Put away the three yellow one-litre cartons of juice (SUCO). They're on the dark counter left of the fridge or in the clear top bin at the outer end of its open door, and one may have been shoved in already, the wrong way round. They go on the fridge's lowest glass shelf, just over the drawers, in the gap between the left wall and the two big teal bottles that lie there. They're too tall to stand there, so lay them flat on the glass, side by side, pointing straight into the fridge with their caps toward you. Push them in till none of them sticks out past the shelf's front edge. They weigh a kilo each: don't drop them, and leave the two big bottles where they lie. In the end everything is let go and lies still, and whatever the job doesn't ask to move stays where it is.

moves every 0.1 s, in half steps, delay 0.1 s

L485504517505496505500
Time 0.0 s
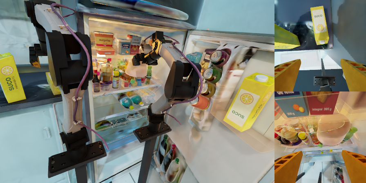C526 R510546456457554573586501550093 L407546398476587543586499551093

L468506533510490509500
L452524559517484513500
L440534581522480517500
L441548594526480518500
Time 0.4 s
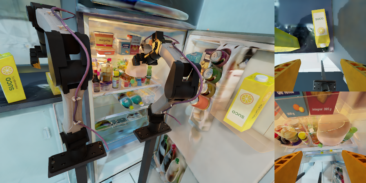C526 R510546456457554573586501550093 L404550403473585545585499553093

L443548598528478520500
L453542587526480518500
L463534575524484517500
L473522553517488513500
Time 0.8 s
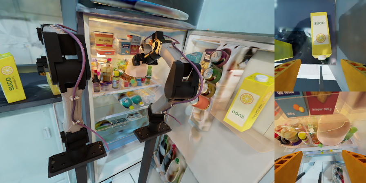C526 R510546456457554573586501550093 L399562414466581548581500559093

L484516535512492510500
L487504523509494507500
L490500514507494504500
L491498510505496504500
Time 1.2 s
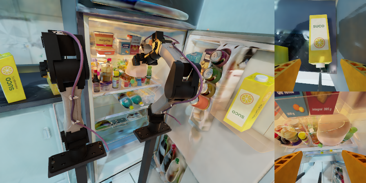C526 R510546456457554573586501550093 L398566419462578550580500560093

L493498509503496503500
L496500507
L496500507
L496500505
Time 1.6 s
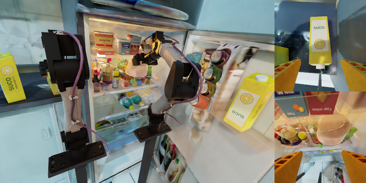C526 R510546456457554573586501550093 L397565419461577551579500561093

L497502503
hold
hold
hold
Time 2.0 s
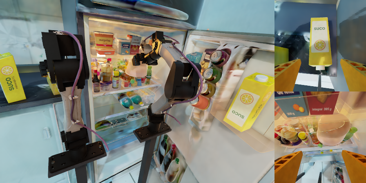C526 R510546456457554573586501550093 L397565420460576551578500562093

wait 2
L490506514504500501500
L478514527505500504500
L463534544507500504500
L454548554507500504500
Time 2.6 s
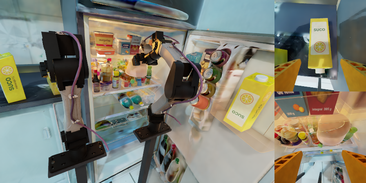C526 R510546456457554573586501550093 L395567422459576551578500562093

L458558546505500504500
L467558536504500501500
L478542521
L482528514502500501500
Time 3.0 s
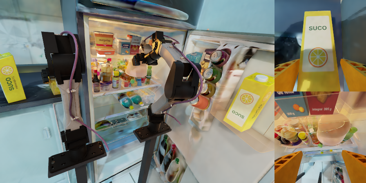C526 R510546456457554573586501550093 L391579428460577550578500562093

L486508506
L488500505
L491494502
L492494500
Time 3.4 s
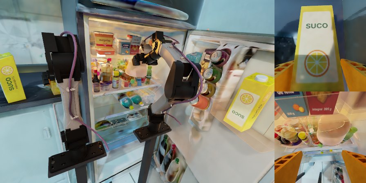C526 R510546456457554573586501550093 L390582430460577550578500562093

L492496498
L492496498
L492496498
L494496498
L496496501
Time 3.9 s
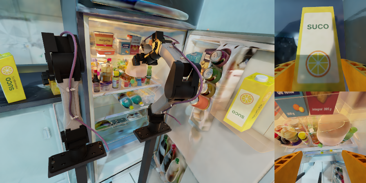C526 R510546456457554573586501550093 L390582430459576550578500563093

L498496501
L498496501
L499496502
L499496502
L499496502
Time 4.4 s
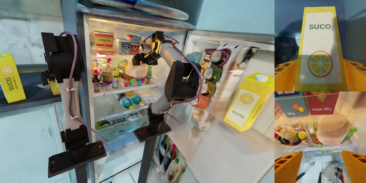C526 R510546456457554573586501550093 L389582429459576550578500563093

L499496502
L499496502
L501496502
L501496502
L501496502502502501460
L501496502502502501460
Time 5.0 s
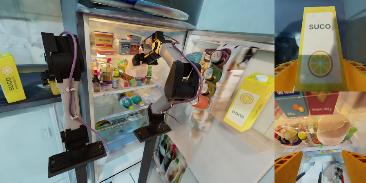C526 R510546456457554573586501550093 L389582429459576550578501563084

L499496502502500501460
L501496502502500501460
L499496502502500501460
L499496502502500501460
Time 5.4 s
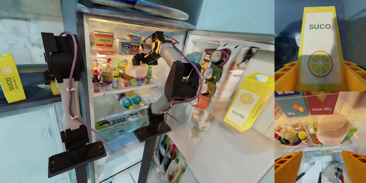C526 R510546456457554573586501550093 L389582429459576550578500563073

L485438523521500514490
L469380543540500528490
L467310545551504541490
L464240546562506553490
L482226514546516558490
L495218482532526563490
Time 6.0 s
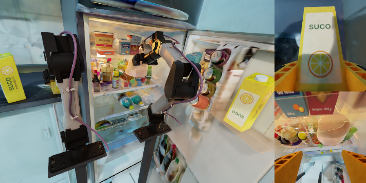C526 R510546456457554573586501550093 L389579429460576551580502560073

L520240427513536566490
L542270381494542567490
L557308354481546567490
L564344345473550567490
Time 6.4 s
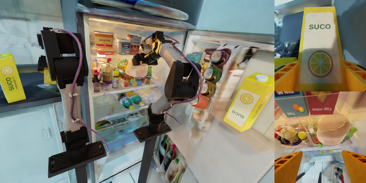C526 R510546456457554573586501550093 L393561417459576550588519543073

L564378344465554567490
L562402343458556567490
L559430346451558565490
L557458348442560565490
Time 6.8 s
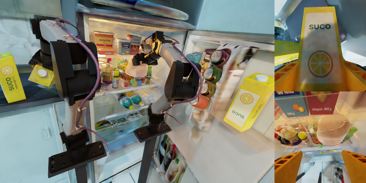C526 R510546456457554573586501550093 L405554391460582540591541508073

L551498369436562557490
L546534386431564547490
L540560418435562534490
L536570446443560526490
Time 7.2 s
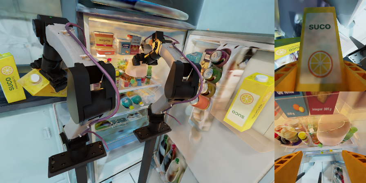C526 R510546456457554573586501550093 L417559369459587525579548462073

L541562487462558516490
L548552513479556509490
L577536553504542493490
L605528579521528477490
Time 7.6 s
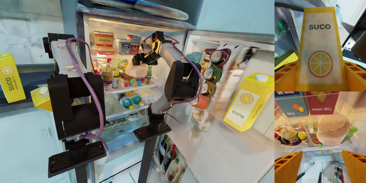C526 R510546456457554573586501550093 L428573367469594516558532425073

L633518605538500461490
L646518624547476449490
L647518645558448441490
L644516661565430437490
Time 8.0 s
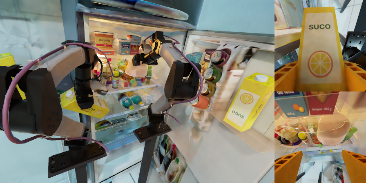C526 R510546456457554573586501550093 L450579380489596526550528418073

L635510672575412434490
L631500684581402431490
L614496694587396435490
L600488700594392437490
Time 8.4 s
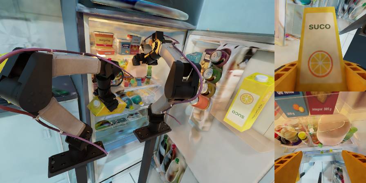C526 R510546456457554573586501550093 L472592396500593538577524441073

L577482694596396446490
L559470685596402452490
L542460670595410458490
L529452658594416462490
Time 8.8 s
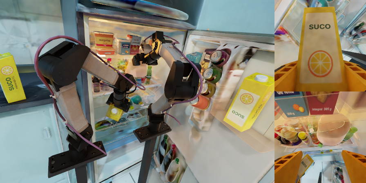C526 R510546456457554573586501550093 L484607415493584553596520481073

L520450645593420466490
L515448639594422468490
L514446637593424472490
L515440639593426472490
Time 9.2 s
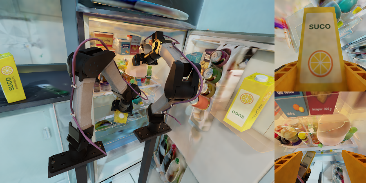C526 R510546456457554573586501550093 L486620426481576562598515512073

L516432644590432475490
L512426644586436476490
L503416640578442480490
L492410633571446484490
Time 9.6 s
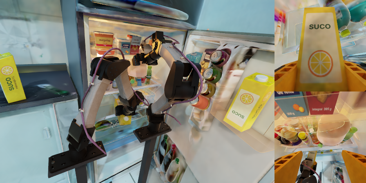C526 R510546456457554573586501550093 L490631438472570566594506534073

L475404626563450491490
L466400628557454491490
L464400615551460496490
L466404592544466498490
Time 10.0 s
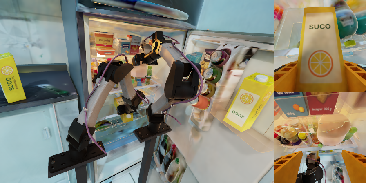C526 R510546456457554573586501550093 L490633451468567567589497546073

L471416573535472501490
L474426563531474502490
L472430565527476501490
L470430569527478501490
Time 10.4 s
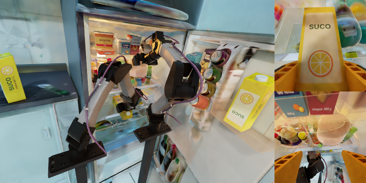C526 R510546456457554573586501550093 L488635456466569564586495550073

L466420578531476500490
L460408584535476501490
L466412569534478505490
L474420555531480507490
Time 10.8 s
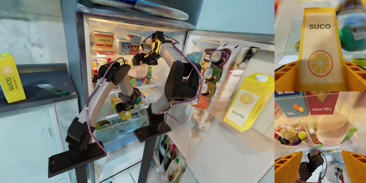C526 R510546456457554573586501550093 L485638460467573560585495553073

L487474509510490509490
L498526470487500511490
L496514478493498510490
L492504483497496512490
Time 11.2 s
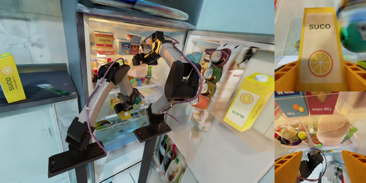C526 R510546456457554573586501550093 L484640459467575557585496553073

L490504485497496512490
L490504485497496512490
L490504485497496512490
L490504485497496512490
L490504485497496512490
L490504485497496510490
L490504485497496510490
L489504487496496507490
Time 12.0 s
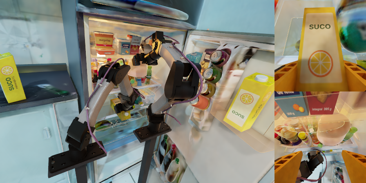C526 R510546456457554573586501550093 L484640459466575557585497553073

L489502489496496505490
L488502490496498505490
L490502491
L490502493
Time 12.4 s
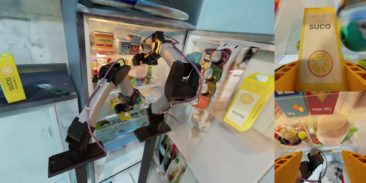C526 R510546456457554573586501550093 L484640459465574557584498554073

L490502493
L491502495
L491502495
L491502495
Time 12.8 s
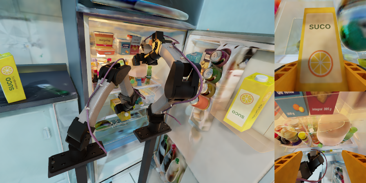C526 R510546456457554573586501550093 L484640458464574557584499554073

L493500496
L495500496
L495500496
L495500496
L495500496
L497500497
L497502497
L497500497
L497502497
L497500497
L497500497
L504500501501502498521
L512500508503504497521
L520502487502500494518
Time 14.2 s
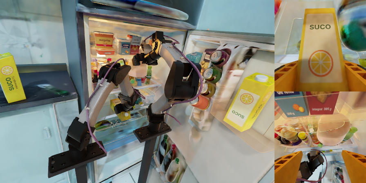C526 R510546456457554573586501550093 L483640458463574556584501554083

L538500475504498487500
L558504439500496484500
L580508406497498482500
L591514397492504483500
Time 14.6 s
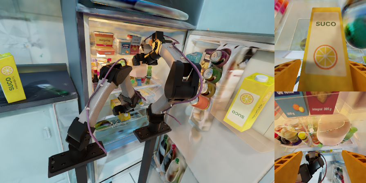C526 R510546456457554573586501550093 L485641453459572556582502557093

L591516403493506481500
L577508439495504480500
L567500467500504477500
L557494491502504478500
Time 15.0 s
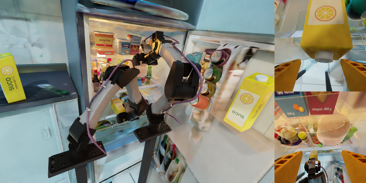C526 R510546456457554573586501550093 L493644436459574553584509554093

L550490506505502474500
L548488513507502475500
L548488515508502473500
L549488518508502473500
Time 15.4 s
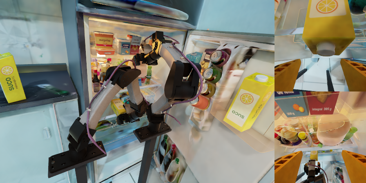C526 R510546456457554573586501550093 L493644434458575551584510554093

L549488518508502473500
L549488518508502473500
L546494515505504476500
L536498512503502482500
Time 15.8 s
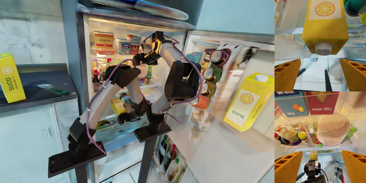C526 R510546456457554573586501550093 L496643434461575553584506554093

L524502511501502488500
L514500508500502492500
L510498509
L506498508
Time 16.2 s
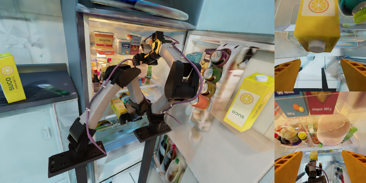C526 R510546456457554573586501550093 L499643435466578553585500553093

L500498506
L499498504
L496500501
L494502498
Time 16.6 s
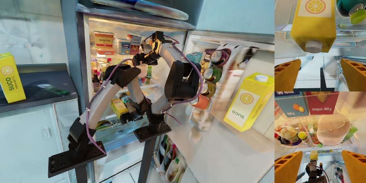C526 R510546456457554573586501550093 L500643436468578554585498553093

L494502498
L496502499
L496502499
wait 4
L503502482490506499500
L510502465478512496500
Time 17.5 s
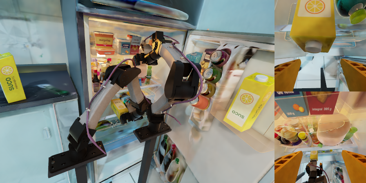C526 R510546456457554572586501550093 L500643436468578554585499552093

L505502454461528485500
L495498445446542477500
R499516502498504499500 L477482435444550470500
R499530502496506499500 L460470435446554468500
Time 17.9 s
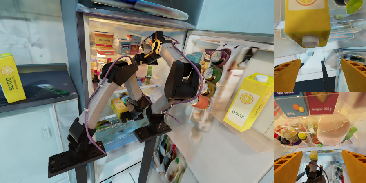C526 R510546455457554572586501550093 L502641432481587546591498541093

R494566498493508496500 L456444413461554475500
R488584497493510496500 L463424396474552480500
R481598493493508496500 L472408370490550491500
R481598493495510496500 L475402360500546500500
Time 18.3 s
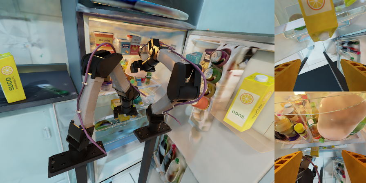C526 R508561453459562567587503550093 L494628423501593536597491521093

R481598495497510497500 L489410354508548500500
R479598494499510498500 L506422352511550497500
R479596494501510498500 L520436346512566495500
R479596492500510500500 L528446340512578493500
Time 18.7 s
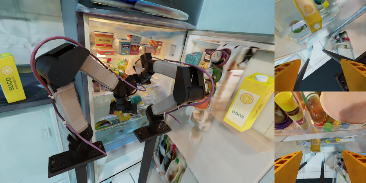C526 R504583448463571560586503550093 L494608403516587546599485494093

R479594492500510500500 L551466340510586494500
R479594492499510502500 L571486343507586496500
R478598488499510502500 L592504347505584497500
R479600486498510501500 L600508349505580497500
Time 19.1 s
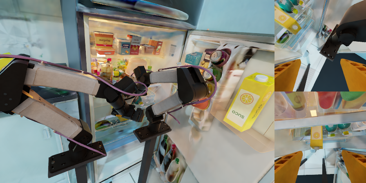C526 R501602443466576555586503550093 L505597379544579543584481448093

R478598483498510501500 L609498356506576493500
R475592485499510502500 L619486365509574490500
R477590487499510502500 L638460393509566482500
R477588492501510502500 L659434414509560475500
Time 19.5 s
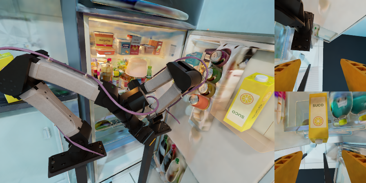C526 R499624434471584546586502550093 L520598354557580521552484416093

R483568501503510503500 L670412448508546471500
R487552509505508504500 L675402470509538469500
R490528514507508504500 L667398490510528472500
R498520508506506502500 L659396503511520474500
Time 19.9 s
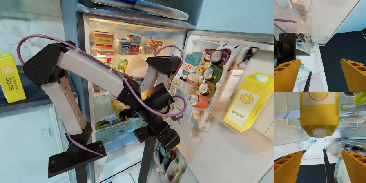C526 R500639430476588540587501549093 L544587348566574513533487406093

R500508506506504502500 L651390515513512475500
R503504505504504499500 L644388526515506475500
R503500505 L634392533519498476500
R505502504 L628398534520494479500
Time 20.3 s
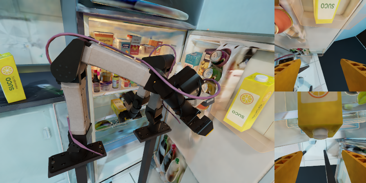C526 R499640431476588541587501549093 L569568349577562513525490404093

R505502504 L616410532521490483500
R506502502 L608420528521488483500
R504500501 L589440516518490486500
L576458509515492490500
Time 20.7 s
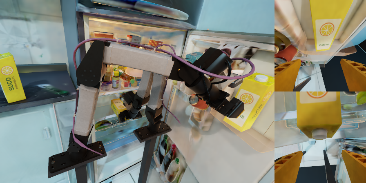C526 R499640431476588542588501548093 L588549353584549523528496404093

L557478497510496493500
L547490488507498496500
L532506488
L525512492
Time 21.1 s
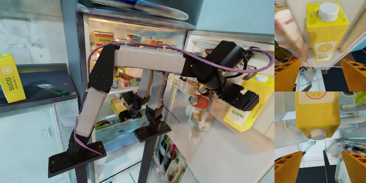C526 R499640431477587543588500547093 L596542354586543528531500405093

L518518495
L518518495
L518518495
L518516495
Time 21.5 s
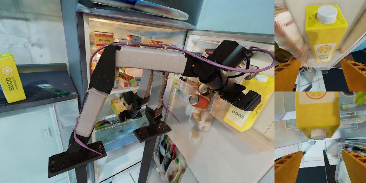C526 R499640431477587543588500547093 L596542354586543528531501405093

L516514494
L510506494
L505496495
L502490499
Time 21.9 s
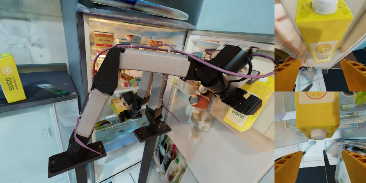C526 R499640431477587543588500547093 L598545354585545528531501405093

L502490499
L502490501
L502490501
L502490501
L502492501
L500494500
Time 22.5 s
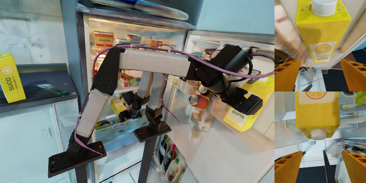C526 R499640431477587543588500547093 L598545353585544528531501405093

hold
hold
hold
hold
R500500500501500502460 L512496503502496492500
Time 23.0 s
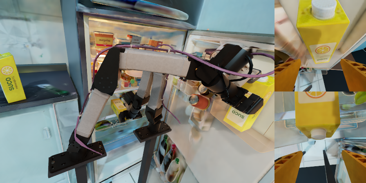C526 R500640431478588543588500547093 L598544353586543528531501405093

R500500500501500502460 L523490506505494483500
R490498507505496505471 L531494507508492479500
R478494519508492508490 L536512506507490481500
R475496522510490509495 L538534506508490486500
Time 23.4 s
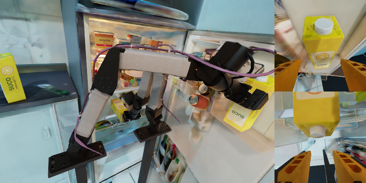C526 R500641431478588543588500547047 L601538354589533531533499406093

R476500520510486507500 L538546506510490488500
R475500522510486509500 L535546508509490490500
R475498524512486510500 L531538509508490488500
R474498526512488510500 L528536510508492488500
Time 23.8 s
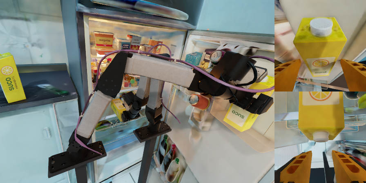C526 R498641432474586544586500551044 L606540355590524536537499407093

R474498528514488510500 L530544511507492490500
R475496530513490512500 L528554512505494497500
R474492532515492513500 L526564511503496503500
R457472557525494522500 L516558509502498507500
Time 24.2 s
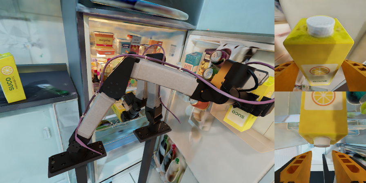C526 R496642435471583547584499554044 L611542356591516539540499408093

R441454579536496529500 L508548508502498509500
R442452581538496529500 L504542507502498509500
R443452578536494529500 L502540507500498508500
R442458581534494526500 L502540507500498508500
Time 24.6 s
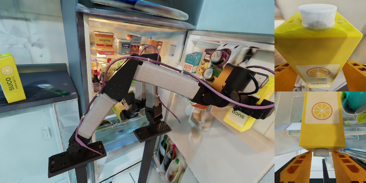C526 R494642439467579552584499554044 L612544356590515540540499409093

R436458594534496528500 L502540507500498508500
R430450603536496529500 L502540507500498508500
R421440613539498532500 L503534505500498506500
R410430629544500535500 L501520502
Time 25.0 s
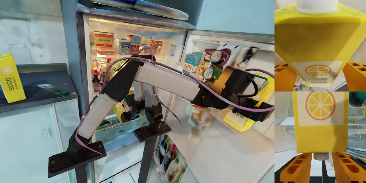C526 R496646439468581549583499556044 L612547356590517540541500409093

R402424643548500536500 L499504502
R394412655553502540500 L499494502
R387396666560502544500 L499492502
R376380683572502553500 L498494499
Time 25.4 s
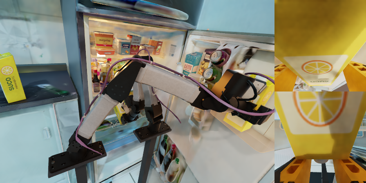C526 R496651439471585544582500557044 L612549356590519540541501409093

R364372703581504560500 L498494499
R354358719593504568500 L498496499
R341336736607506578500 L498496499
R337322741612506583500 L498496499
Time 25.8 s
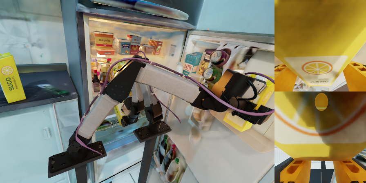C526 R497656438474588539582499557044 L612549356590518541541501409093

R337322743612506583500
R337322743612506583500
R337322743612506583500 L500496500
R361364706589506566500 L500496500
R388406672567506550500 L500496500
R404400643559510541500 L500496500
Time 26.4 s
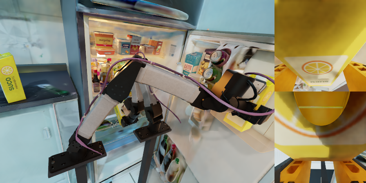C526 R497657438474588539582499557044 L612549356590518541541501409093

R417392618551512535500 L500496500
R428378586547514532500 L499496502
R439368556546516529500 L500496500
R441362540546514529500
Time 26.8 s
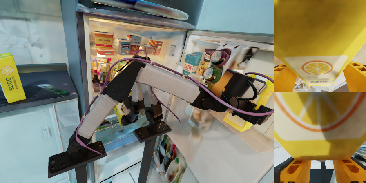C526 R496652438474587543583497556044 L612549356590518541541501409093

R450376517535508524500 L498496499
R456388509527506524500 L498496499
R473402492518504517500
R485420487513502514500
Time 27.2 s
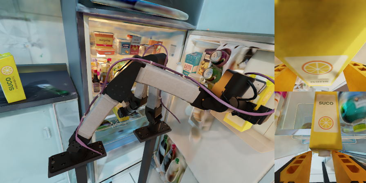C526 R488632440464573558584497555044 L612549356590518541541501409093

R501446482507504506500
R509472484502504501500
R506482487502502499500
R507492496
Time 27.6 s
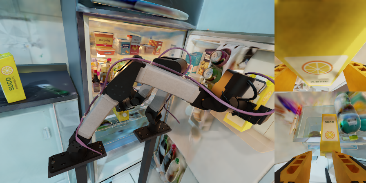C526 R484621438457565563583501556044 L612549356590518541541501409093

R506498500
R508500502
R505498504
R503498505
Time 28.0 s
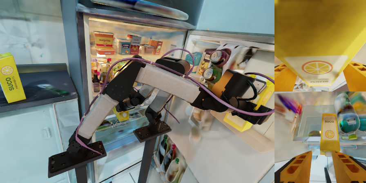C526 R485621437458566562583500556044 L612549356590518541541501409093

R501496504
R501496504
R499496504
R499496502
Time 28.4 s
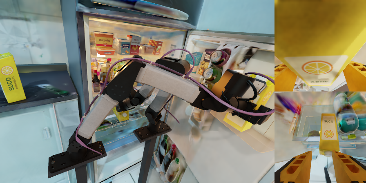C526 R485621438459566563583499555044 L612549356590518541541501409093

hold
hold
hold
hold
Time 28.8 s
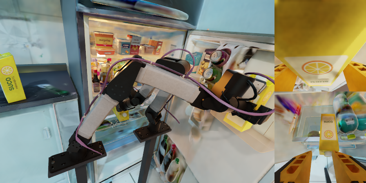C526 R485620438459565564584499555044 L612549356590518541541501409093

hold
R504512495496500501500 L500498500500502500460
R510526486490498497500 L500496500500502500460
R520546479485498496500 L501496496500502500460
R526560474479496492500 L501496496500504500460
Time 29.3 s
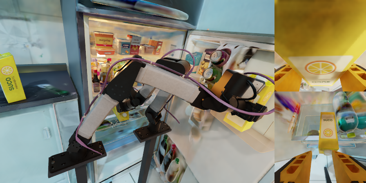C526 R487622437460567563584499555044 L612549357589518542543501410071

R528568473475494491500 L501496496500504500460
R525566478477494494500 L501496496500502500460
R517562484479494494500 L502496494
R513560489481494495500 L501496496
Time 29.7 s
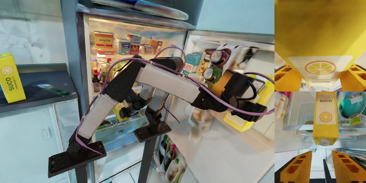C526 R494633432466577554584499554044 L612549357589518542543501410071

R499540502488492499500
R490524514494492500500 L501496496
R474510528502492507500 L501496496
R462504541506492508500 L501496496
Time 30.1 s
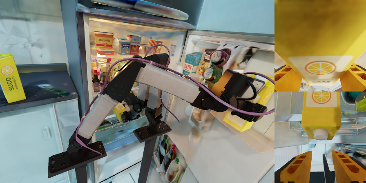C526 R497640432471582548585499553044 L612549357589518542543501410071

R458498546509492511500
R456490546513494512500
R463490535513492512500
R469492529512492510500
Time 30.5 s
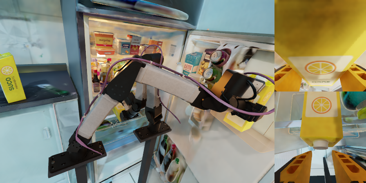C526 R494641437468580551585500552044 L612549357589518542543501410071

R471494531512492510500
R469494535512492510500
R470498539510492507500
R470500539509492507500
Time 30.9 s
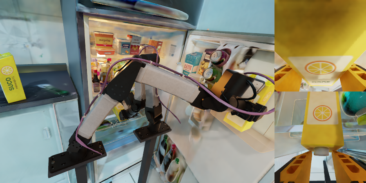C526 R492641439466577555585500553044 L612549357589519542542501409071

R467500553509492507500
R459498565510494509500
R451490578513494512500
R441478592517496515500
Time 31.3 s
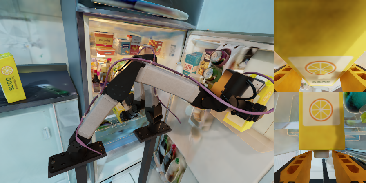C526 R494644439467580551584499555044 L612549357589519542542501409071

R430464611528498520500
R419450627536500527500
R411438641547502532500
R401422653555504540500
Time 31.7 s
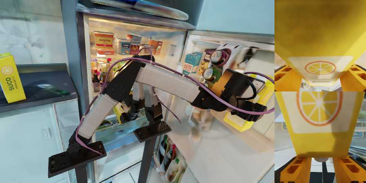C526 R495650439470585543582500557044 L612549357589519541542501409071

R393408669568504548500
R383398683576504554500
R372390697583506559500
R365380709590506565500
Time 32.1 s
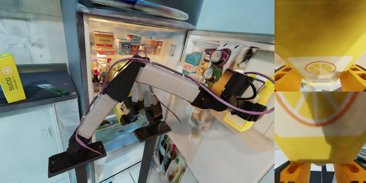C526 R496655438472587541582499557044 L612549357589519541542501409071

R362374711592506565500
R500500500500500500500 L500500500
R500500500500500500500
R496490505
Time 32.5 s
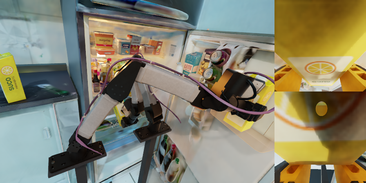C526 R497657437473588539582499558044 L612549357589519541542501409071

R498494508
R498498508
R498498508
R498498508502502501460
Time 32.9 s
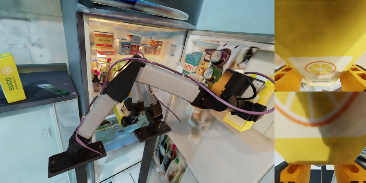C526 R497656437473588540582499558044 L612549357589519541542501409071

R498498508502502501460
R497496510502502501467
R497496510502502501467
R497498510502502501467
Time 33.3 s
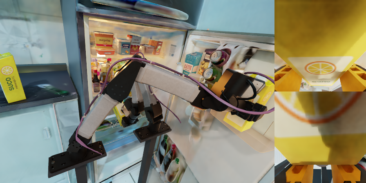C526 R497656436473588539581499558033 L612549357589519541542501409071

R497498510
R497498510
R497498510
R495498509
R495498509
R495498509
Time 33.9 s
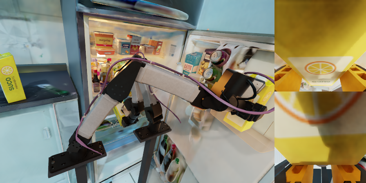C526 R497657436473588539581499558033 L612549357589519541542501409071

R495496509
R495496509
R496496507
R496496507
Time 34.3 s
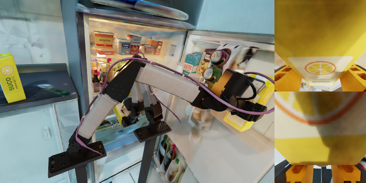C526 R497657436473588539581499558033 L612549357589519541542501409071

R496496507
R496496507
R496496507
R496492507501500502490
R498486508499500504490
R496478507497500503490
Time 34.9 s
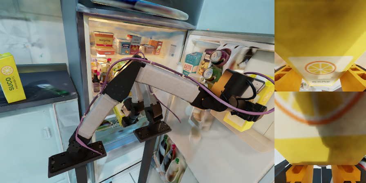C526 R497656436474589538582499558033 L612549357589519541542501409071

R496470507498500501490
R493464509498502501490
R492460512498502501490
R490460514498502501490
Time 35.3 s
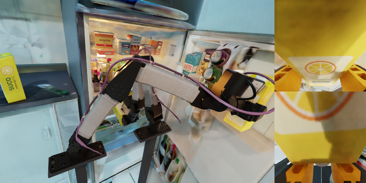C526 R498653436476591535582500558033 L612549357589519541542501409071

R487460517498502501490
R486462519498502501490
R484464520497502503490
R483470522499502504490
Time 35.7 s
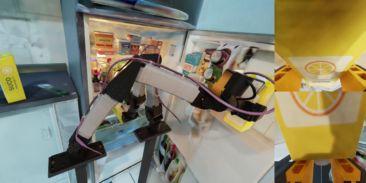C526 R498648436479593531582499558033 L612549357589519541542501409071

R483474522499502504490
R483478522
R483480522502502507490
R483482522506502508490
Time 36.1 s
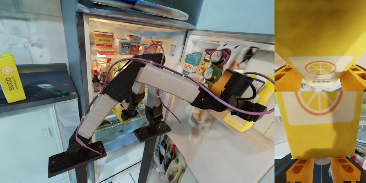C526 R497646437481594528582499557033 L612549357589519541542501409071

R486484521506502508490
R486486521507502510490
R486488521507502510490
R486488521507502510490
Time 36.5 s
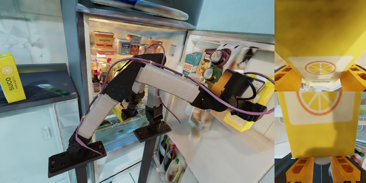C526 R497645437481594527582500557033 L612549357589519541542501409071

R486488521508502508490
R486488519508502508490
R486490519508502508490
R486490519508502508490
R486490519508502508490
R486490519508502508490
R486490519508502508490
R486490519508502508490
R492494512505502505517
R498498506502502501517
R502492501509502507515
R499488489515498514500
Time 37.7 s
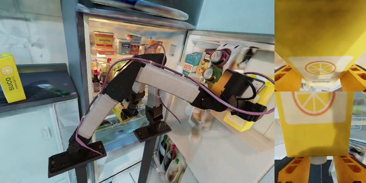C526 R498645438482594529583499556048 L612549357589519541542501409071

R503486482519496520500
R507490475521496520500
R514502466513494514500
R521514456503494505500
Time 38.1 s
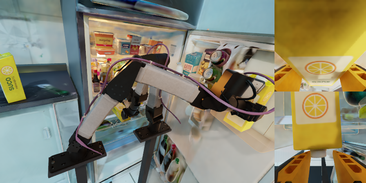C526 R497641439474588540584500555049 L612549357589519541542501409071

R519518455494492498500
R518520457491492495500
R518522457489492495500
R519522455489492495500
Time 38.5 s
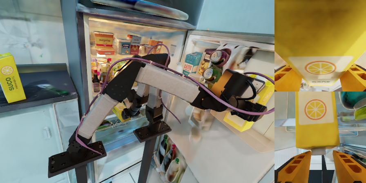C526 R498641439472585544584500554049 L612549357589519541542501409071

R519522455489492495500
R519522455487492494500
R518524457488492492500
R517522463488492492500
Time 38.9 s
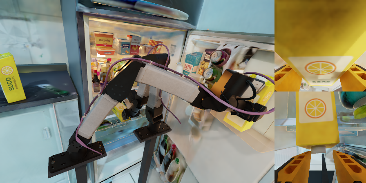C526 R498641438471585544584500554049 L612549357589519541542501409071

R510516472489494495500
R503512480491494495500
R500510485492494498500
R499508487494494498500
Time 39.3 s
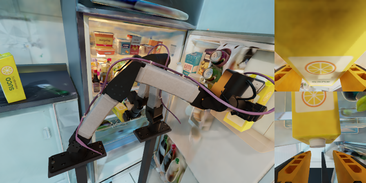C526 R500642435473587542584500555049 L612549357589519541542501409071

R500506492
R500504494
R501504496
R501504498
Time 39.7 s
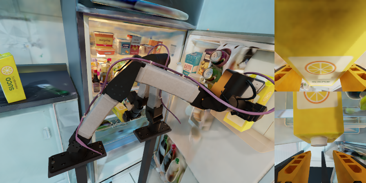C526 R500643434472587540582500557049 L612549357589519541542501409071

hold
hold
hold
hold
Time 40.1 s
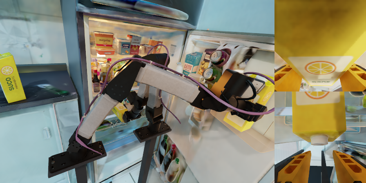C526 R500643434472588539582500557049 L612549357589519541542501409071

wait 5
R492496512505504504500
R486496521510506507500
R480496526514506510500
R475494530515508513500
R472492532517508513500
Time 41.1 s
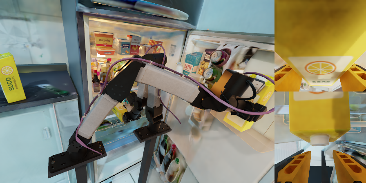C526 R500645434472588539582501557049 L612549357589519541542501409071

R474492532517510513500
R479494530516510511500
R484494527514508508500
R471472544521508514500
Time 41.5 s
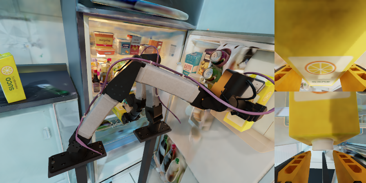C526 R498647434470586541582501557049 L612549357589519541542501409071

R458450563528510520500
R432406593545510533500
R413366617558512545500
R406348629568512554500
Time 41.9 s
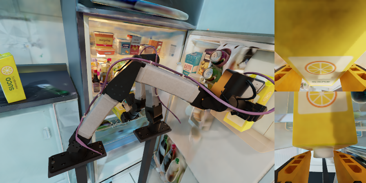C526 R496645437468584545582501557049 L612549357589519541542501409071

R398332644576514563500
R401342639575512560500
R405350631573512558500
R415368620568510552500
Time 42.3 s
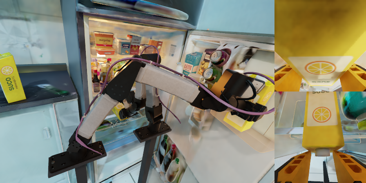C526 R491640443462575554583502556049 L612549357589519541542501409071

R423384611563510549500
R427400606555508542500
R429412605548506536500
R500500500500500500500
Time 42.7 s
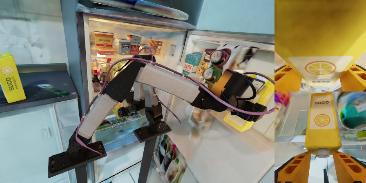C526 R488639447459569560583502555049 L612549357589519541542501409071

R500500500
R504490495
R503490497
R503490497
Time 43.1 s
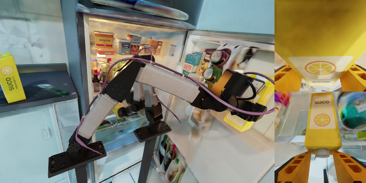C526 R488639447459569560583502555049 L612549357589519541542501409071

R502490499
R502488501
R499486504
R497486503505502504500
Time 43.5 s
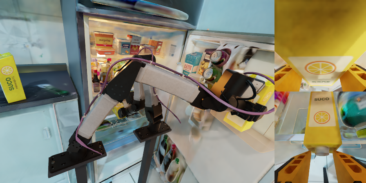C526 R489639447460570559583501555049 L612549357589519541542501409071

R499488502
R502494501
R499492504
R496492507
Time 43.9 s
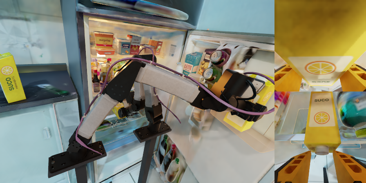C526 R489639446460570559583501555049 L612549357589519541542501409071

R496492505
R496494505
R496494505
R497496503
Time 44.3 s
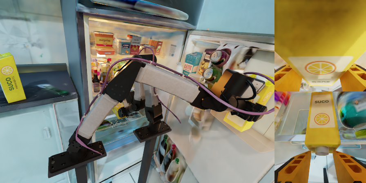C526 R489638447459569560583501555049 L612549357589519541542501409071

R499498504
hold
hold
hold
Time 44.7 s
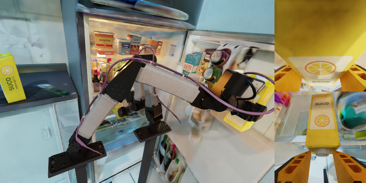C526 R489638447459568560583502555049 L612549357589519541542501409071

hold
R476482535512502508500
R452464570524502517500
R433452600531502521500
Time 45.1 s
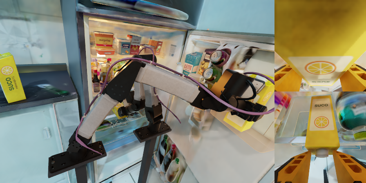C526 R488637448459567562584501555049 L612549357589519541542501409071

R415442626538504527500
R412436631540502528500
R500500500500500500500
R500500500500500500500
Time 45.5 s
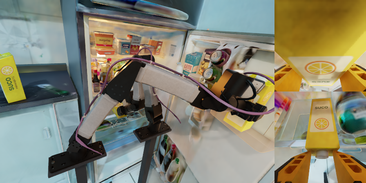C526 R486637451458565564584501554049 L612549357589519541542501409071

R508502492
R496498505
hold
R500506500
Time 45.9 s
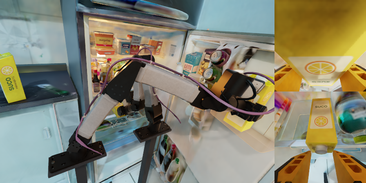C526 R487637450458564564584501554049 L612549357589519541542501409071

R502508499
R502508499
R503510497
R503508497
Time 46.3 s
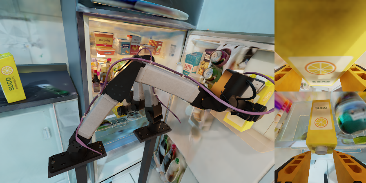C526 R487637450458564564584501554049 L612549357589519541542501409071

R501506498
hold
hold
hold
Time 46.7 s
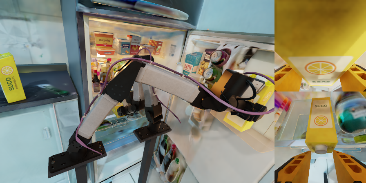C526 R487637450458565564584501554049 L612549357589519541542501409071

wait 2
R500516500497500497500
R499530498493500494500
R499544496490498493500
R499546496488498492500
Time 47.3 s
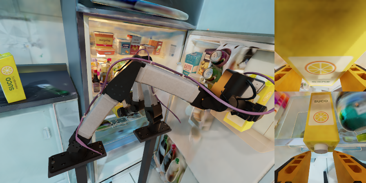C526 R487641449460567562584501554049 L612549357589519541542501409071

R499540498490498493500
R499530498493498496500
R492506508499498502500
R482492520506500508500
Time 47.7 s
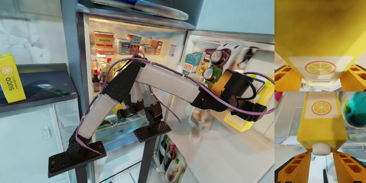C526 R487645450461570560584500554049 L612549357589519541542501409071

R469468537515500514500
R454446554523500521500
R443432571528500525500
R434418589534500528500
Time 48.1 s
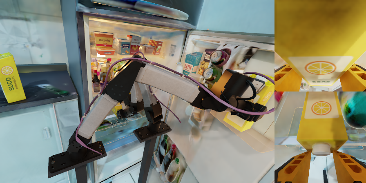C526 R487645450461569561584500554049 L612549357589519541542501409071

R426412600536500529500
R422408607538498529500
R430406601538498529500
R440406587538496529500
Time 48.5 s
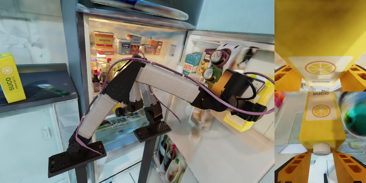C526 R483644455461567563585500553049 L612549357589519541542501409071

R446408581539496530500
R445406584543496531500
R445406586547496532500
R445408584547496532500
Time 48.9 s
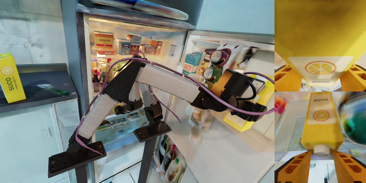C526 R481642460458563566585501553049 L612549357589519541542501409071

R452418574542496528500
R459428565537496525500
R460430562535496524500
R463430558533496522500
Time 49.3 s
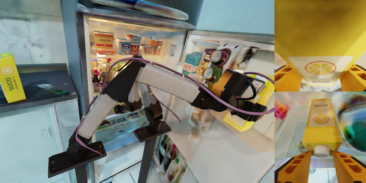C526 R479641463456557569585501553049 L612549357589519541542501409071

R490466520510500507500
R518500480488502492500
R546508432474504480500
R575516382461506470500
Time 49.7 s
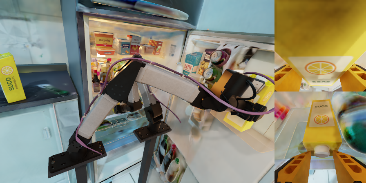C526 R479641463456558569585501553049 L612549357589519541542501409071

R568496374466506472500
R555482385476506475500
R533452420490504485500
R528440437494504490500
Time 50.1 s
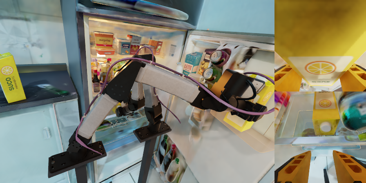C526 R485636445461569562584499554049 L612549357589519541542501409071

R527442454498504493500
R526454459498504493500
R524476467496502491500
R520488474496500493500
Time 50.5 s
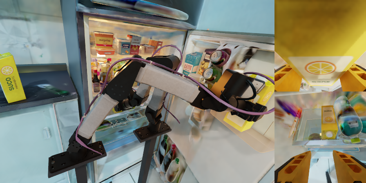C526 R482621441456562565584502555049 L612549357589519541542501409071

R519502483496502493500
R518506488496502493500
R515508492498502493500
R514506494
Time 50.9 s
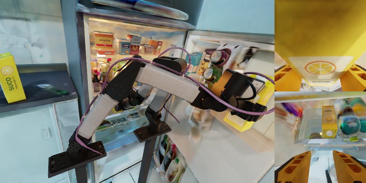C526 R483620439457563564583501555049 L612549357589519541542501409071

R512502495
R511502497
R509502496
R509504496
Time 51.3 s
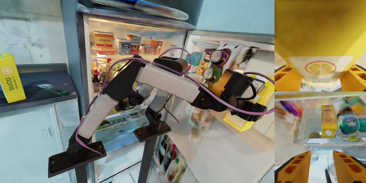C526 R483620438458564564584500555049 L612549357589519541542501409071

R507506496
R505504497
hold
hold
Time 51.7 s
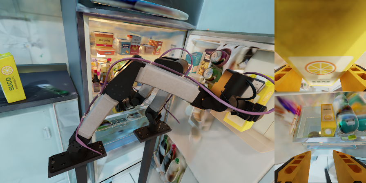C526 R485620438459565564584499554049 L612549357589519541542501409071

hold
R500500500500500500540
R500500500500500500540
R500500500500500500523
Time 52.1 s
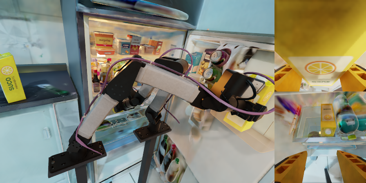C526 R485620438459565564584499554078 L612549357589519541542501409071

hold
hold
hold
hold
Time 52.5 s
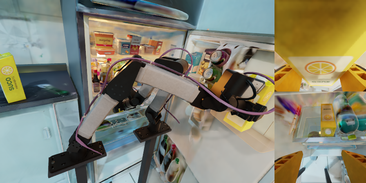C526 R485620438459565564584499554091 L612549357589519541542501409071

hold
R508520488485498494500 L496440501499500483490
R516540473470494488500 L491382502500498463490
R531562457449494482500 L473304501500500440490
R540570447431496479500 L456226500502502418490
R548570441415502478500 L428168497506508396490
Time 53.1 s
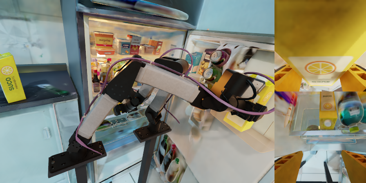C526 R489627434464576555584500555091 L612549357589519541542502409071

R556570433402506479500 L399110497508514374490
R563566424393510483500 L373094500510518361490
R543546429418504490500 L370108505506512367490
R537532427418504496500 L348116510507514365490
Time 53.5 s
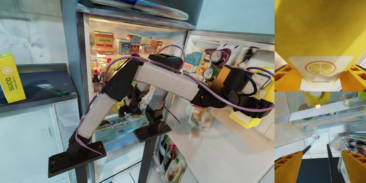C526 R498635430476593527589510544091 L613543354593512535535502406071

R531514426412512504500 L344142517507512371490
R536502429398524507500 L343172519509512380490
R526476422392532514500 L337184517508512390490
R513454414391534519500 L328190512509512394490
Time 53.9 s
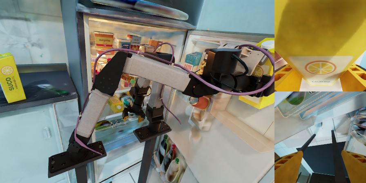C526 R506639425479597488595523522091 L606519354595485528528496404071

R502430419390540523500 L313200508507514407490
R494414426389544525500 L298204504506516412490
R487406442392548530500 L278234507501514428490
R482402453393552534500 L267268510500514442490
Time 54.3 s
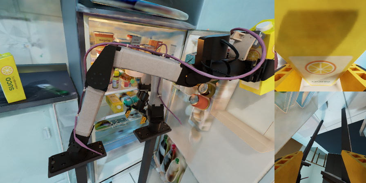C526 R508633421465582455594532487091 L598507354595477523522495403071

R481404470396554537500 L261324523499508458490
R481406484398556540500 L271370534500504471490
R482414499406552540500 L290414547503498480490
R483418508413550538500 L313444554506494487490
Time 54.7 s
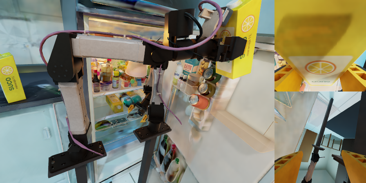C526 R508626421442554439581531451091 L572499358596482521520497402071

R483426510424542535500 L331466555508490492490
R485432510431536531500 L342478552512488493490
R487442509444528524500 L349482549517486492490
R490452507453522518500 L354478548521484491490
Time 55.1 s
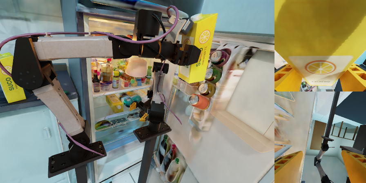C526 R508623423427530439568524431091 L549512370596504528528501404071

R490454506463518515500 L361476551526482489490
R491458504467514514500 L370474551528480487490
R489458501470514512500 L383482555532478488490
R491460502472512511500 L397490558536478489490
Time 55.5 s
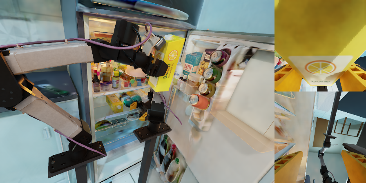C526 R508622424424525439565522427091 L527529381588523541540509409071

R491460502472512511500 L411506565535480493490
R491460502472512511500 L422518572535480495490
R492464500473510509500 L435528577534482497490
R494466498478508506500 L444532580534484497490
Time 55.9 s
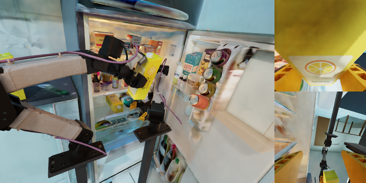C526 R508621425422521441563520425091 L509550393575538554552516416071

R497470497482504505500 L457536579533488495490
R499476496487502503500 L469536583535492493490
R499484496489500501500 L482540588536496491490
R501492496494498500500 L488550594534498491490
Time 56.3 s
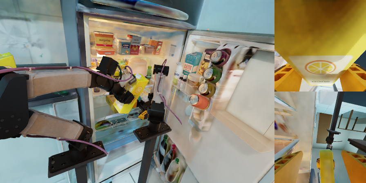C526 R507617425420515442560517422091 L497577401560556557559518421071

R501496496 L492562589530498490490
L495572584527500491490
L500570573525502490490
L505566566524504490490
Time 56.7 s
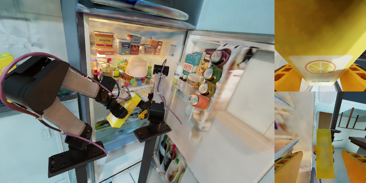C526 R507616425420513442560515421091 L490607405550570551561514422071

L511546559524504488490
L514532556523502486490
L517506552523502484490
L516494546523500484490
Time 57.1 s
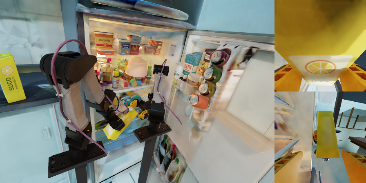C526 R507616424420513442560515421091 L487627405545579542559509420071

L515474544526500482490
L515464542526500480490
L514462539524500482490
L513464535524498482490
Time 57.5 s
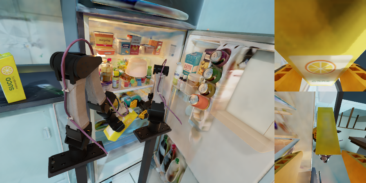C526 R507616424420513442560515421091 L487629406545579543559510420071

L514466533522498481490
L514466533522498481490
L514466533519500483490
L517466530519500484490
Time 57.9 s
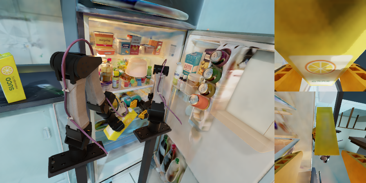C526 R507616424420513442560515421091 L487629407545577545560511420071

L517468528516502486490
L516472523516502488490
L513476520513502491490
L508482517510500494490
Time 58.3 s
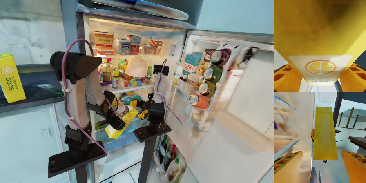C526 R507616424420513442560515421091 L488627408550573547560511421071

L503488513507500498490
L500494508
L500496506
L499498504
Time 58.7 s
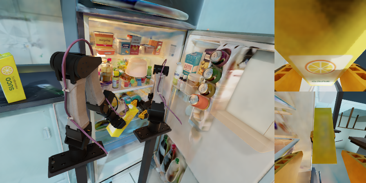C526 R507616424420513442560515421091 L489625410551570549560512421071

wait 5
R503502497499502498500 L511496511
R507504491495502496500 L522494519
R490510485497504497500 L530492527
R472516482501508496500 L538486535
R452520472503508497500 L530482535506498502490
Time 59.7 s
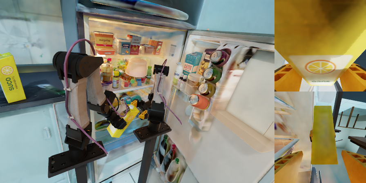C526 R507616423420513442560514421091 L491626410551571548559511420071

R437520466505508497500 L517484528506496502490
R445514472505506497500 L507488521504494501490
R459510482507504498500 L503492518503494503490
R475506501509506498500 L504492516503496503490
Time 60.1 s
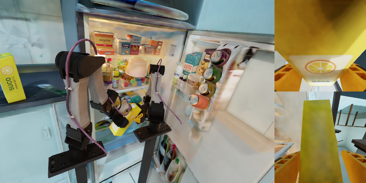C526 R500618414422511439562510422091 L493625412552571548559511420071

R485504510511508499500 L506492516
R488502513509508498500 L506492514
R490500514508508500500 L505494512
R492500512508506500500 L501498504
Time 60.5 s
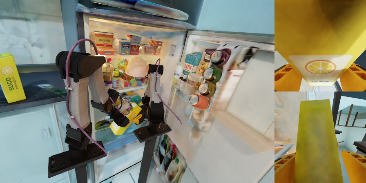C526 R498619414421512439562511422091 L494625414551570550560513421071

R493500510508506500500
R493500509506504500500
R496500507504504499500
R497500503
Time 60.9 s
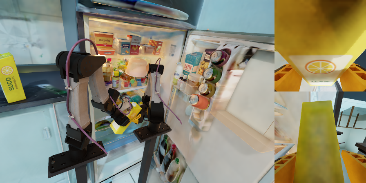C526 R497619415420513441560513421091 L494624415550570551560514421071

hold
hold
hold
hold
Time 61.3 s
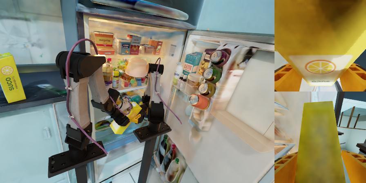C526 R497619415420514442559513421091 L494624415550570551560514421071

R497498503500500500460
R494498507500500500460
R496498505500498500460
R498498501500496500460
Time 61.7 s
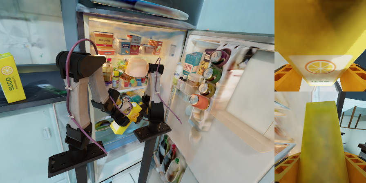C526 R497619416419514443558513420071 L494624414550570550560513421071

R498496499500496500460
R498496499498496499460
R498496499
hold
hold
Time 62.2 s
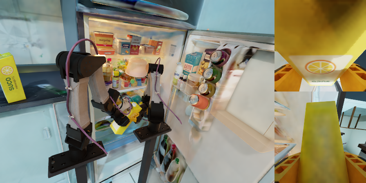C526 R496619416419514443559513420071 L494624414550570550560513421071

R501496498
R501496498
R501496498
R501496498
R501496498
R501496498
R499468496482502499490 L483536464481500509523
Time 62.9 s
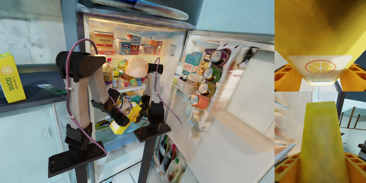C526 R496619416420514442559513421071 L493624415549571551561513422071

R496440493465506499490 L465572430464496519523
R494428492457508498490 L456588413454496524520
R493412496446514500490 L437614385441492533500
R493414496446514500490 L427606366432492535500
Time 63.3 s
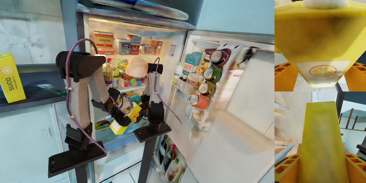C526 R496619416421515441561515422071 L494623416551569552560514422092

R493416496449514498490 L418596346426492535500
R491424495461512498490 L413562326423488537500
R490432493474508495490 L410532315423486539500
R486442490501502496490 L404512295420484542500
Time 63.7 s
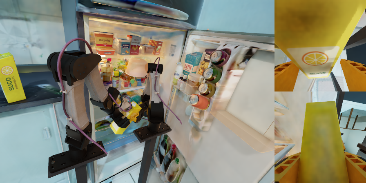C526 R496618416421515440562515423071 L492621410549574546560510421092

R482458491526498495490 L400510279412480548500
R475476499559494498490 L394500277414482549500
R470488502577488501490 L388480282421482551500
R466494511587482501490 L366470286424474547500
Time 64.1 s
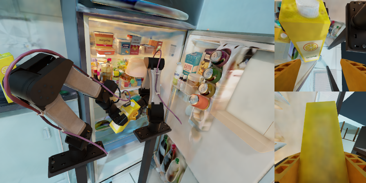C526 R494616414429536439570534437071 L488609397546579540561505421093

R461496520593480503490 L348468285423468545500
R451490542603480504490 L341480279411464537500
R442482561610480508490 L341490273400462530500
R427464575615486513490 L367496293404462511500
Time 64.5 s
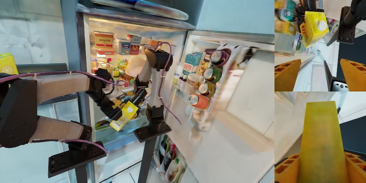C526 R492618413446571454584551480071 L477595387538583540569503428093

R415448588619488521490 L403494311412466488500
R409436589613492527490 L437492345436470470500
R404424592607496532490 L481494381460480458500
R401416595601502539490 L497494429496492463500
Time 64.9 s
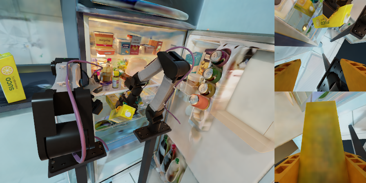C526 R489617414457589485587545520071 L452587378522587544589500455093

R395402602602504545490 L490484468524492473500
R386388610603508554490 L446474485530460488500
R374372616608510561490 L418470496529436492500
R360364621607514569490 L396462500530416483500
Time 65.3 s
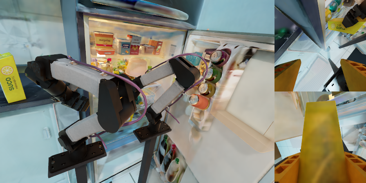C526 R487618414461592511586531540071 L435580377503577564596516477093

R349354624606518575490 L383456503532404476500
R342354626598520579490 L371454501536402468500
R336358627596522581490 L361456499541404466500
R337372625592524580490 L350468495541410464500
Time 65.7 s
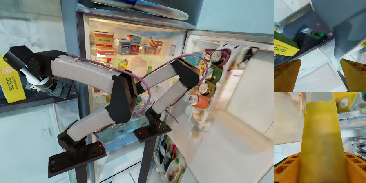C526 R483618418459586531583522551071 L412564380466558575594527521093

R337382623593524578490 L337484490539414465500
R340394626593524576490 L340502485534420466500
R341402630595526576490 L351512483532426467500
R343416637598526573490 L378524483525436470500
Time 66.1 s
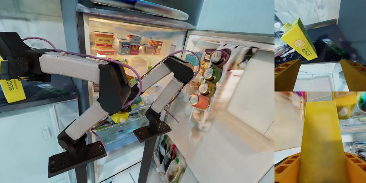C526 R480621422459582539584517552071 L387552382443539572581516556093

R348430642599526569490 L400536485519446470500
R355446647598526565490 L434552484509460469500
R360460652598524558490 L455570481501468465500
R367472656595522554490 L476582481496476463500
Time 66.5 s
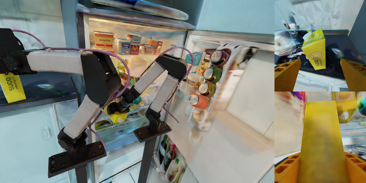C526 R477623424459580544584514553071 L372546383431529566571508570093

R371480659592520549490 L488588482494480463500
R374482662587518547490 L493590481492482462500
R375482665583516546490 L495594482490482460500
R377482667577514542490 L497596482490482460500
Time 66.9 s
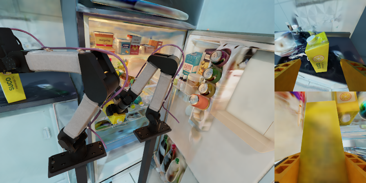C526 R475626427460579547584510554071 L371544383429527566569507572093

R375478673572512541490 L497596482488484459500
R374472677567510542490 L499592481490486462500
R372464684562510540490 L505582481489488466500
R367444693560512546490 L513570485492492471500
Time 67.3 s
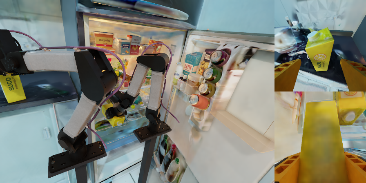C526 R475634429464580548583504556071 L369548382428531562566504575093

R360420696558514553490 L515560490492496475500
R369408673555512555490 L514550494493498479500
R399406632548510551490 L513536497496500484500
R457454559528500526490 L509522498498500491500
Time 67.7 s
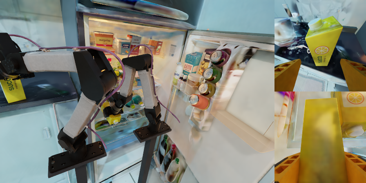C526 R468640443466578553585500553071 L369554381429539559564501577093

R494506515507496504490 L506512502
R492504514509496505490 L504504501
R491502516509496507490 L501496502
R491500516509496507490 L501494502
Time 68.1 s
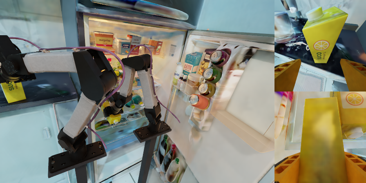C526 R468640444467578553585500553071 L370557380430543558564499577093

R491498518510498507490 L499494502
R489498518510496507490 L499494502
R491498518510496507490 L499494502
R489498516509496507490 L499494502
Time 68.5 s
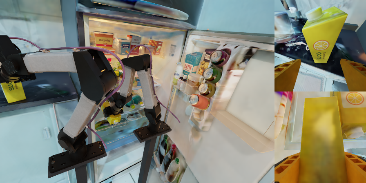C526 R468640444466578553584500554071 L370557380431543558564499577093

R487498515509498507490 L500494500
R487498515509498507490 L500494500
R487498515509498507490 L500494500
R487498515509498507490 L500494500
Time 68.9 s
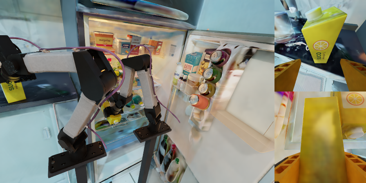C526 R468640444466577554584499554071 L371557381431543558564499577093

R487498515507498506490 L500494500
R487498515507498506490 L500494500
R491498516509500505522 L500494500
R495498519510502503522 L500494500
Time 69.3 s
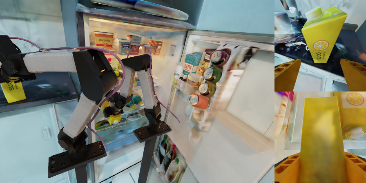C526 R468640444466577554584499554072 L371557381431543558564499577093

R505498505507506504519 L500494500
R509484498506510508500 L500496500
R529482471502514509500
R542478447500516508500
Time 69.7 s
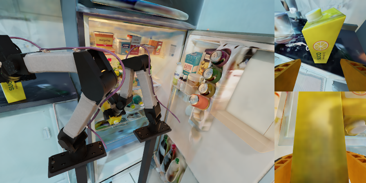C526 R472644441470580551583496556092 L371557381430542558564499577093

R544474433499516512500
R541476435499516512500
R529478448502516515500
R515480461503516518500
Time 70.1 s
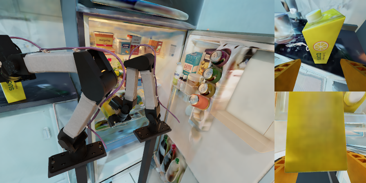C526 R483645426475585546582494557092 L370557381430542558564499577093

R495476480507512521500
R481474493509510521500
R473470507510510524500
R469470514510512524500
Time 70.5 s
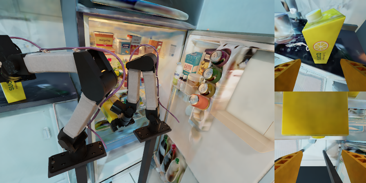C526 R488646418477587544581493558092 L371557381430542558564499577093

R469472521510512524500
R467472520511512522500
R467472520511512522500
R467472520511512522500
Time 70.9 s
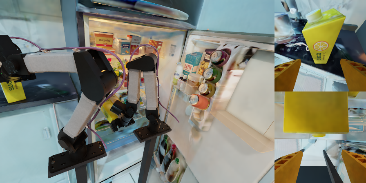C526 R488645418476587544582493557092 L371557381430542558564499577093

R468474518509510521500
R471480515507506519500
R474484511504504514500
R481490507503502511500
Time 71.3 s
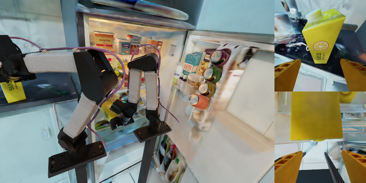C526 R486643420474584548584496554092 L371557381430542558564499577093

R488494505500500506500
R491496502
hold
hold
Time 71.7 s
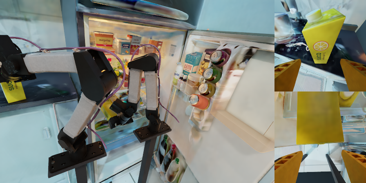C526 R484642421471582549585498553092 L371557381430542558564499577093

hold
hold
R489500503503498505460 L488490507506500508500
R481498509507498510460 L475482514512500518500
R480500513509498511473 L462484525519500528500
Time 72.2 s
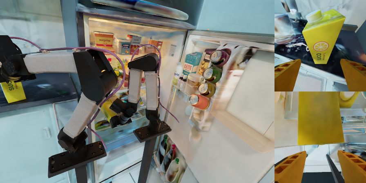C526 R483641421469581550585500553063 L370556381429540559564500577093

R489510511511498505493 L454490533524502534500
R502516509509498498500 L452500537524502532500
R511520505507498496500 L454502537524502532500
R504508509509500498500 L462500533522502527500
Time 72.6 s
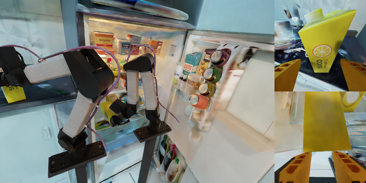C526 R480642422465578552585503553046 L365560385426526562564500577093

R498498514510500501500 L467502528518500524500
R488486520512504508500 L473510524511500513500
R478478525515504513500 L480520521505500505500
R463472535517502513500 L484514514
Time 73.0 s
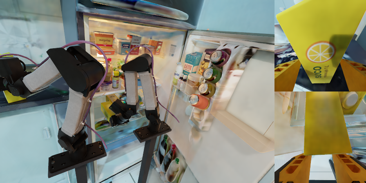C526 R479641424463575555585503552046 L361563389426516565566500575093

R450468546519498516500 L488510507
R440466560520500516500 L489508501
R429462576519502520500 L491510502
R428458580521504522500 L491512502
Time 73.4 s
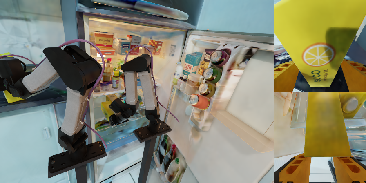C526 R477641426463575555584501554046 L360563390426514566566501575093

R429456578522504525500 L492514500
R432456572523502523500 L492512500
R435456571523502523500 L494508498
R431454576522502525500 L496504499
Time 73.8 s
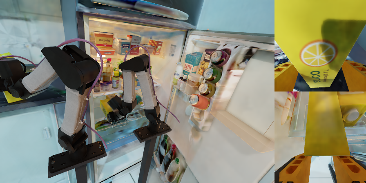C526 R473641433463573558585501553046 L360564391426515566566500575093

R429450578524502525500
R428446580524502527500
R428442580525500528500
R429440584529502531500
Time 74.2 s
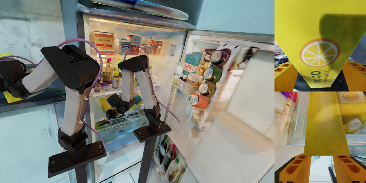C526 R470641440463572559585501553046 L360565390425515565566500575093

R428440586533502532500
R431436585536502535500
R431432583538502535500
R433428583541502538500
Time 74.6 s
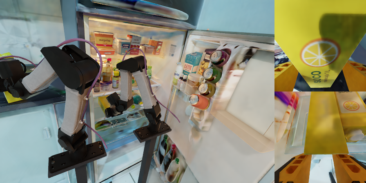C526 R466641446460568562585501553046 L360565390425515565565500576093

R432426587545502540500
R437428586545504540500
R442428581545504540500
R449436571540504536500
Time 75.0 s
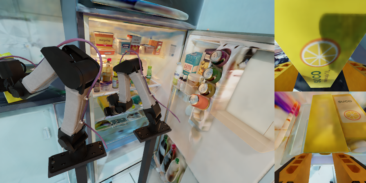C526 R462641452457560567584501554046 L360565390425515565565500576093

R458442561533504530500
R463442552530504527500
R466442547526504526500
R494476515508504508500
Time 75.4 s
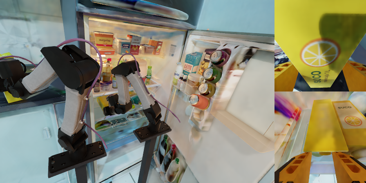C526 R461641455454555570584501554046 L360565390425515565565500576093

R518510486490506493500
R551516444477508479500
R581522402465508468500
R586506387474506468500
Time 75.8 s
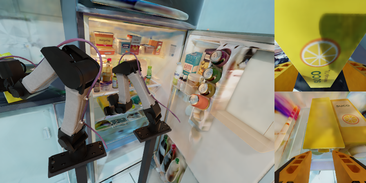C526 R463640452457559569585501552046 L360565390425515565565500576093

R578494393483504472500
R567468417491502479500
R559446436494502484500
R545438457497502489500
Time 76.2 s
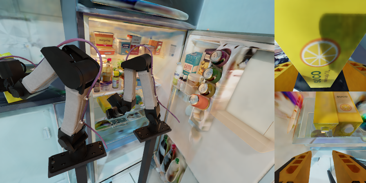C526 R470633436460566563584499555046 L360565390425515565565500576093

R539446465496502491500
R536474475495502488500
R528490481497502489500
R525508486497502487500
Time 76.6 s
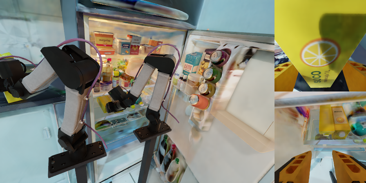C526 R470619432455562564583503556046 L360565390425515565565500576093

R519514491497502489500
R516514494498502491500
R513510497498502493500
R511508497499502496500
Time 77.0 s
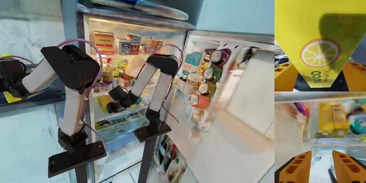C526 R472619431457564563583501556046 L360565390425515565565500576093

R511508497
R509508498
R507506498
R507506498
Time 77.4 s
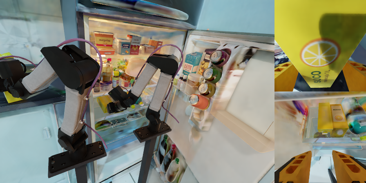C526 R472620431458564564583500555046 L360565390425515565565500576093

R507506498
R505504497
hold
hold
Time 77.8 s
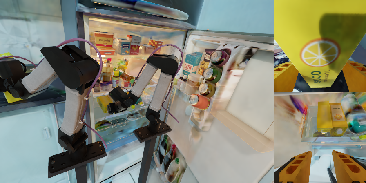C526 R473620431459565564583499555046 L360565390425515565565500576093

hold
hold
R499500502500500500540 L500500500500500500460
R499500502500500500540 L500500500500500500460
R499500502500500500524 L500500500500500500460
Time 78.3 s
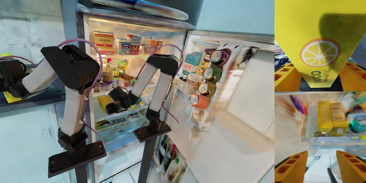C526 R473620430459565564583499555075 L359565390425515564565500576068

R500500500500500500505 L500500500500502500460
L500500500500502500460
L500498500500502500460
hold
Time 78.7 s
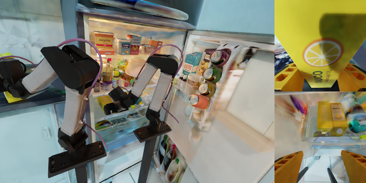C526 R473620430459565564583499555089 L359565390425515564565500576061

hold
R508516488482498497500 L501440502509502521490
R515532475466494497500 L501380504515502544490
R530546459437496497500 L510320503512504561490
R542556447416498497500 L519260499509504579490
R553550436396502500500 L534254497483508583490
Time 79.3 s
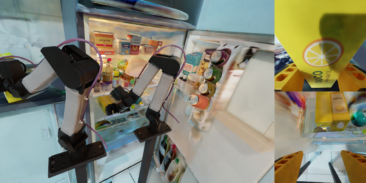C526 R478624429461575553584506553089 L359565390425515564565500576061

R553536428384504505500 L550252493460512584490
R547512428382510513500 L580264481435518592490
R541494426381512517500 L603278475417526595490
R537482427383512519500 L615310466410534593490
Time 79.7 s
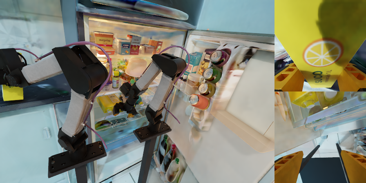C526 R489629426464592516590530531089 L365560389430530564571525566061

R537474427382514521500 L616342457408536584490
R533462432385518526500 L613382451407538574490
R530450438386524530500 L607416443406538563490
R523442446386528535500 L601442435406540553490
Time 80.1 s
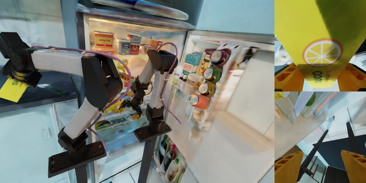C526 R497628423457587477590543495089 L383558381439553559577558527061

R519434453386530537500 L597458434409544545490
R515428461387532539500 L595470435413550536490
R513422468387536539500 L591478434415552528490
R509422475394536539500 L589484442428556521490
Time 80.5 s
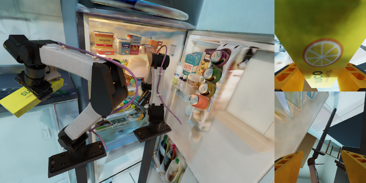C526 R503625422441562448581541458089 L401569370455581538579556475061

R509422484399534536500 L589490448436556515490
R505428491412530532500 L592490484462550510490
R502434499424528529500 L596496514484546506490
R498442501440524523500 L612502560519538493490
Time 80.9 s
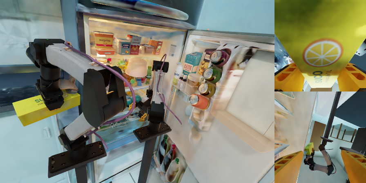C526 R507621421428532439569528433089 L419575366470593522565536434061

R495450503450520517500 L626514591541526478490
R491452504461516514500 L645516611552518461490
R489456503468514512500 L657512629561510446490
R489458503470514510500 L656508639563502437490
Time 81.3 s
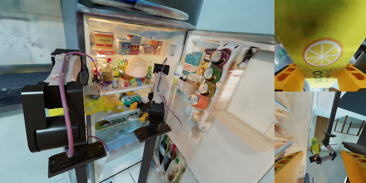C526 R508620421424522439565522427089 L443585377492595531548531418060

R489460503472512511500 L659504646564496428490
R489460503472512511500 L656508649558494427490
R489460501472512511500 L656508654554496424490
R491462502473510509500 L641510649553496428490
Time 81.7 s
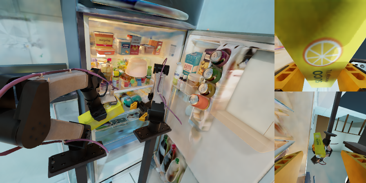C526 R508619421422519440563522425089 L466601388519591538551524417060

R494466500478508506500 L630506646555498430490
R496470499482504503500 L606492633555500438490
R499478498487502503500 L593480628555502445490
R501484496491500502500 L575462617553504450490
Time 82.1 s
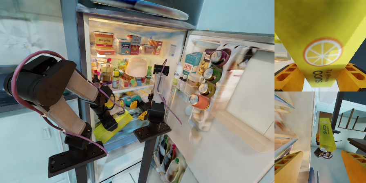C526 R507616422419512442559518421089 L478622394534587536558511419060

R501490496494498500500 L566452606552504456490
R501494496 L555442592546506461490
R501496496 L546442579540504468490
R501496496 L541434576539504471490
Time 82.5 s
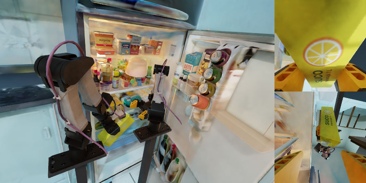C526 R507615422419511442559517421089 L482630397541583538559508420060

R501496496 L536430572539504473490
R501496496 L535426570538504475490
R501496496 L535426570538504475490
R501496498 L535426568536504477490
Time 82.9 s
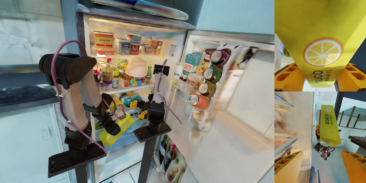C526 R507615422419511442559517421089 L482631398542582539559508420060

R501496498 L534428565536504477490
R501496498 L532430563533504478490
R502496499 L527436559532502482490
L522442554529502485490
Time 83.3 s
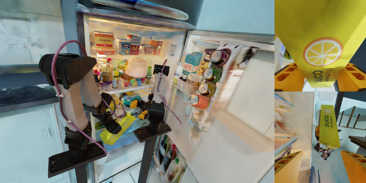C526 R507615422419511442559517421089 L484629400546579541559508420060

L518448549525502490490
R501496498 L513458541521500493490
R501496498 L508470531516500496490
R501496498 L505484518511500499490
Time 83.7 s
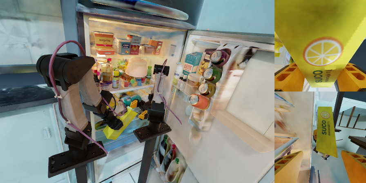C526 R507615422419511442559517421089 L486624405550572547559512420060

R501496498 L500496506
R501496498
R500496500
R500496500
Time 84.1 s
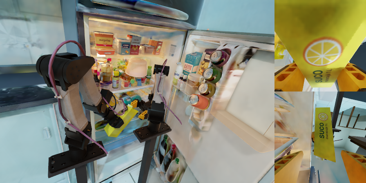C526 R507615422419511442559517421089 L487622406551570550559514420060

R501500496496502501500 L507500506
R504506493491502502500 L514500510
R493510488493504502500 L519500516
R481512486499508502500 L521500520
R461510477504508501500 L514506516
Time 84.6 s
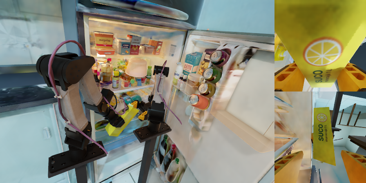C526 R507616421419508442559514420089 L489621407552569550558514420060

R443514467506508500500 L506510510497496503490
R439520466513506499500 L498514506496496505490
R443530474519508499500 L497514503496496505490
R459532484525508499500 L497514503496496505490
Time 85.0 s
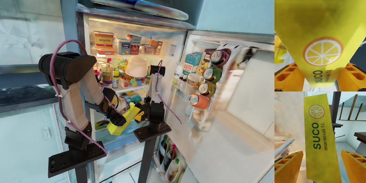C526 R500613414420502440560506421089 L490620409553569550558514420060

R468532489527506501500 L499514504496496505490
R480530498527506501500 L499512504498496506490
R486530506529506502500 L499506502
R492528508529506502500
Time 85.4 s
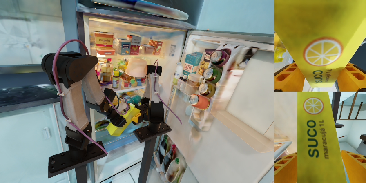C526 R496614410421501439561504421089 L490622409551571549559513420060

R492528508529506502500 L499498504
R492528508529506502500 L499498504
R492528506529506502500
R494526507527504501500
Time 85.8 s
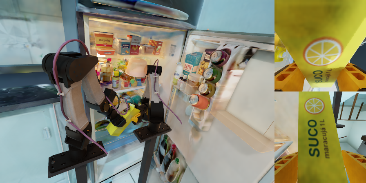C526 R496614411420502440560506420090 L490622409550571550559514421060

R495524503522502502500 L501496502
R496522501518502501500 L501496502
R498520499514502502500 L503496503
R498518501512500501500 L503494503
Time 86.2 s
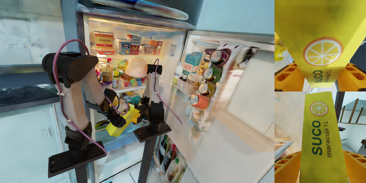C526 R495615411419506442559511420090 L489623408549572549560514421060

R499512502508500500500 L504490507505502497490
R500510500506498502500 L506488508505502495490
R502506501 L506486508505502495490
R501504502 L507486510507502496490
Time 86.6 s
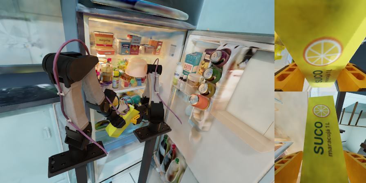C526 R495617411419508442558513420089 L489624408548573548560513421060

R501504502 L507486510508502494490
L507486510508502494490
L507486510507502496490
R500508500 L508486508507502496490
R499512498 L507486510507502496490
R495516495 L507486510507502496490
R490520491 L507486510507502496490
R491518493 L507484510508502494490
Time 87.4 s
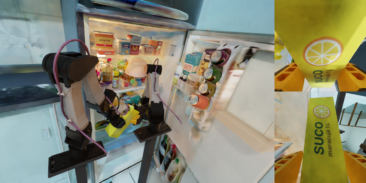C526 R495617411419508442559514420090 L489624407548574548560512421060

R493514496 L508482515510502494490
R494508500 L512478518512502493490
R496508501 L512478518512502493490
R496508501 L511478520512502493490
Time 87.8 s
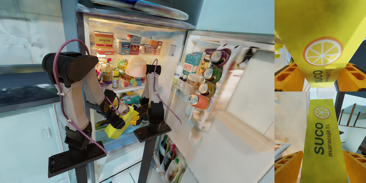C526 R495618410420509440560514421090 L488625406547575546560511421060

R496508501 L511478520512502493490
R496506501 L511476520512502493490
R495504503 L513476522514502494490
R495504503 L513476522515502492490
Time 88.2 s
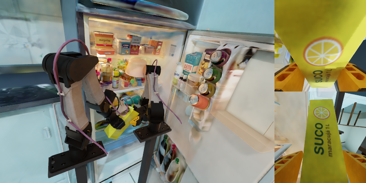C526 R495619410420508441560513421090 L488625406547576546560511421060

R497502503 L513474522515502492490
R497502503 L513474522515502492490
R497502503 L513474522515502492490
R497502503 L513474522516502494490
R497502503 L512474524516502494490
R497502503 L512474524516502494490
R497502503 L512474524516502494490
R497502503 L512474524516502494490
R497502503 L512476524516502494490
R504510509 L512474524516502494490
R511516513 L512474524516502494490
R508514517499504502500 L512474524516502494490
R504506516499506504500 L511474526517502492490
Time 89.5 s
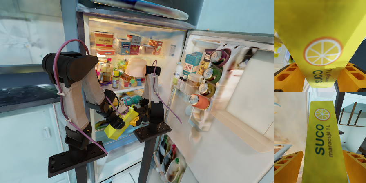C526 R494621410420508441559514421090 L489625406549575545559510420060

R500490506495504503500 L501484525515496500490
R498478499491504502500 L483504516506490508490
R499476498490502499500 L474522503499488512490
R499476498492502500500 L473526499494488513490
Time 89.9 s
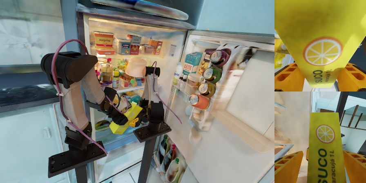C526 R494623412418508443557517420090 L493619409557566549556512418060

R499476496490500497500 L474526497494488513490
R502476494490500497500 L476524495495490511490
R503478497492500498500 L481524493493492509490
R504478499492500498500 L486522490494496507490
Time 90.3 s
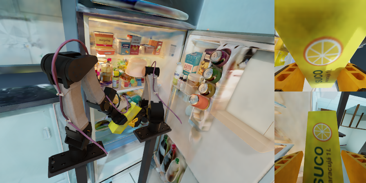C526 R493622412418507444557517419090 L492619411553568551558515420060

R504478499492498498500 L489520487493498504490
R506478500492498498500 L494520486493498504490
R506478500492498498500 L496518486493500502490
R504480499490498497500 L497514489493500502490
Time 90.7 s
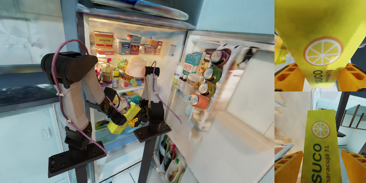C526 R493622412417508444556518419090 L491621410551569552559516421060

R505482497490498497500 L498508493
R505488495492498498500 L501502496
R503494497
hold
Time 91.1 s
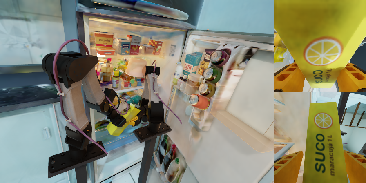C526 R493620412418506444556515419090 L490622409550571550559514421060

hold
hold
R508492500500500500488
R514486502500500500488
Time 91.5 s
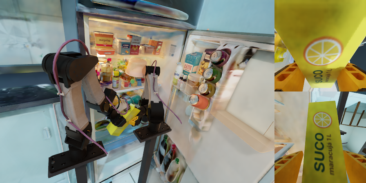C526 R493619411418506443557514419087 L490622409550571550559514421060

R512486501500500500493
R506492500
R503498497
hold
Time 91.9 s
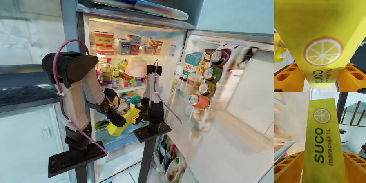C526 R495618412417506444556514419078 L490622409550571550559514421060

hold
hold
hold
R498502499502500501460
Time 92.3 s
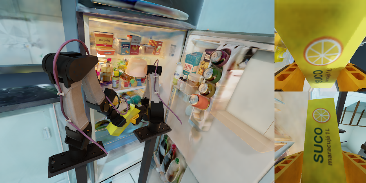C526 R495617412418506443557513419078 L490622409550571550559514421060

R499502498502500501460
R498502499502500501460
R498502499502500501460
R498502499502500501460
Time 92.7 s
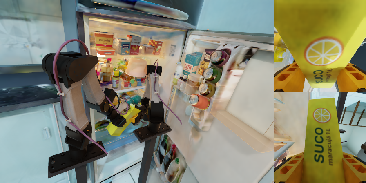C526 R495617412418506443557513419059 L490622409550571550559514421059

R500502500502500501460
R499474498484502500490 L482534468483498510536
R497446495465504499490 L462572433464496519536
R497432495455504498490 L453588414456494525528
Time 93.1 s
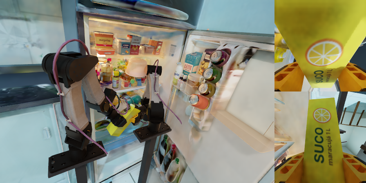C526 R495618412418507443557515419059 L491621410551569551559514421078

R495408495439506495490 L440614386439492533500
R495408495439506495490 L433608369432494535500
R495410496441506496490 L426600355428494536500
R495416503455504496490 L431562354432494535500
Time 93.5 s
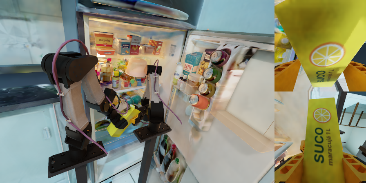C526 R495618411418507443557515419059 L490622408550572548559512420092

R496422505469502498490 L437528362438494535500
R493426509498500499490 L435496345435494540500
R491432510520496502490 L432480327428492549500
R483442508546492505490 L424474304425496554500
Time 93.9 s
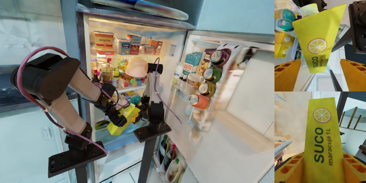C526 R495616412419512443558523422059 L489611402549574546559511420092

R475454510566490508490 L409470290424496558500
R466460509577486513490 L386472282423498560500
R458464515584486519490 L368472281425500560500
R450462521591482523490 L354490279418498554500
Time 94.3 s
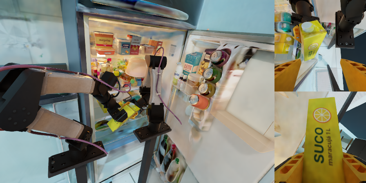C526 R494614413427539443567556452058 L488597391547579540556509418092

R443460534600482530490 L348510277408496547500
R434454544602480535490 L356530302405480529500
R425446552605478540490 L381540324404468509500
R420440557598478542490 L423538350416464483500
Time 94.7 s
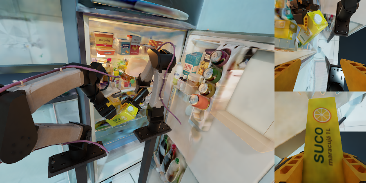C526 R491614413437565458571570502058 L471589380535586537567505426092

R416434562596478543490 L471532374432470462500
R410426568591482546490 L495514407460472451500
R407418574592482549490 L506498433480472447500
R399406580596484552490 L490488454500468463500
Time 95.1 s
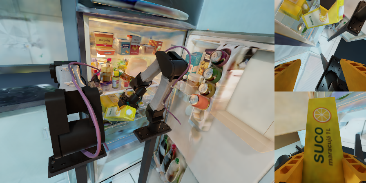C526 R488614414441578477568563538058 L454590376528586542587495451092

R390394588601486555490 L475480472513466477500
R378380595606490561490 L453504466496448486500
R368366600609492564490 L439534458478432483500
R357354603609498570490 L434576455459416476500
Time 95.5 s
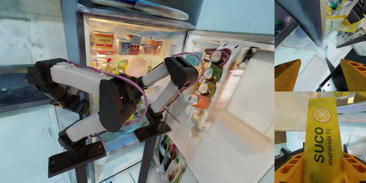C526 R485616415443582497563547561058 L437585375506580560598508480092

R346338606610502576490 L426610446446400470500
R339328609604508583490 L442638447441402467500
R331320609602512587490 L457650445440408469500
R325322605598516589490 L478644444440426475500
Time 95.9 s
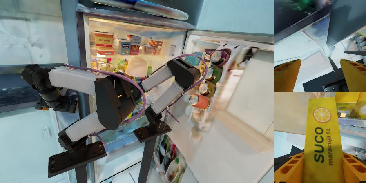C526 R481619418443581513560530574058 L420592376481584551598511518092

R320328601595520591490 L491636437443438482500
R319340597593524592490 L516618434446460479500
R316346594590530594490 L537606427449476475500
R314356595590536596490 L548588426453484474500
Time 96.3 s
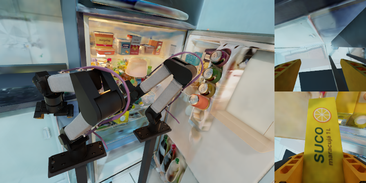C526 R477620420443579523560522577058 L412603377471588537591514539092

R311366597591542598490 L554578426456490473500
R308386594590546594490 L558572425456492471500
R308408594587552591490 L560572425457492469500
R306426593584554586490 L563574424457494467500
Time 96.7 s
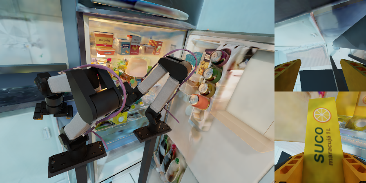C526 R475622422443578527561518577058 L411605377468588534590516541092

R301440594581556581490 L563574424457494467500
R303450595579556576490 L559564429461494468500
R303456595573554572490 L555546438468496472500
R302456599570554569490 L549532449475498477500
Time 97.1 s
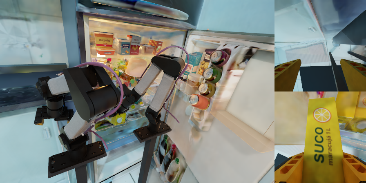C526 R473625423445578532563513577058 L413610374472592527590515542092

R299454602569554567490 L544522460481500480500
R298450608563552563490 L538516467484500483500
R294442613559550562490 L532512476490500485500
R290428620557548564490 L528508483491500487500
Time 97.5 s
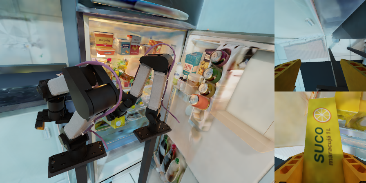C526 R472633424453580536566505575058 L416613370476595520590514542092

R293410625553544564490 L520506487494500490500
R322390618543538568490 L512502493497500495500
R380376595532526563490 L507500498
R413386582531524554490
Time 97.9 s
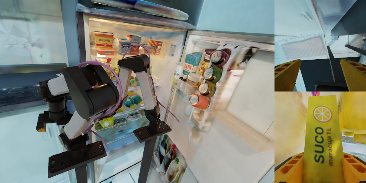C526 R455637432454574549572499569058 L418613368480596517590511541092

R416392578529522552490
R450448546517512528490
R487506515503506503490
R486504515505506504490
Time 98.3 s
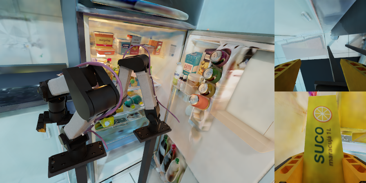C526 R456638433457576549575500566058 L419613368480597517590511542092

R483502516505504504490
R483500518507504506490
R481500517507504506490
R481500517507504506490
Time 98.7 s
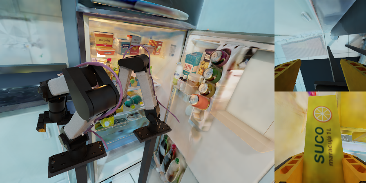C526 R456638433457576549575500566058 L419613368480597517590511542092

R483502516507502504490
R483502516507502504490
R485500517507502504490
R485500517507502504490
R485500517507502504490
R485500517507502504490
R485500517507502504490
R485500517507502504490
R483500516507502504490
R483500516507502504490
R487500517505500505522
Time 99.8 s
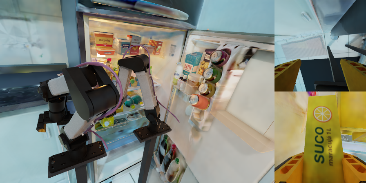C526 R456638433457576549576501565058 L419613368480597517590511542092

R488500520504496507522
R499500510502500507519
R503492497503502511500
R522490467501502513500
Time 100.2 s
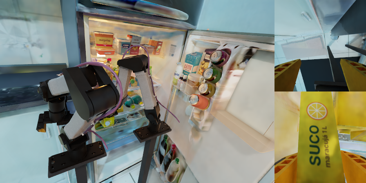C526 R458640434460577549576499565079 L419613368480597517590511542092

R536486446500506515500
R547486430499508512500
R533476432501508519500
R515474446502508521500
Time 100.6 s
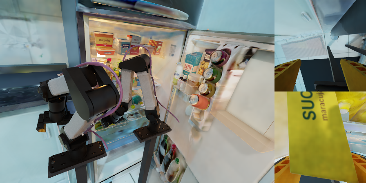C526 R470644422464582545575496566079 L419613368480597517590511542092

R508478455502508521500
R492478471504506522500
R481476478505502520500
R471474494504504522500
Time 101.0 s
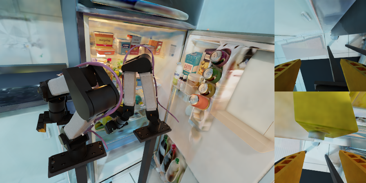C526 R478645413465583544574495567079 L419613368480597517590511542092

R466472503504504522500
R467472507504506522500
R467472507504504522500
R465472507504504522500
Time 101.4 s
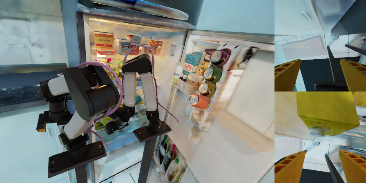C526 R478645412465583544574495568079 L419613368480597517590511542092

R465472507504504522500
R465474505504504522500
R470480504503502518500
R477486502503502513500
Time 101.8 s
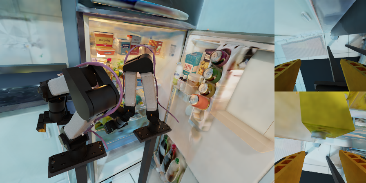C526 R476643413462580546575498566079 L419613368480597517590511542092

R485490502500500508500
R490494499
R494498498
hold
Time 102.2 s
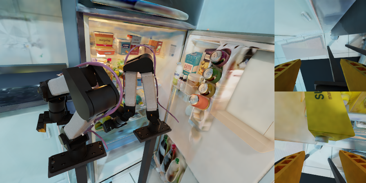C526 R474641413458578547575501566079 L419613368480597517590511542092

hold
hold
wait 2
R501502498501500498460
R502502499501500498460
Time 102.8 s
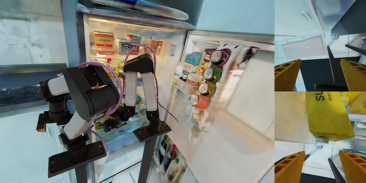C526 R473641413458578547575501566070 L419613368480597517590511542092

R502502499501500498461
R502502499499500498480
R502502499499500498490
hold
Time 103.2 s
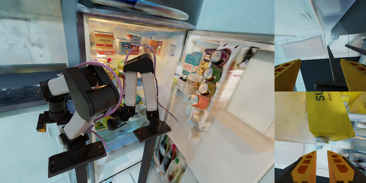C526 R473641413458578547575501566021 L419613368480597517590511542092

hold
hold
R502502507500492500500
R503502511501484498500
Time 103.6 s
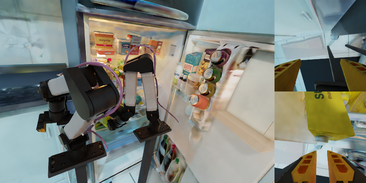C526 R474641413459578547575500566021 L419613368480597517590511542092

R504502516501476498500
R506504516502470499500
R496502515504470501500
R484502514505472504500
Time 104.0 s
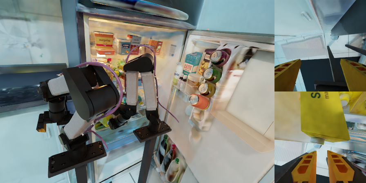C526 R476642416457579543571500570021 L419613368480597517590511542092

R478502513507478506500
R478500511507482506500
R468494502504486509500
R460490495503488511500
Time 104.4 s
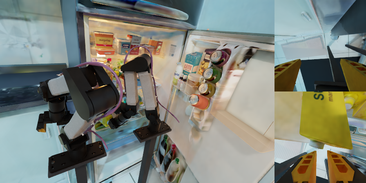C526 R474643417454579541565499576021 L419613368480597517590511542092

R451488489501490513500
R445486483500490515500
R450488480501494513500
R451490482499498512500
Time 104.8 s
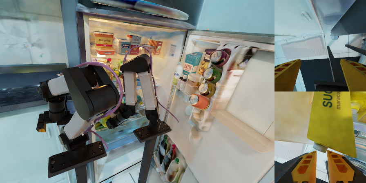C526 R470642416450577539562501578021 L419613368480597517590511542092

R456492488499504510500
R462492494502506509500
R492500508504510501500
R521510520505512495500
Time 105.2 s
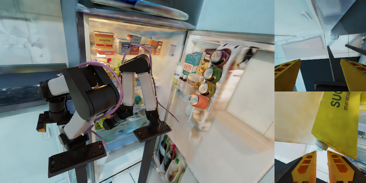C526 R465641412448577538562503579021 L419613368480597517590511542092

R525510523508510494500
R522508519508508494500
R520508518505508495500
R519508516505506495500
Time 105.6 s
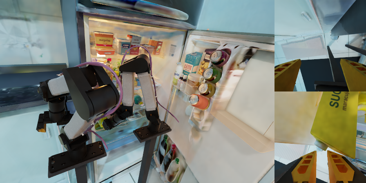C526 R465641413449576539563503578021 L419613368480597517590511542092

R519508516505506495500
R519508516505506495500
R515506513505506497500
R507502506
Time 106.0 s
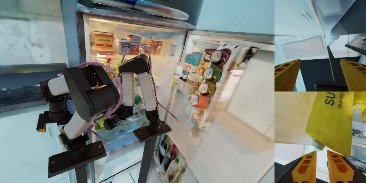C526 R467642414451577541565500576021 L419613368480597517590511542092

hold
R494498498
R494498498
R496498499
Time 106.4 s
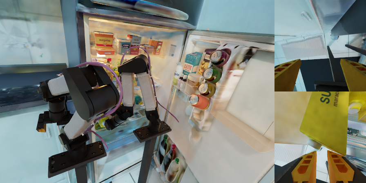C526 R468643415452577543566499575021 L419613368480597517590511542092

R496498499
R497498497
R497498497
R496498499
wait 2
R487500496498500499495
R477500494498502499495
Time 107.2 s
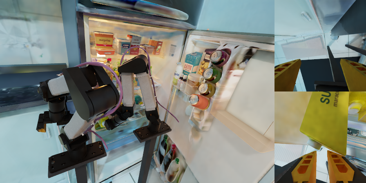C526 R468643415452576543566499575020 L419613368480597517590511542092

R471494500501504504500
R467486507504506507500
R466476519509510513500
R457466527512512518500
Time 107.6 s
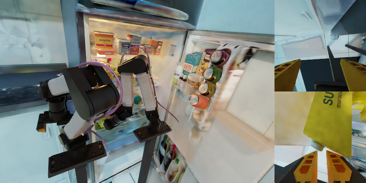C526 R467642415452576543566500575016 L419613368480597517590511542092

R444460538516508519500
R431456547515506521500
R424458558515504521500
R424458566516502519500
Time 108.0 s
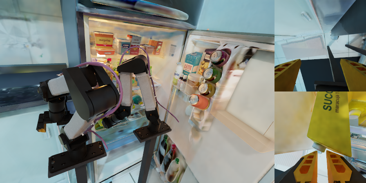C526 R463641418450573546569500573016 L419613368480597517590511542092

R430460559516500519500
R440464552514498516500
R442470550512498516500
R440472558512498516500
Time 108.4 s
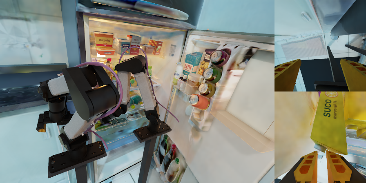C526 R456638425448569550570500572016 L419613368480597517590511542092

R440470560512498516500
R443468555512498516500
R443464557514496518500
R437462561519496522500
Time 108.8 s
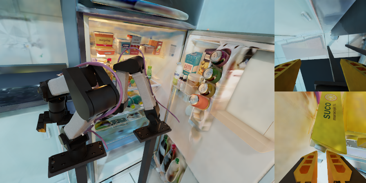C526 R452638432446566552570500571016 L419613368480597517590511542092

R437458570524498527500
R436456572526498532500
R444460565526498532500
R450462561525498530500
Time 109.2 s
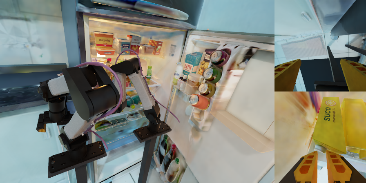C526 R447637440442558557570500572016 L419613368480597517590511542092

R461470551520500524500
R469480543516500519500
R474480532513500514500
R477478523509498511500
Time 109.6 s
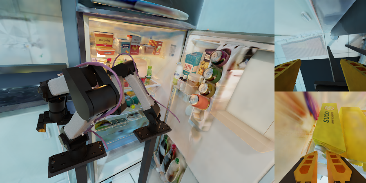C526 R444637445438550560570501571016 L419613368480597517590511542092

R503508490494496492500
R527538462478494475500
R561544424467492464500
R590540392459492455500
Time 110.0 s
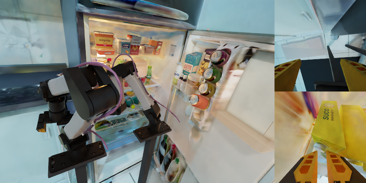C526 R446640444441555559570499571016 L419613368480597517590511542092

R590506394468500466500
R584482415479510478500
R588450452492528483500
R595426479504542487500
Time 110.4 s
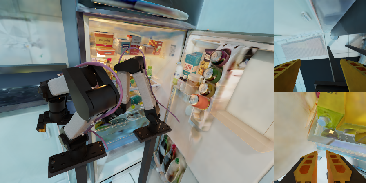C526 R458639429448570550569499572016 L419613368480597517590511542092

R580416497508542494500
R570426503507538498500
R559456506502528494500
R546474505500520494500
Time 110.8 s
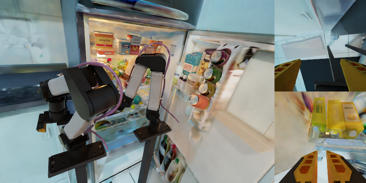C526 R464622428453564561580501560016 L419613368480597517590511542092

R535492501500512492500
R527502499500506492500
R521504498500504494500
R518504497500504494500
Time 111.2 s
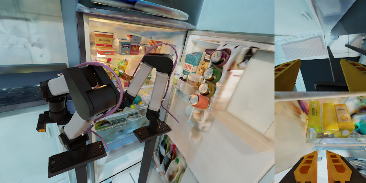C526 R467620428457564563583501556016 L419613368480597517590511542092

R515500498500504494500
R513500497500502494500
R511498499
R506498500
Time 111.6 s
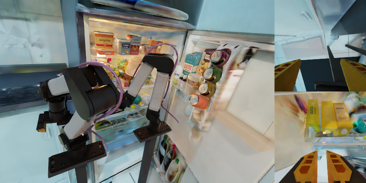C526 R469621428458565564583500555016 L419613368480597517590511542092

hold
hold
hold
hold
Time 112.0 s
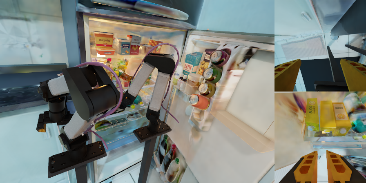C526 R470621428460566564584498555016 L419613368480597517590511542092

hold
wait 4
R521500491495502496540
R543502481491504489540
R562496470489502489540
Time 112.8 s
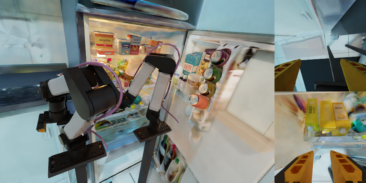C526 R470620428460566564584499555045 L419613368480597517590511542092

R577500463488502484537
R564502470489500487526
R543504479492500492509
R528514487494500490500
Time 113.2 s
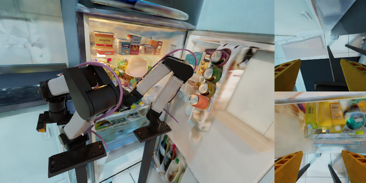C526 R477615424459567562584501554091 L419613368480597517590511542092

R522518489494498490500
R517518492496498491500
R512516493496500493500
R510514494495500495500
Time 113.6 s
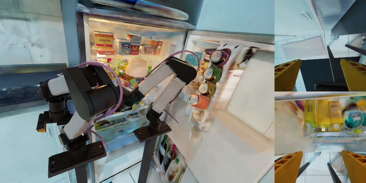C526 R479615423460568561584500554092 L419613368480597517590511542092

R509514496
R507512496
R505510497
R503508497
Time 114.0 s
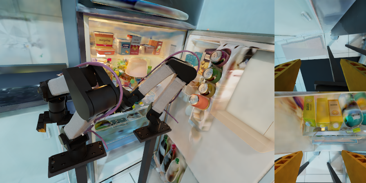C526 R480616423461569561584500554092 L419613368480597517590511542092

R501506498
R501504498
R502504499
hold
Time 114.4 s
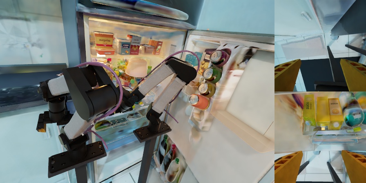C526 R480616422461570560584500554092 L419613368480597517590511542092

hold
hold
hold
hold
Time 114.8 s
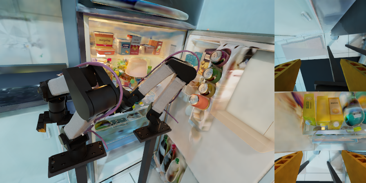C526 R480616422461570560584500554092 L419613368480597517590511542092

hold
hold
hold
hold
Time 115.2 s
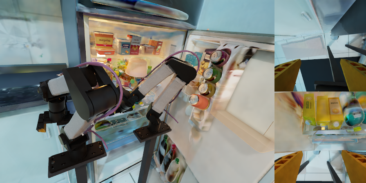C526 R480616422461570560584500554092 L419613368480597517590511542092

hold
hold
hold
hold
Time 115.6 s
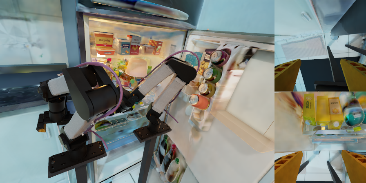C526 R480616422461570560584500554092 L419613368480597517590511542092

done
